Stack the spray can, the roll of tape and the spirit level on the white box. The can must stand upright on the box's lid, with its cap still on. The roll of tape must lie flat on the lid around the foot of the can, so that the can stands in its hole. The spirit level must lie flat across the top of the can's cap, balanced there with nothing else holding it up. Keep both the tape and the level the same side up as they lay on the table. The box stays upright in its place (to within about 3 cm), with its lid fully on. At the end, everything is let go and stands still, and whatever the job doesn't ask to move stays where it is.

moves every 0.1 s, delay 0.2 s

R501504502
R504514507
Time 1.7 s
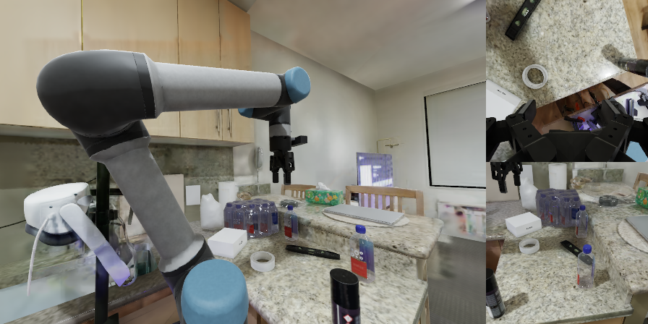C498 R531519393498600498521498402085

R507529515
R508546522
R507559527
R503570529501500500500
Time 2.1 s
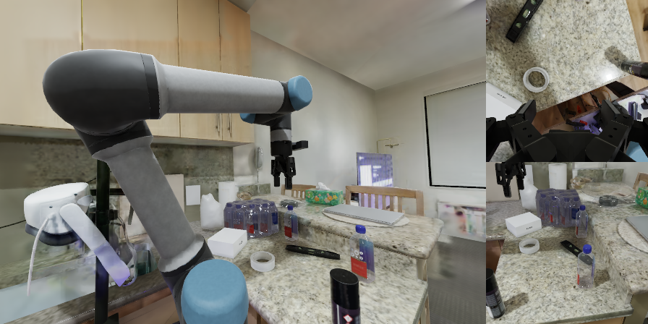C498 R533525396499600498521498402085

R497577528
R489582526
R482582522500500500500
R476580517
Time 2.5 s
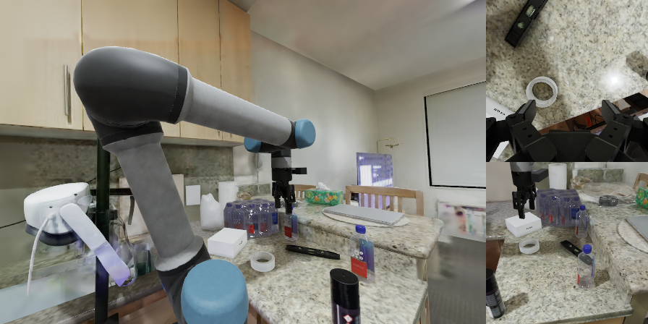C498 R534550407499600499521499402085

R473573510
R472564505
R473552501500500500500
R477540499
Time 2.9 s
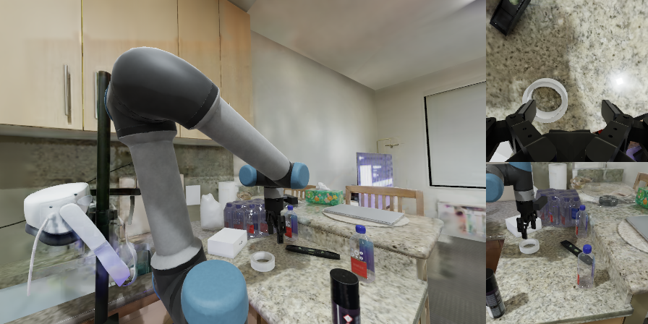C498 R527577413500600499521499402085

R484525498
R492512498
R496504498
R497503498
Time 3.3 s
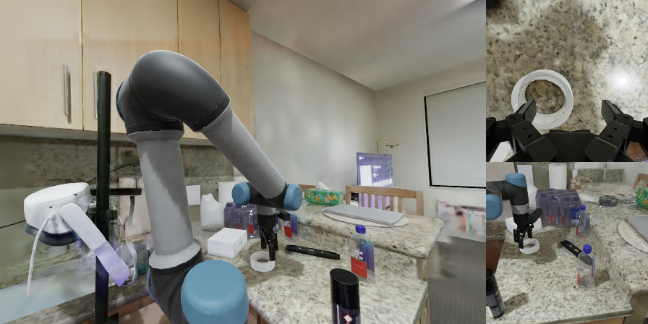C498 R520590413500600500521500402085

R497503499
R498502499
R498502499
R499501499
hold
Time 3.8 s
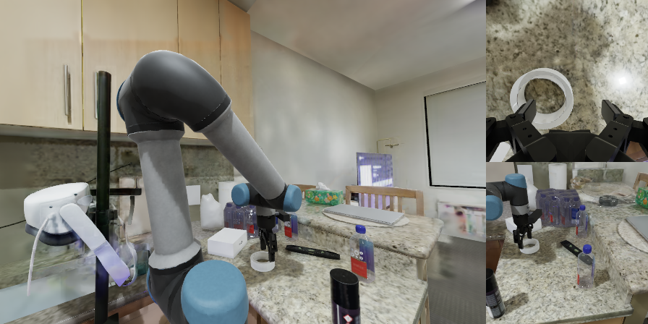C498 R519590413500600500521500402085

hold
hold
R499503499501500500460
R498505499501500500460
R498509499500500500460
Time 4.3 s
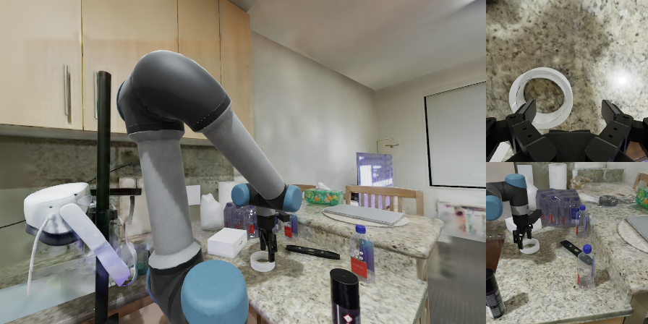C498 R519591413500600500521500402084

R498510499500500500470
R499513499500500500486
R499513499500500500495
R501511500
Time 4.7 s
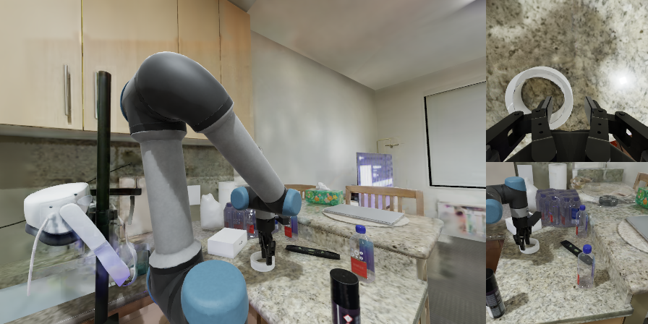C498 R518594412500600500521500402040

R500508500
R500506500
R500505499
R500503499
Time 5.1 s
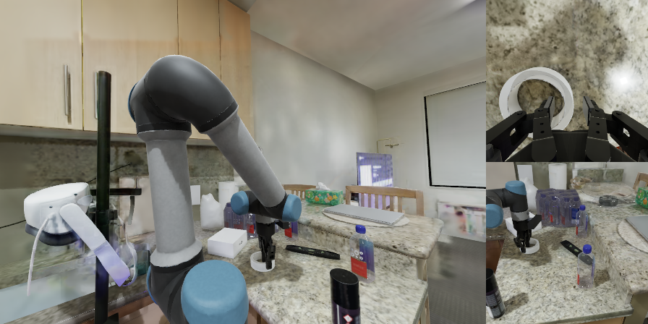C498 R518597412500600500521500402038

R500502499
R500501500500500500462
R501501500500500500462
R501500500500500500464
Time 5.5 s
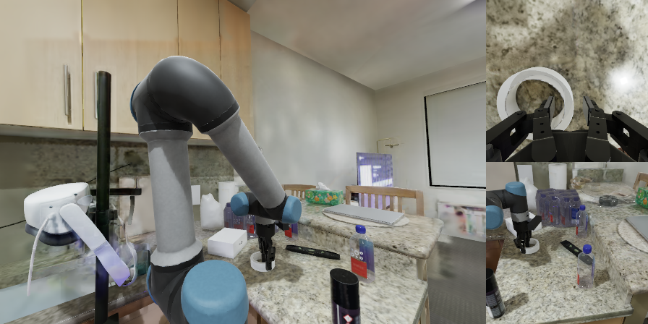C498 R518598412500600500521500402037

R501500500500500500479
R500500500500500500487
R500500500500500500487
R500497500500500500487
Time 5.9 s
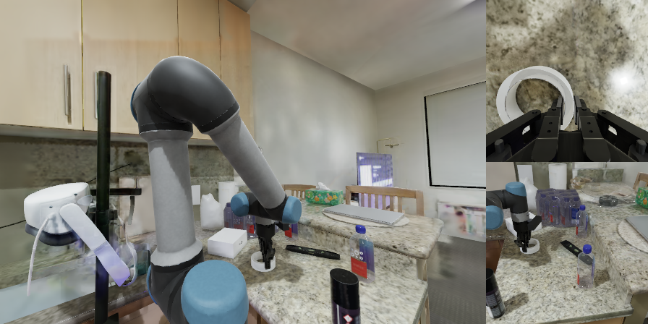C498 R518598412500600500521500402013

R500493500
R500488500
R501484500
R501482500
R501482501
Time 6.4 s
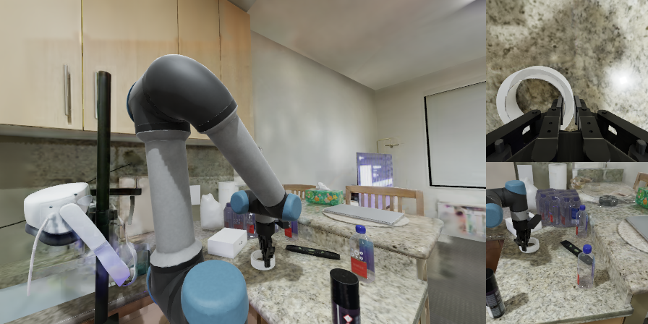C498 R518596412500600500521500402013

R501482501
R501486501
R501486501
R501485501
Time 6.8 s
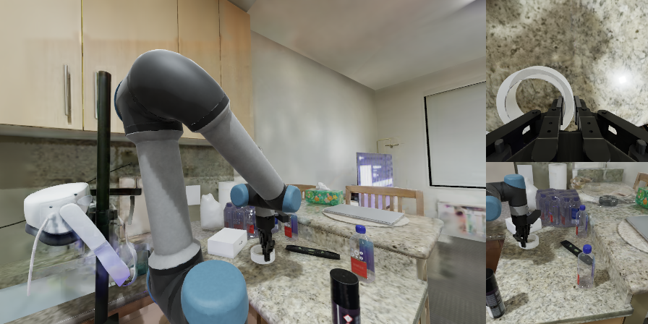C498 R518590412499600500521500402013

R501481501
R501481501
R501482501
R501486501
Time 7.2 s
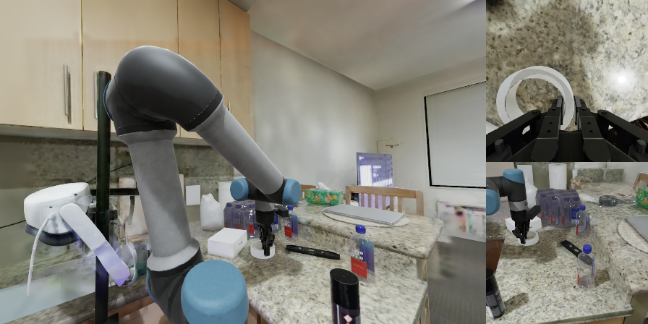C498 R518585412499600500521500402013

R501492501
R501497501
R501498501
R500498500
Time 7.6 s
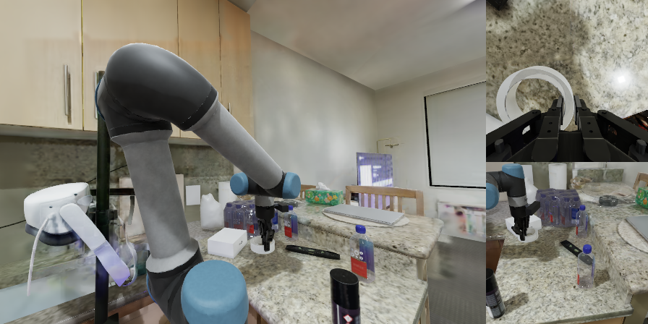C498 R518581412499600500521500402013

hold
hold
hold
hold
R497498506
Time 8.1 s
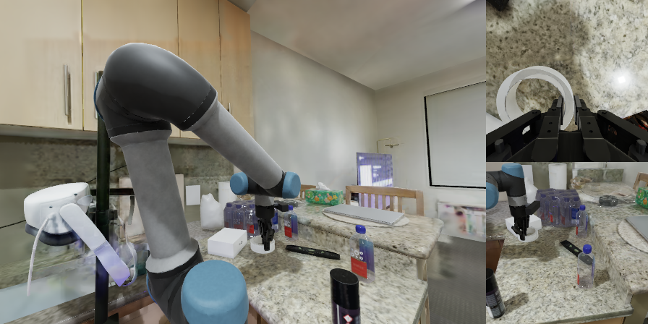C498 R518581412500600500521500402013

R489494521
R474488542
R457485560
R441484569
R430486569
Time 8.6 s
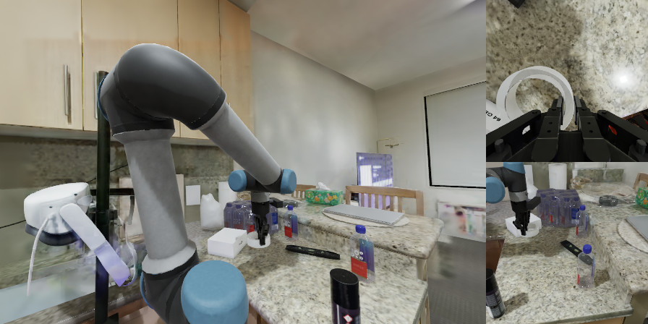C498 R513578422500600500521500402013

R426488561
R432492548
R453496530
R477499513
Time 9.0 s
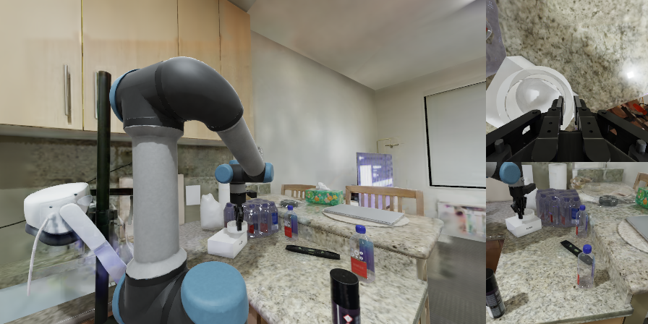C498 R489573445500600500521500402013

R494501502
hold
hold
hold
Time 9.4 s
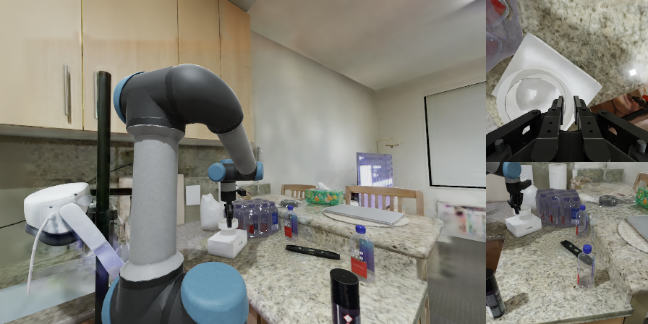C498 R480572450500600500521500402013

hold
R499506500
R499512500
R499517499
R499517498
R499516498
R499511499
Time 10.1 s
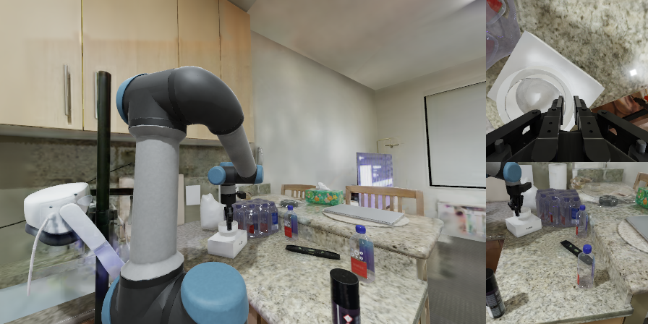C498 R480576450500600500521500402013

R499508500
R500507500
R500507499
R500506499
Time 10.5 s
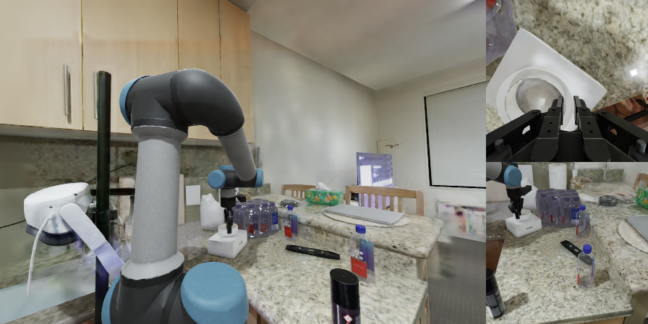C498 R480579450500600500521500402013

R500504499
R500503499
R500502499500500500540
R500502499500500500540
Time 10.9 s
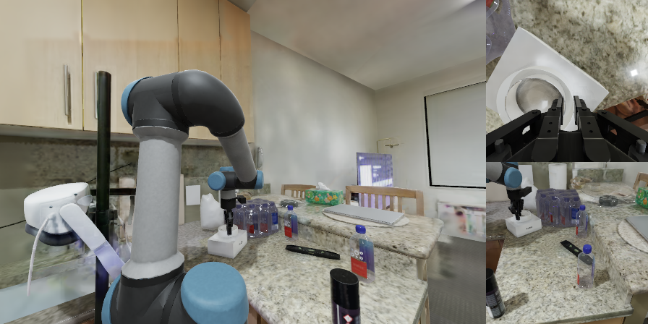C498 R480580450500600500521500402013

R500501500500500500540
R500501500499500500540
R500497500499500500540
R500494500500500500536
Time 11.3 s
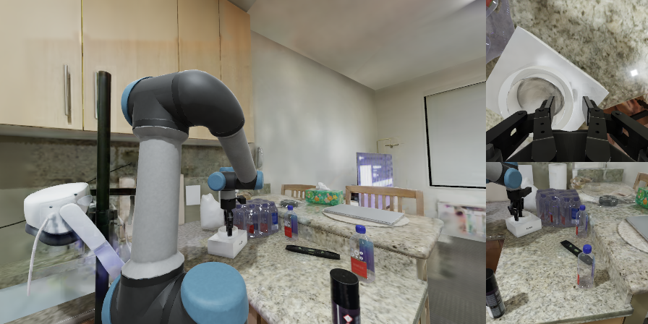C498 R480581450500600500521500402043

R500488500501500500523
R500484501501500500511
R500481501
R500481501
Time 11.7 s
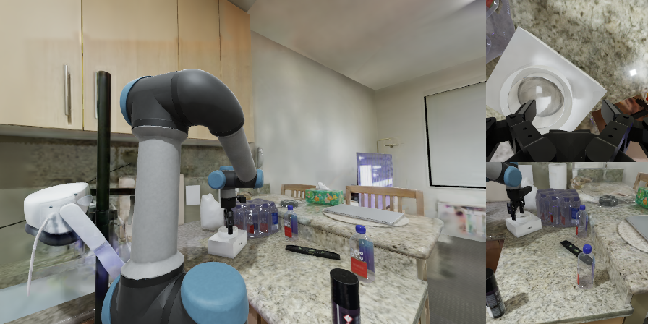C498 R480579450500600500521500402085

R500483501
R500489501
R500494501
R500497501
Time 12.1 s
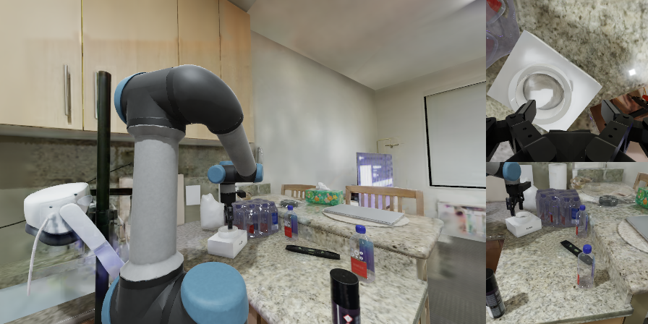C498 R480573450500600500521500402085

R500498501
hold
hold
hold
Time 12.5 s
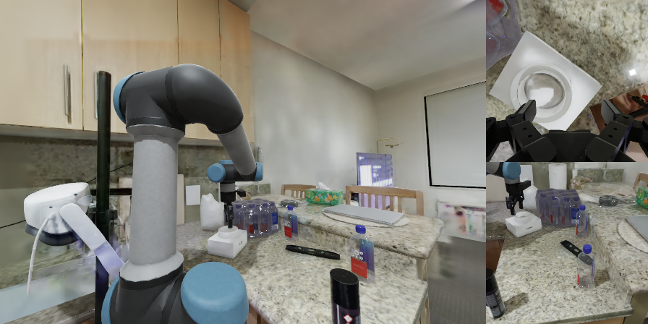C498 R480572450500600500521500402085

R503499499
R512497497
R526494492
R541492487
R553490480
R562489473
R569487464
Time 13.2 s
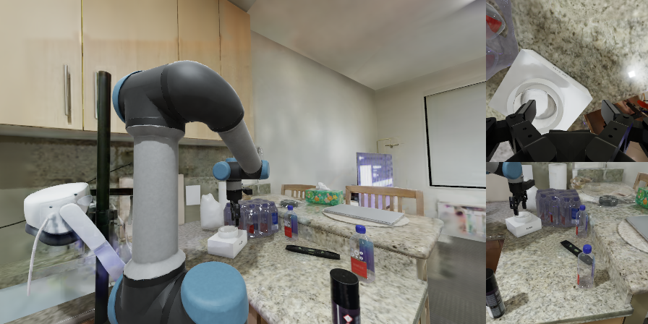C498 R490570447500600500521500402085

R573486456
R574486447
R573486439
R569487431
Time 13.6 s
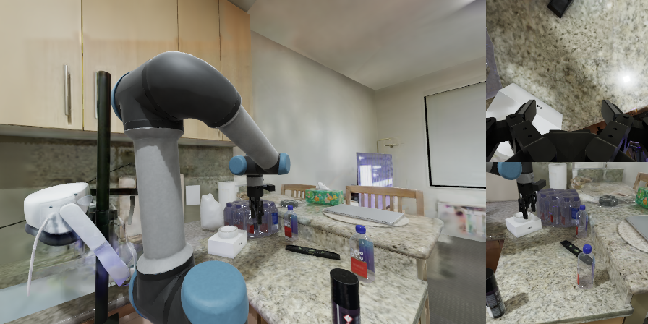C498 R515565434500600501521500402085

R563487424
R555489419
R546490416
R537492416
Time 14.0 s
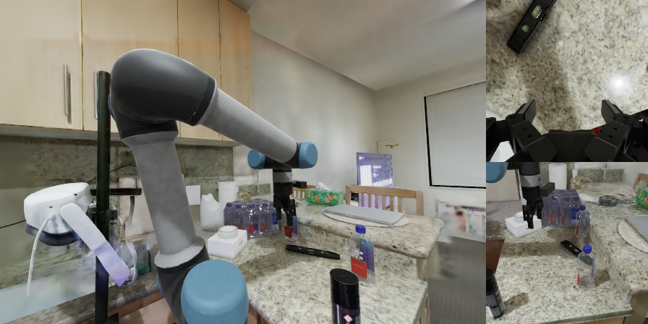C498 R540559409500600500521500402085

R527494417
R518496420
R510497424
R503498429
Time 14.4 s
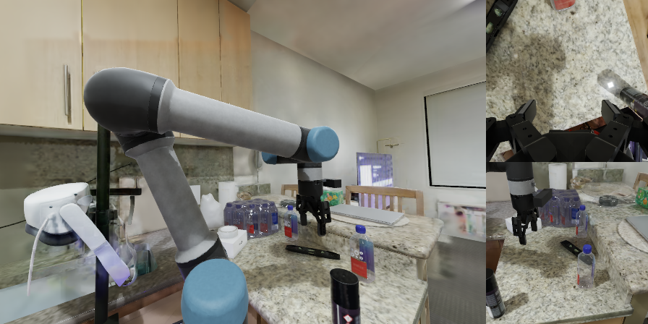C498 R553556379500600500521500402085

R497500435
R493502443
R491503451
R490503459
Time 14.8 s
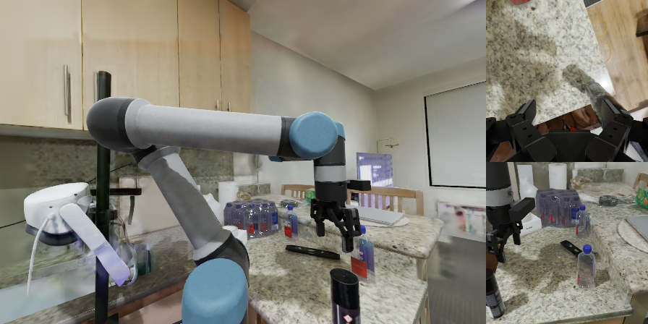C498 R554555354500600500521500402085

R489503466
R490503474
R492503481
R495502489
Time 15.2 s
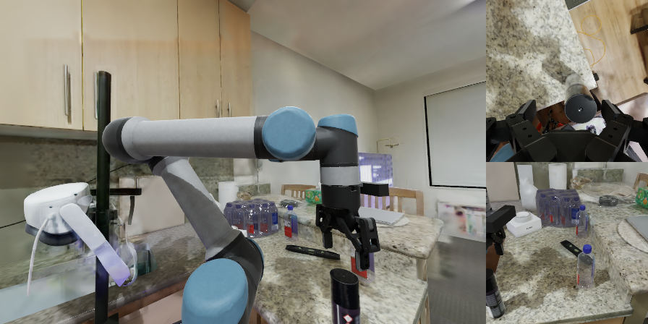C498 R551555340500600500521500402085

R497502495
R499502499
R499502499
R499502500
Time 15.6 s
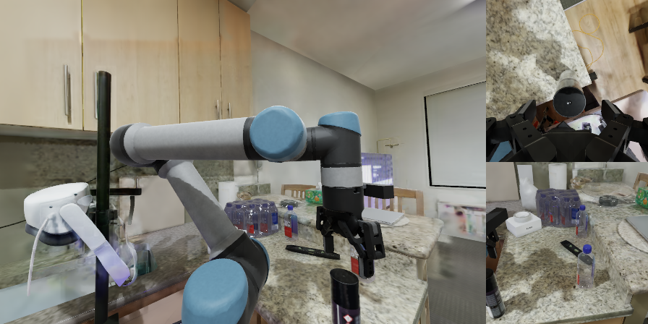C498 R549555336500600500521500402085

R499502500
hold
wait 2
R499503499500500500487
R498506499500500500487
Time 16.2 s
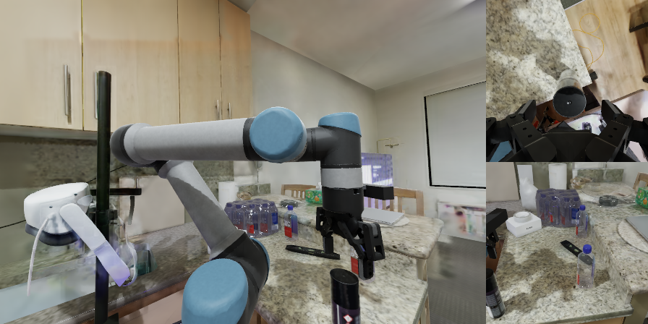C498 R549556336500600500521500402085

R498510498500500500488
R498512499
R499515499
R499516500
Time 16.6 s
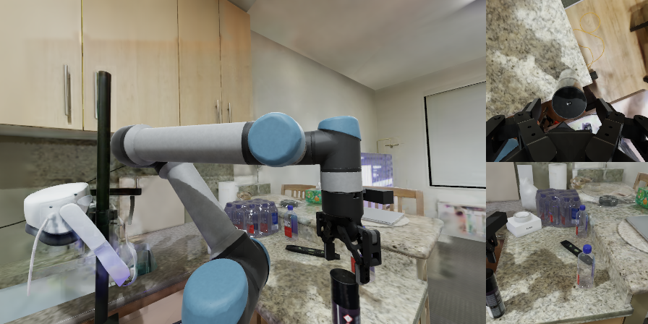C498 R548558335500600501521501402072

R500516499
R500516499
R500516499
R500517500
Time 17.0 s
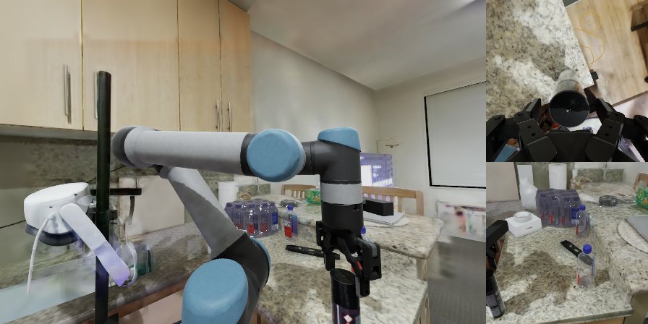C498 R548564335500600500521500402072

R500515500
R500514500
R500511500
R500509500
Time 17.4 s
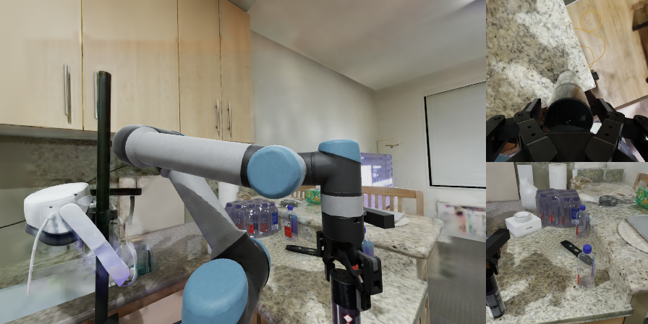C498 R548569335500600500521500402072

R500507500
R500506500
R500505500
R500503500
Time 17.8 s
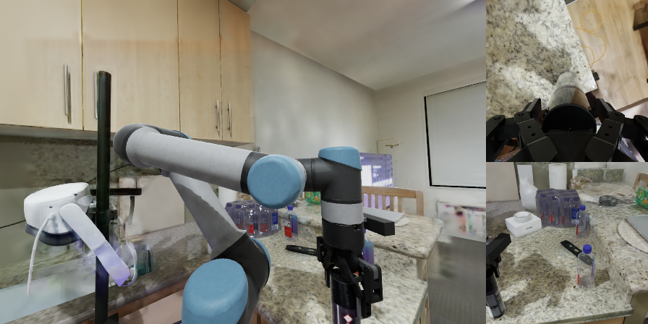C498 R548573335500600500521500402072

hold
R500500500500500500460
R501500500500500500460
R501500500500500500460
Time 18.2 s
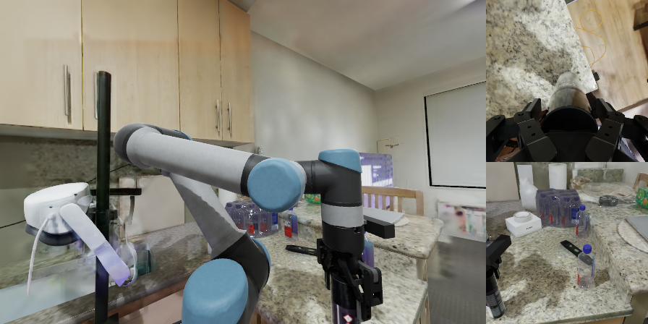C498 R548574335500600500521500402071

R500500500500500500460
R500500500500500500460
R500499500500500500460
R500497500500500500460
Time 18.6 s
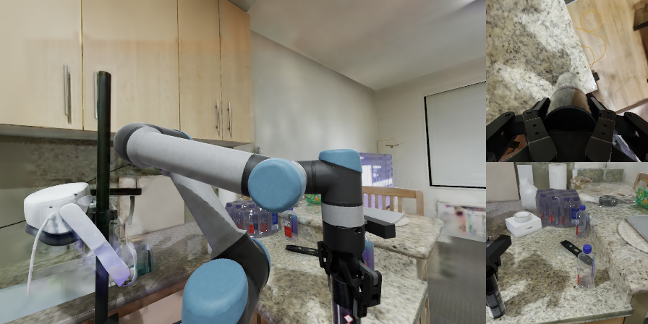C498 R548573335500600500521500402052

R499494500
R500488500
R500484500
R501482500
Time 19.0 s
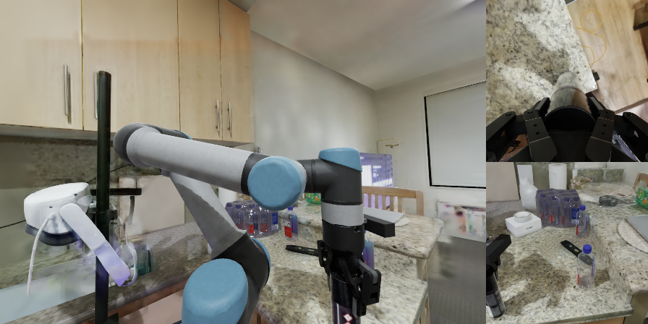C498 R548572335500600501521501402051

R501483500
R501488500
R501493500
R500498500
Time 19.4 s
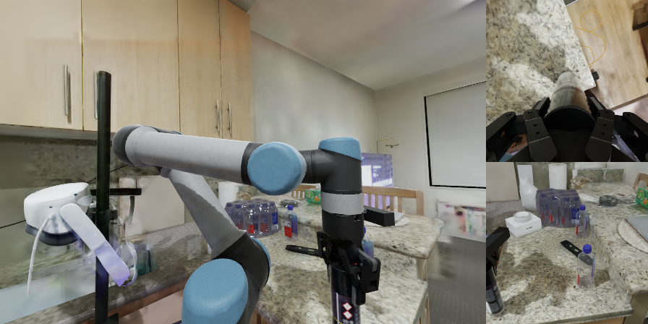C498 R548567335499600501521501402051

R501498500
R500498500
R501498500
hold
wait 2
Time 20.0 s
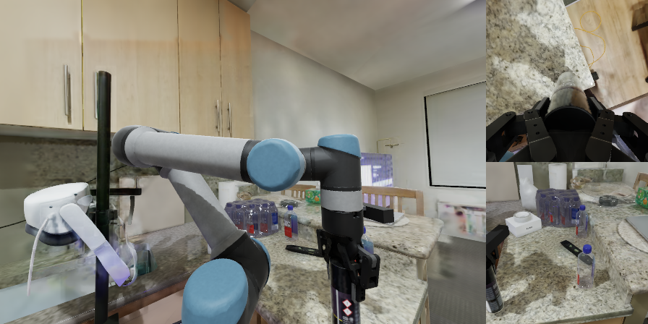C498 R548566335500600500521500402051

hold
R501499501
R503497505
R505493512
R508490520
R510487528
R512485536
R512483544
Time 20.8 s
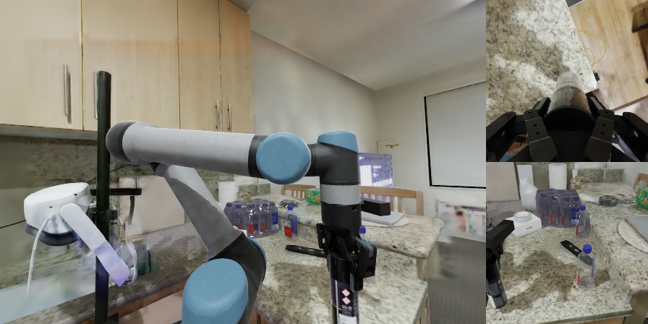C498 R550563340500600500521500402051

R511482551
R508482559
R504482567
R498482575
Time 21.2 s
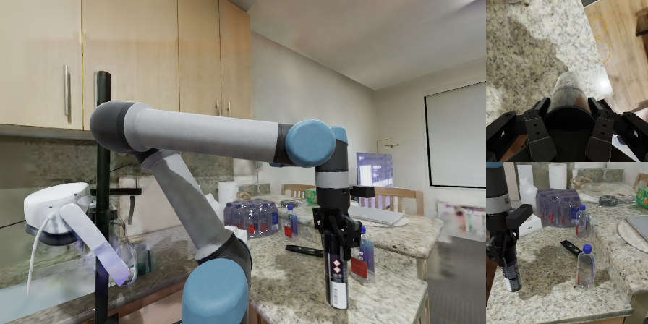C498 R554557356500600500521500402051

R491482582
R483483587
R473486590
R463488591
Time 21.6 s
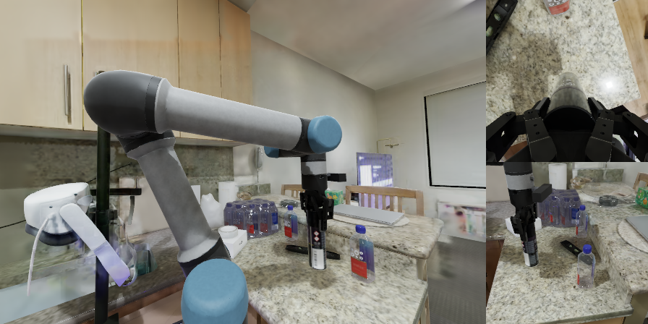C498 R553550384500600500521500402051

R452490590
R443491588
R434493583
R427495576
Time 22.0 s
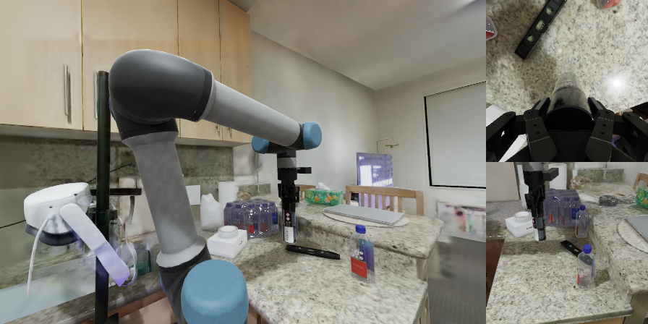C498 R539546417500600500521500402051

R422497568
R420499559
R422501550
R427502539
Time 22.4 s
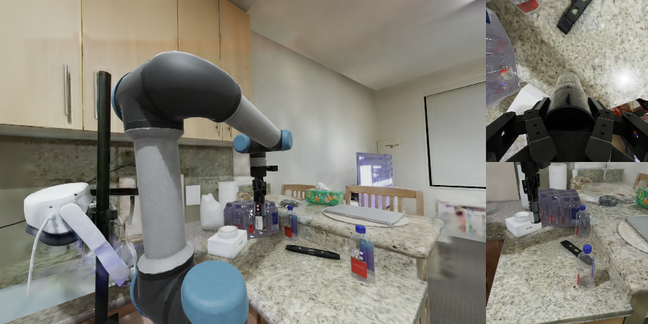C498 R513544444500600500521500402051

R434502531
R445502523
R458502516
R474502509
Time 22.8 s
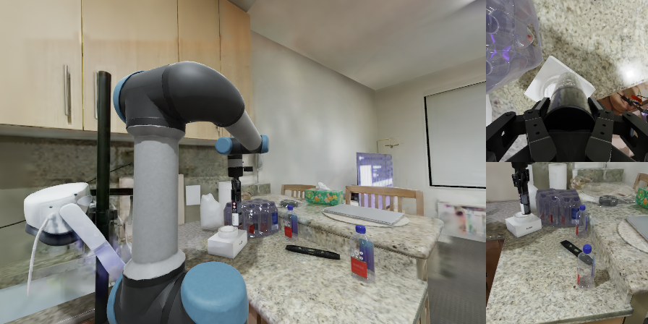C498 R484544459500600500521500402051

R489501503
R498501501
hold
hold
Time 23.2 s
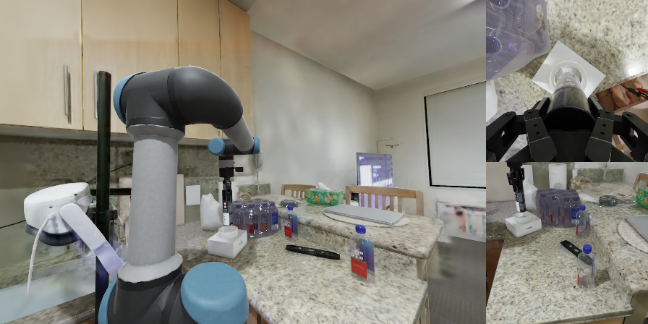C498 R478544461500600500521500402051

hold
R500506500
R500512500
R500517500
R500518500
R500519499
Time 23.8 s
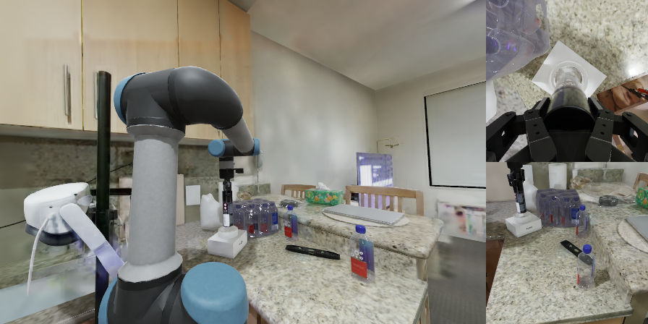C498 R478547461500600501521500402051

R500519499
R500516499
R500513499
R500510499
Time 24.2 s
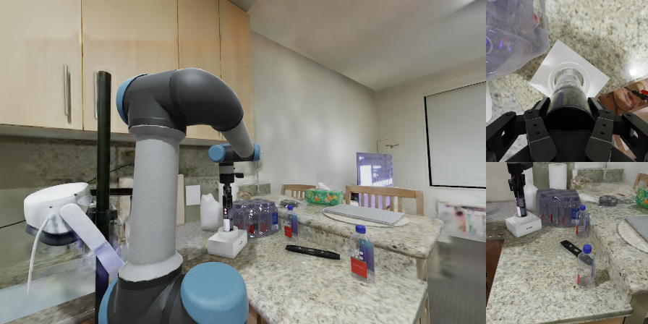C498 R478552461500600501521501402051

R500508499
R500506499
R500505499
R500504499
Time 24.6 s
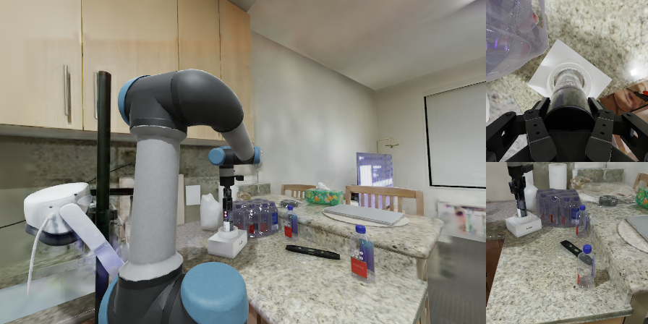C498 R478555461500600501521501402051

R500503499499500500534
R500502499499500500534
R500502499499500500534
R499501499500500500526
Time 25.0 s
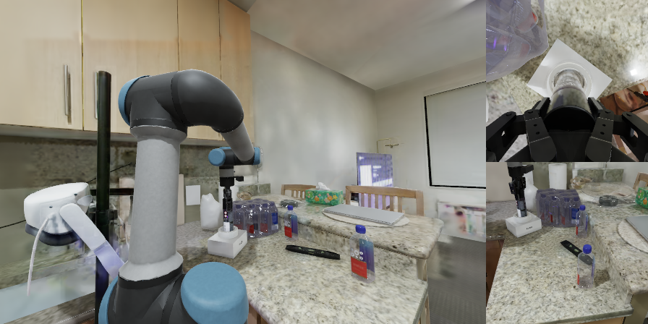C498 R478556461500600500521500402055

R499497499500500500513
R500494500
R500488500
R500484500
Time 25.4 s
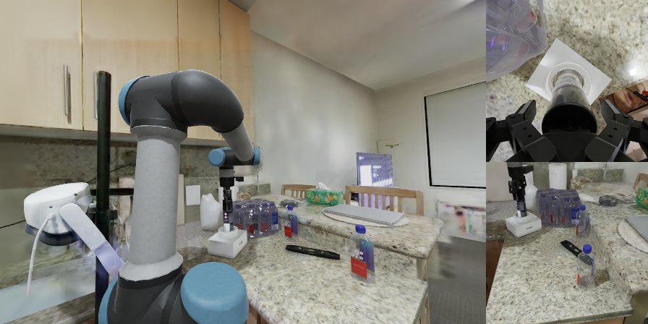C498 R478556461500600500521500402085

R500481500
R500481500
R500482500
R500482500
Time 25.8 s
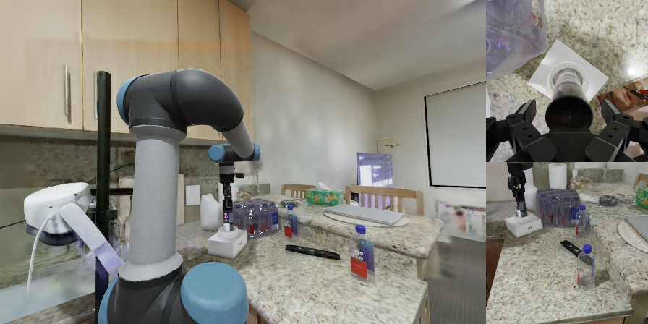C498 R478551461500600500521500402085

R500481500
R500480500
R500480500
R500481500
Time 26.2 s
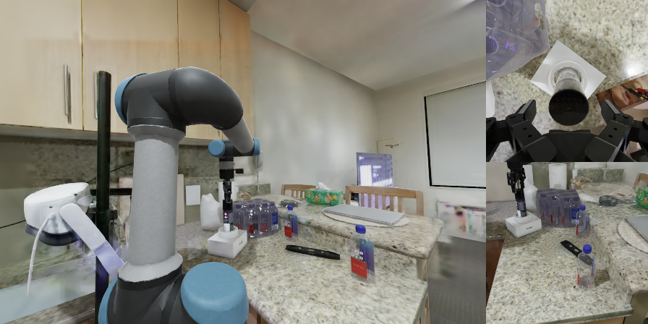C498 R478546461500600499521499402085

R500487500
R500493500
R500497500
R500497500
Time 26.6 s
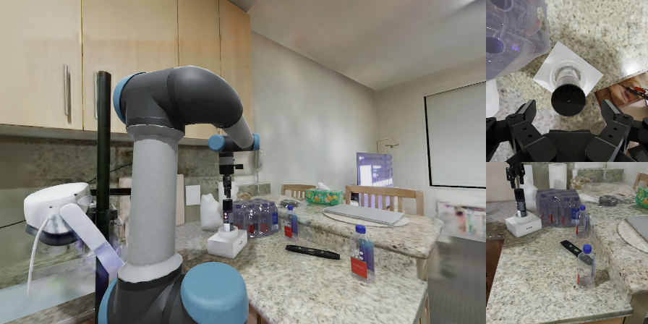C498 R478541461500600500521500402085

R500498500
hold
hold
hold
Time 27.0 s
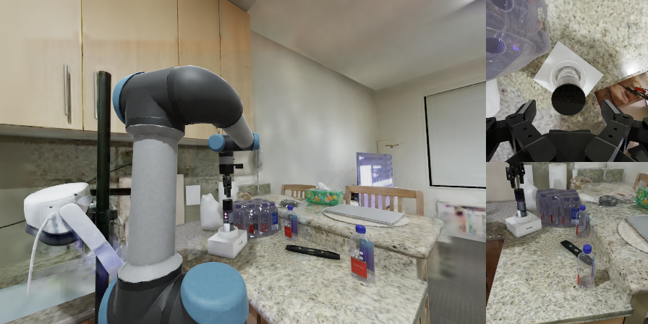C498 R478540461500600500521500402085

R511500501500502500500
R539501502500508500500
R578503502500517500500
R612505496500524500500
R633507486500528500500
R637507473500529500500
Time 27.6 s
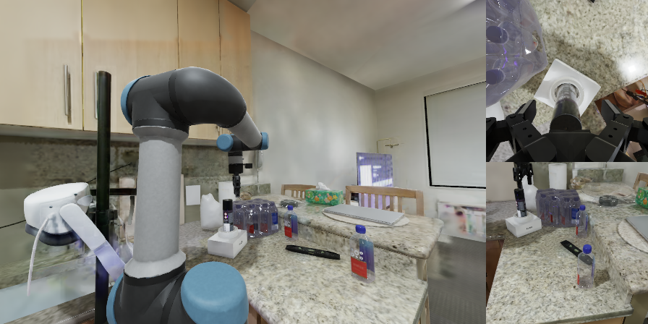C498 R495540461500600500508500400085

R627507464500527501500
R603506462500523501500
R567505472500515501500
R530504486500507500500
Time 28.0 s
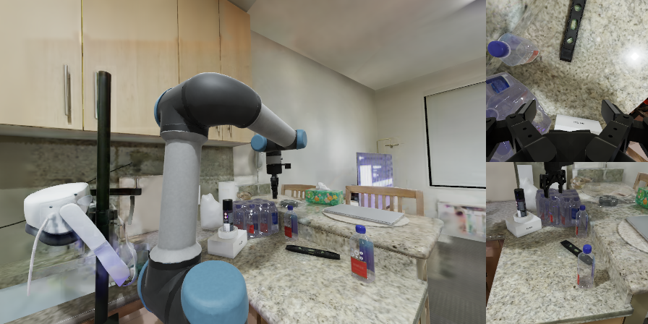C498 R542542451500600500474500403085

R509503497
R501503500
R501502500
R500502500
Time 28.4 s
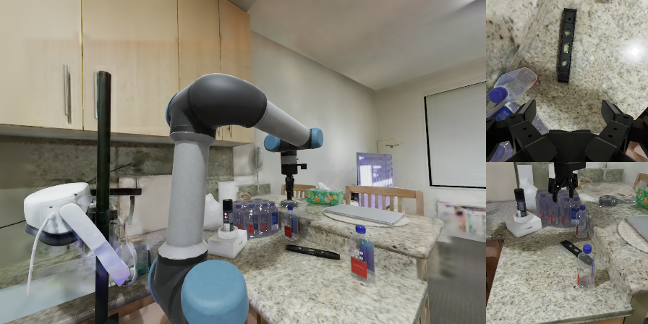C498 R554543446500600500465501406085

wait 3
R505513501
R516542503499502500500
R528579504499505500500
R533605500500507500500
R529612492500507500500
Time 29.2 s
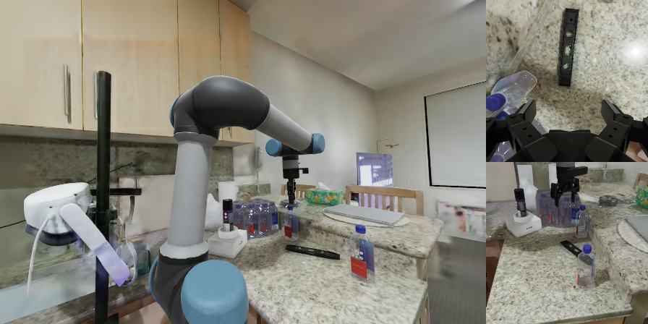C498 R557552447500600500464500407085

R521600486500506501500
R511568488499504501500
R504532493
R500508498
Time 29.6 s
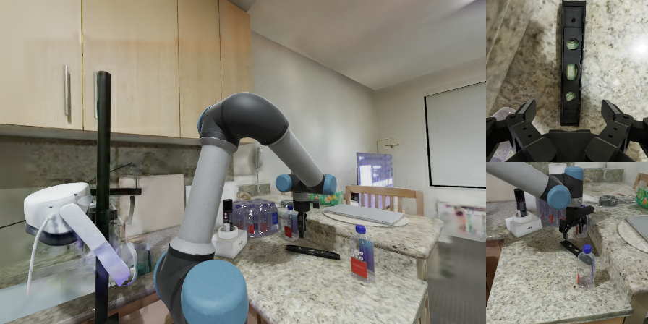C498 R567591444500600500456500410085

hold
hold
hold
R503504497500500500471
R506506496500500500471
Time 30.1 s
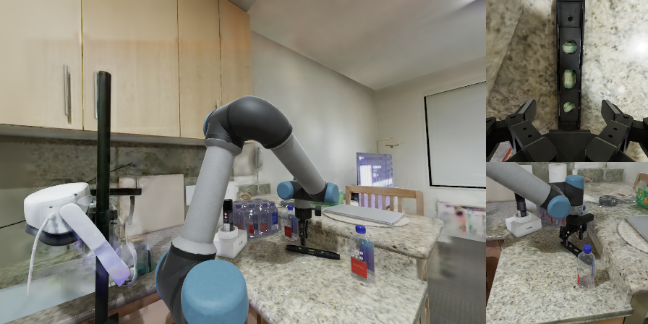C498 R567593444500600500456500410085

R507511495500501500473
R506512496500501500489
R504510498
R502506499
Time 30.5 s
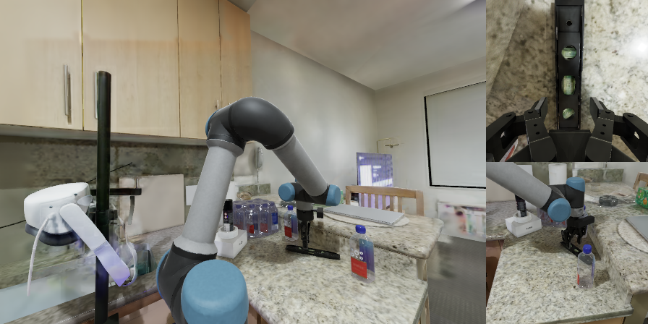C498 R569595443500600500455500411056

R500505500
R500506500
R500507500
R500506500
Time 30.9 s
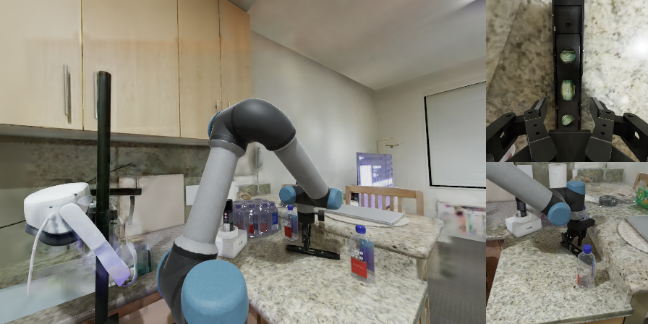C498 R570598442500600500455500411056

R500505500
R500503500
R500503500
R500502500500500500460
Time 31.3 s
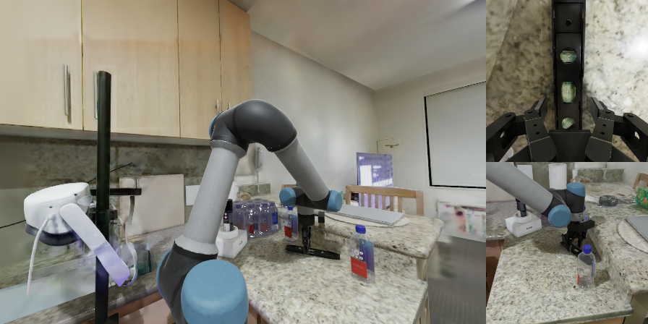C498 R570600442500600500455500411056

R500501500500500500460
R500500500500500500460
R500500500500500500461
R500500500500500500464
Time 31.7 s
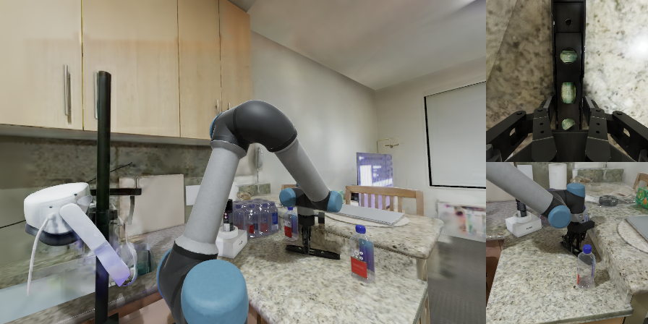C498 R570600442500600500455500411038

R500500500500500500464
R500497500500500500464
R500494500
R498489498
R496485498
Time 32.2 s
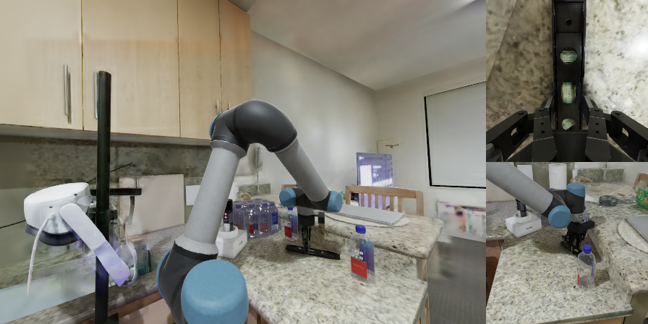C498 R570600442500600500455500411036

R495482497
R494482497
R495486497
R497492499
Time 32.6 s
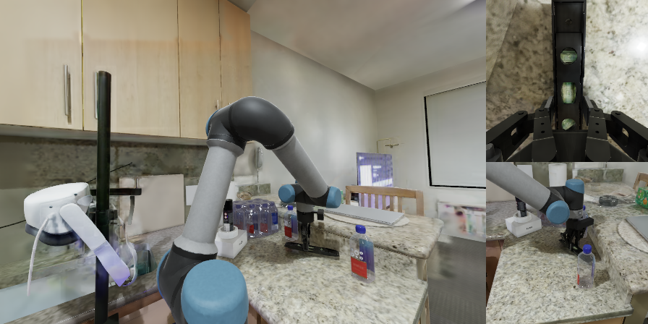C498 R568596441499600499455499411036

R499496500
R500497501
R500497501
R500498501
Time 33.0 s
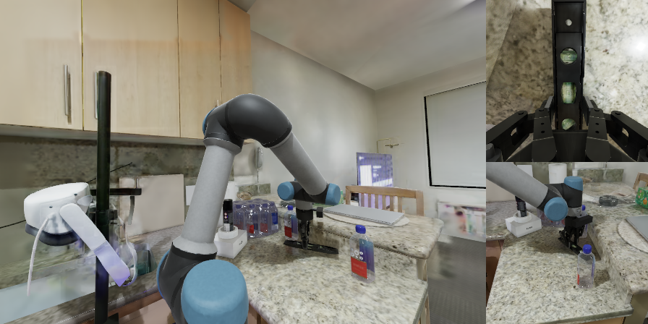C498 R567593440500600500455500411036

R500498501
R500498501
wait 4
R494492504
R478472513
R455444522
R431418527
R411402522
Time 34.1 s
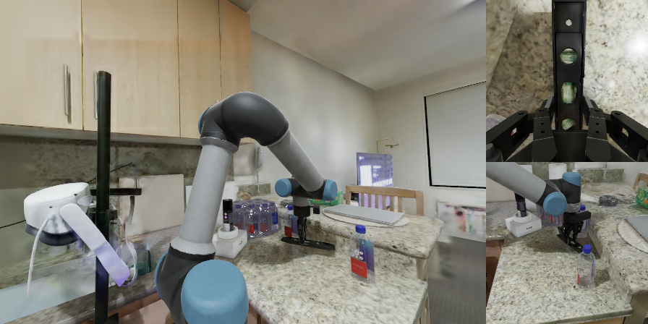C498 R562587443500600500455499411036

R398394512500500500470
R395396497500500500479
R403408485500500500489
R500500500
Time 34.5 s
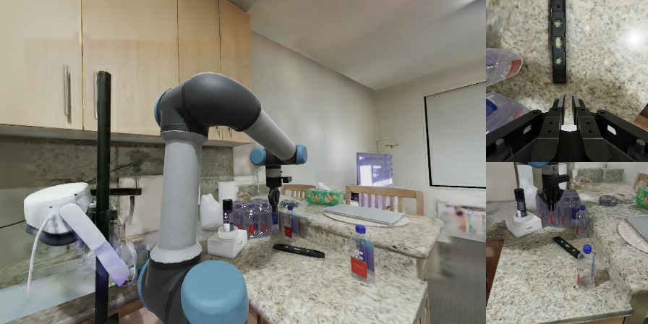C498 R530552449500600499455499411006

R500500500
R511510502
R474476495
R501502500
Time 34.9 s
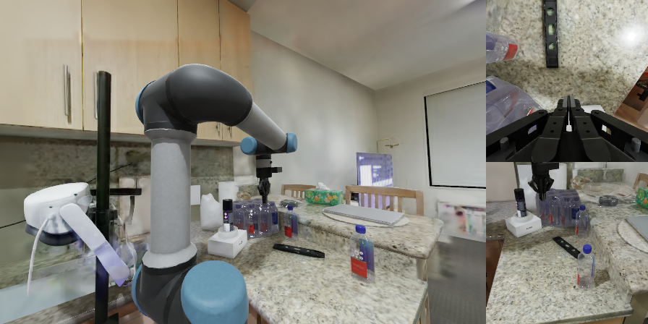C498 R520542448500600500455499411001

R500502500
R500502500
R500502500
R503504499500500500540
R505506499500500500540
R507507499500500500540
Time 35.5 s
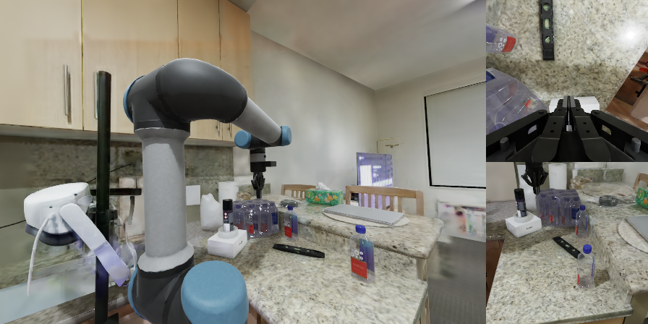C498 R517539448500600500455500411001

R506506500500500500540
R506505499500500500540
R506505499499500500540
R506505499499500500533
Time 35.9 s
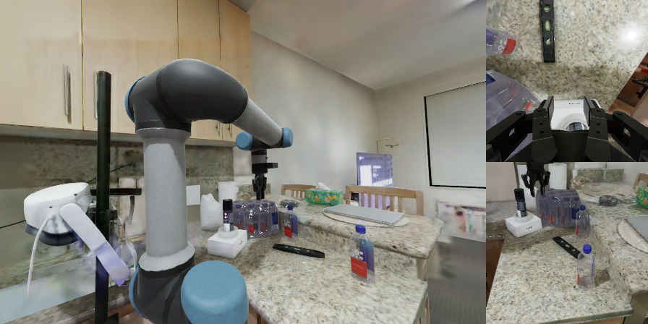C498 R519541447500600500455500411046

R505505500499500500521
R505504500500500500508
R504504500
R504504499
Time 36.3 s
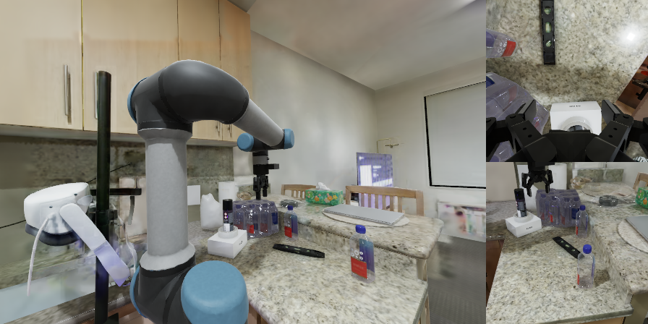C498 R520542447500600499455499411085

R503504499
R504504499
R503503500
R503503500
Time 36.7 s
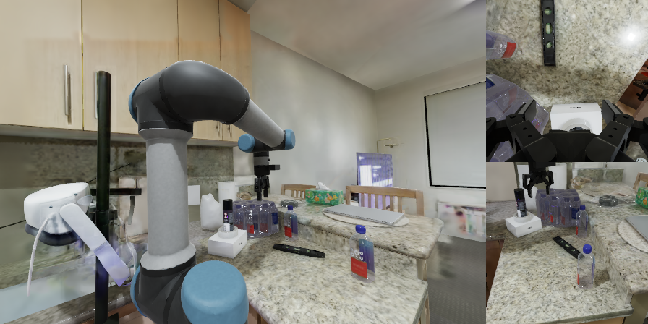C498 R521543447500600500455500411085

R503503500
R504504500
R503504499
R503504499
R503503499
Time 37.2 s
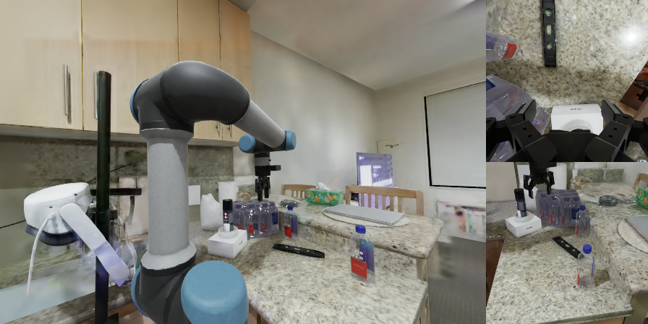C498 R522544447500600500455500411085

R503503500
R503503500
R503503500
R503503499
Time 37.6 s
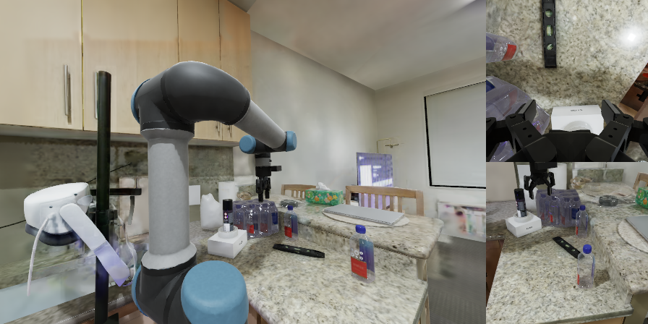C498 R523544447500600500455500411085

R502502499
R501502500
hold
hold
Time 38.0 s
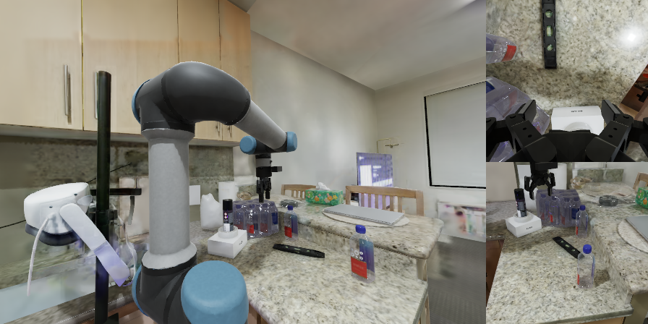C498 R523545447500600499455500411085

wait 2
R511509501
R539531503
R572558502
R591576496
R586576487
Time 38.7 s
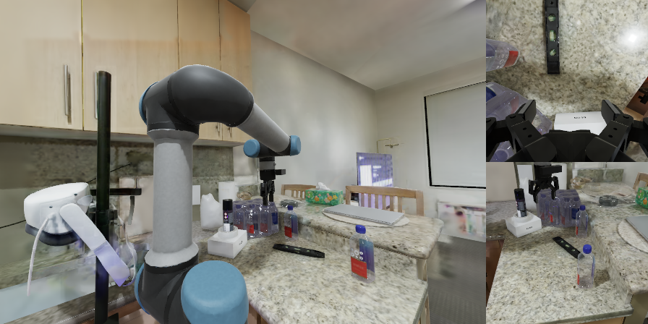C498 R532551448500600500455500411085

R560556486
R528528491
R507507497
hold
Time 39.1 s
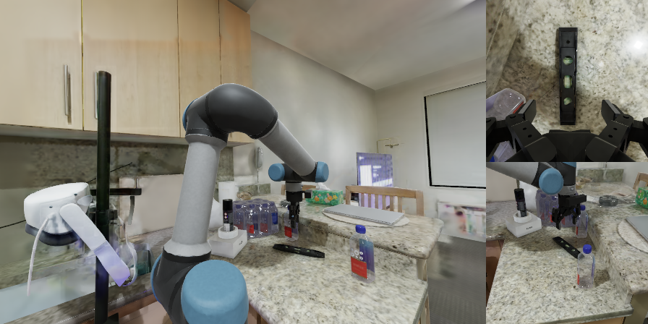C498 R559575445500600500455500411085

hold
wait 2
R499506500501500500471
R499512500501500500471
R499517500500500500473
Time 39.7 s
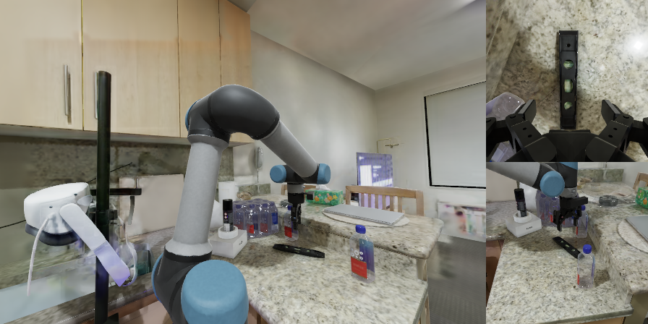C498 R560576444500600499455500411084

R500517500500500500489
R500518500
R499518500
R499518500
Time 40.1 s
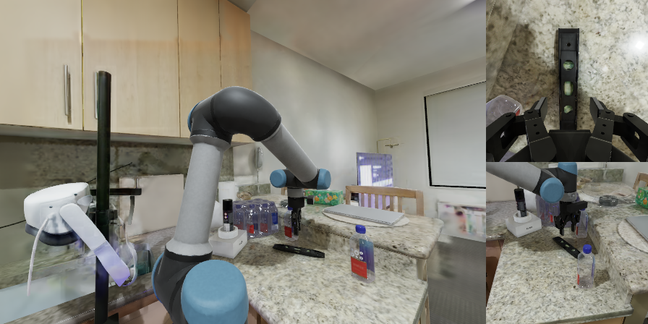C498 R559581444500600500455500411056

R499514500
R499514500
R499515500
R499518500
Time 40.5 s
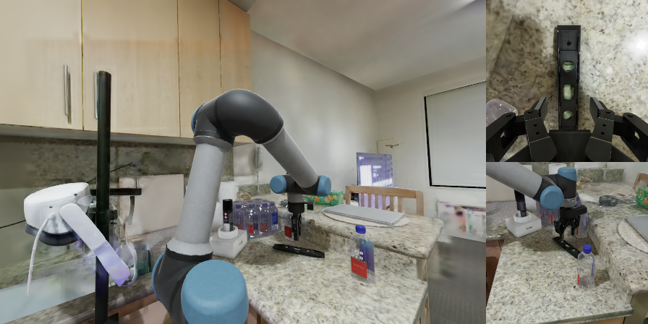C498 R559586444500600500455500411056

R500518501
R500518500
R500517500
R499516500
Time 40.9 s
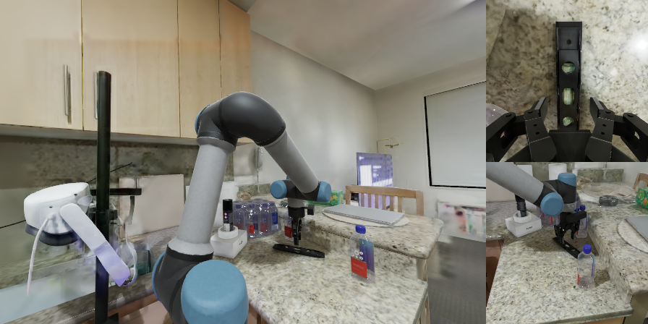C498 R559592444500600500455500411056

R499515501
R499510500
R499508500
R499507500
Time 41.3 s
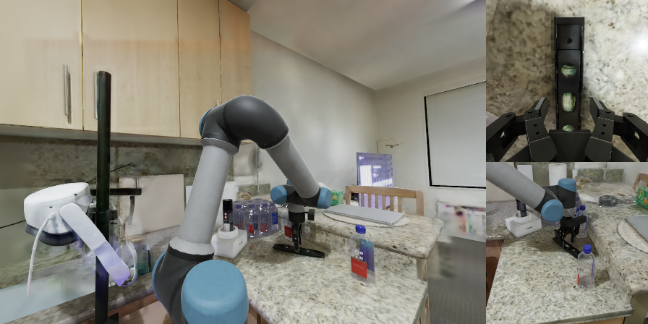C498 R560597444500600500455500411056

R499507501
R499505501
R499503500
R499503500
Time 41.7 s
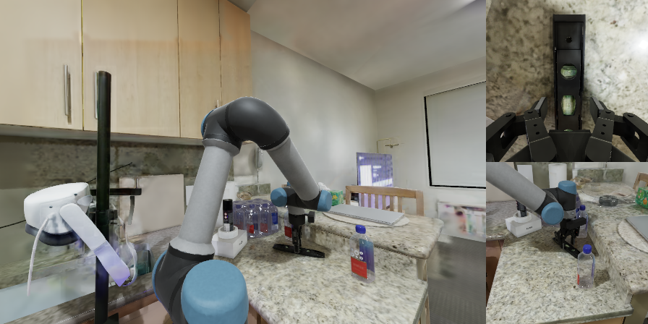C498 R559599444500600500455500411056

R499502500500501500460
R499501501500501500460
R499500501500500500460
R499500501500500500461
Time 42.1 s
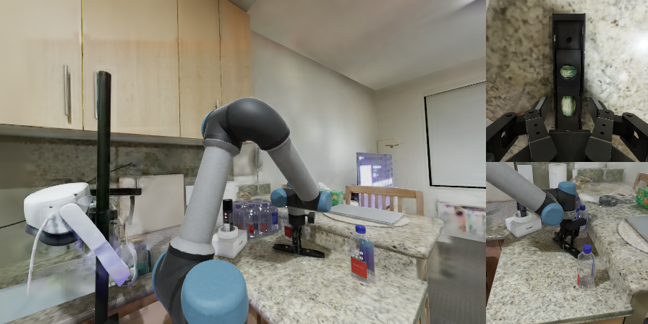C498 R559600444500600500454500411047

R500500500500500500464
R500500500500500500464
R500497500500500500464
R500494500
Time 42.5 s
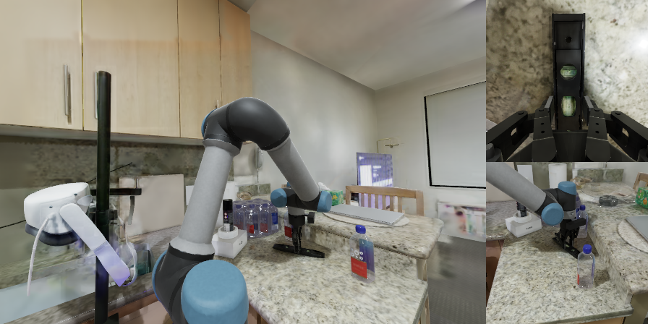C498 R559600444500600500454500411036

R500488500
R500484501
R501481501
R501481501
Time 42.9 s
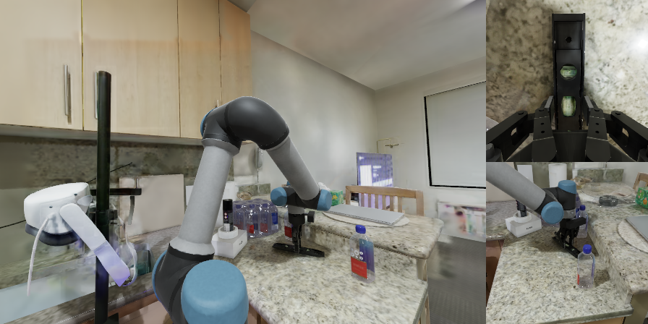C498 R559598444500600500454500411036

R501487501
R501492501
R501497501
R501497501
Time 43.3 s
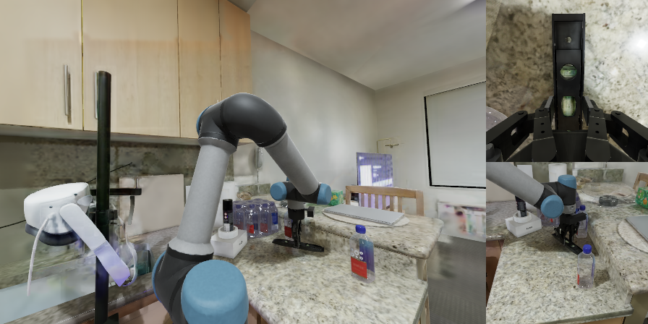C498 R559593444500600500454500411036

R501497501
R501497501
R501498501
hold
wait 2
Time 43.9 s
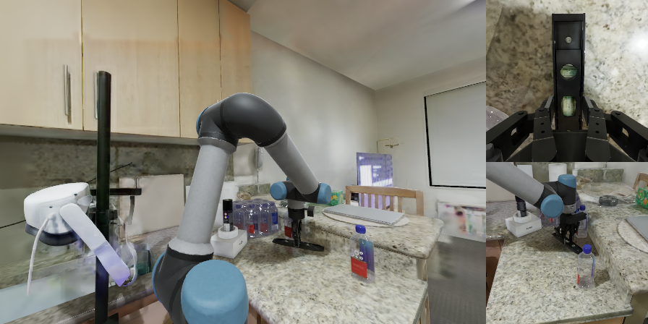C498 R559593444500600500454500411036

R497491501
R489470504
R476441505
R463415503
R451400497
R445397489
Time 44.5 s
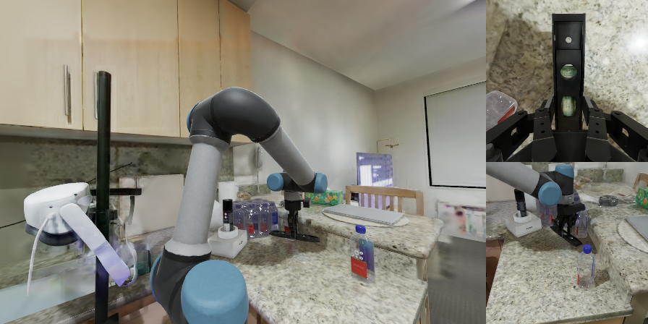C498 R554580445500600500454500411036

R443404482
R451422479
R466450484
R484478492
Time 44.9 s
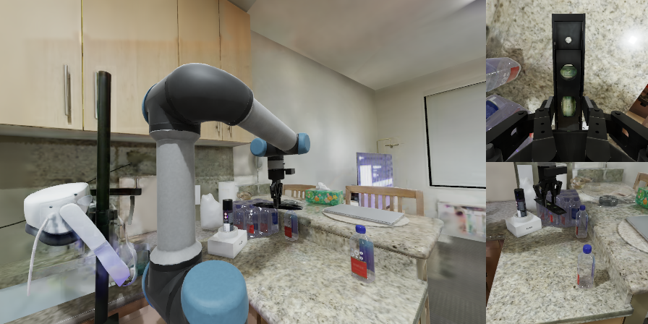C498 R535544441500600500454500411036

R496495498
hold
hold
hold
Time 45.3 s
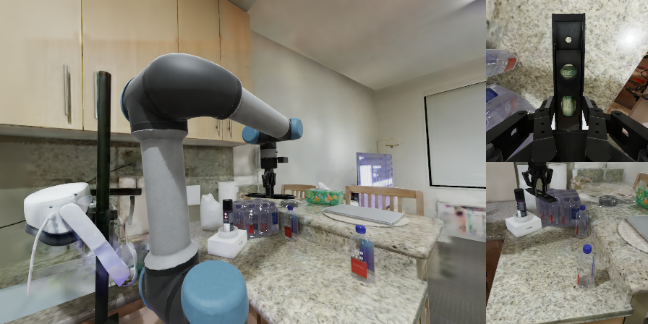C498 R528535438500600500454500411036

R491500507
R466499524
R432498544
R402498555
R387499552
R393500540
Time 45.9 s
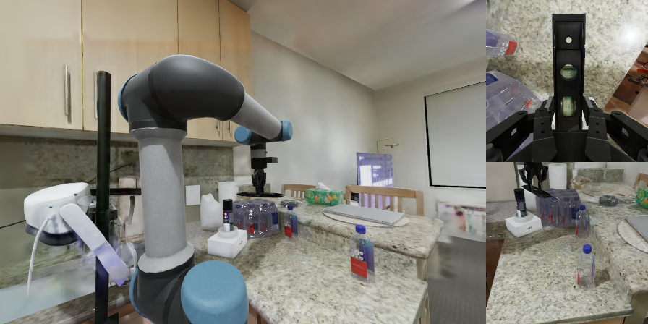C498 R513534448501600501454501411036

R423501523
R464501509
R491502502
hold
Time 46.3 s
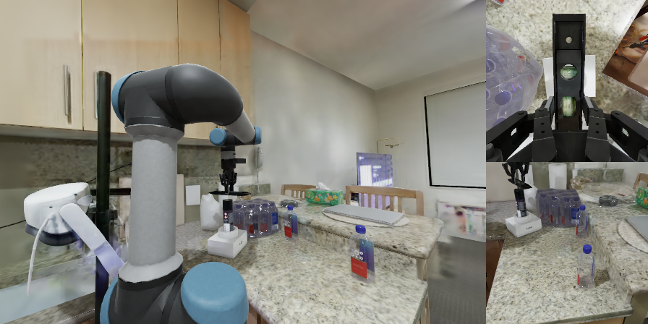C498 R479534461501600501454501411036

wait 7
R500505500
R501510499
R501513499
R501510499
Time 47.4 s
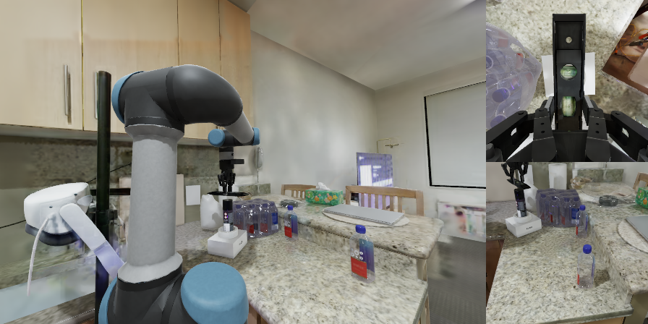C498 R478535461500600500454500411036

R501508500
R501506500
R501505500
R500503499
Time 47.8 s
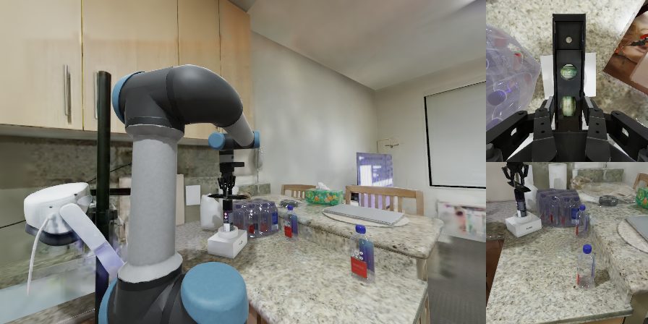C498 R479538461500600500454501411036

R500503499
R501502500499500501540
R501501500500500500540
R501500500500500500540
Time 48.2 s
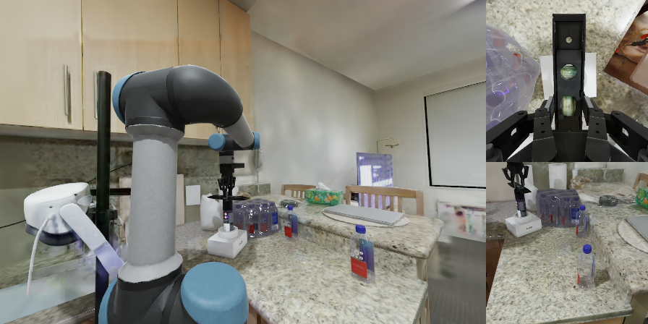C498 R479539461500600500454500411036

R500500499500500500540
R500496500500500501527
R500493500500500500515
R500488501
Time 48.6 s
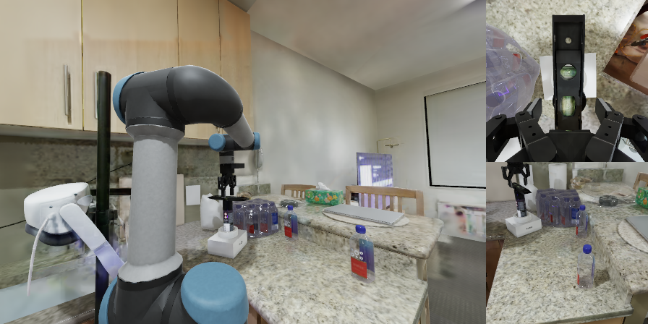C498 R479540461500600500454500411076

R500484500
R500482500
R500483500
R500489500
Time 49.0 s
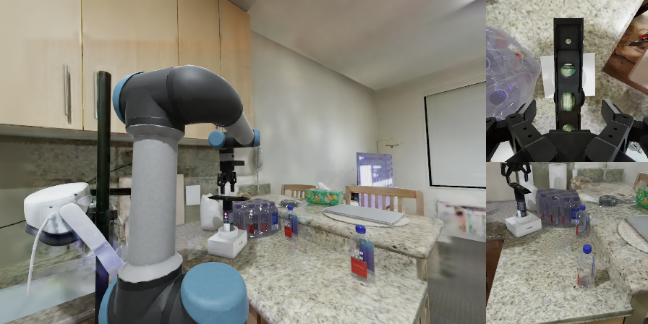C498 R479536461500600500454500411085

R500494500
R500498500
R500498500
hold
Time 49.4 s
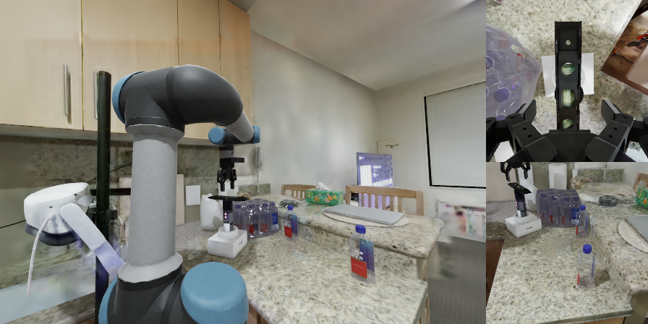C498 R479532461500600500454500411085

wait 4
R500481501
R500448501
R500434500
R500457499
R500488500
R500503501
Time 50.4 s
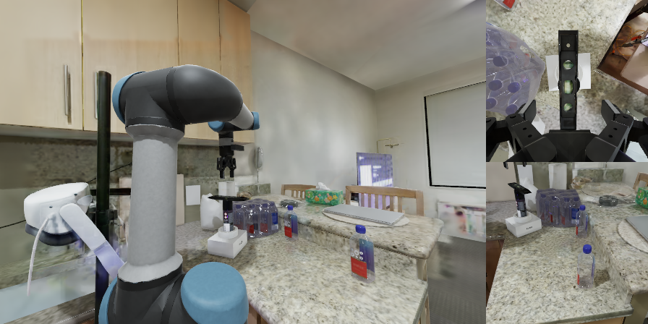C498 R479516461500600500454500411085

R500502501
R500502501
R500502500
hold
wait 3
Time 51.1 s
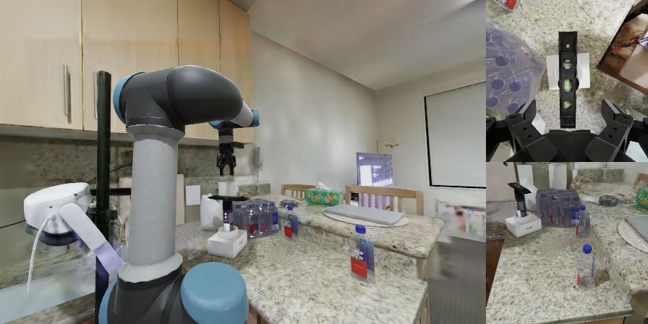C498 R479514461500600500454500411085

hold
hold
hold
hold
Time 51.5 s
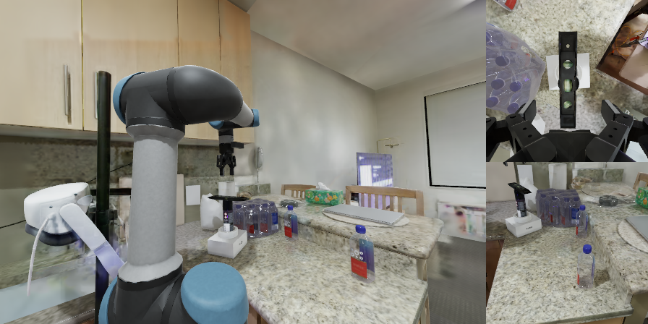C498 R479514461500600500454500411085

hold
hold
hold
hold
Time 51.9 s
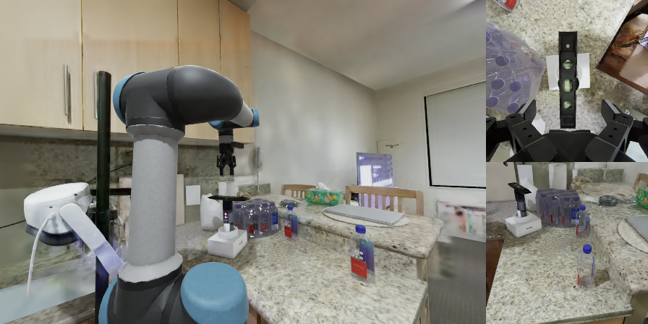C498 R479515461500600500454500411085

hold
hold
hold
hold
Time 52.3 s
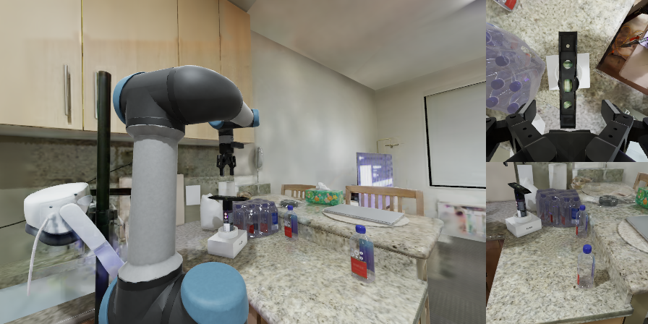C498 R479515461500600500454500411085

done
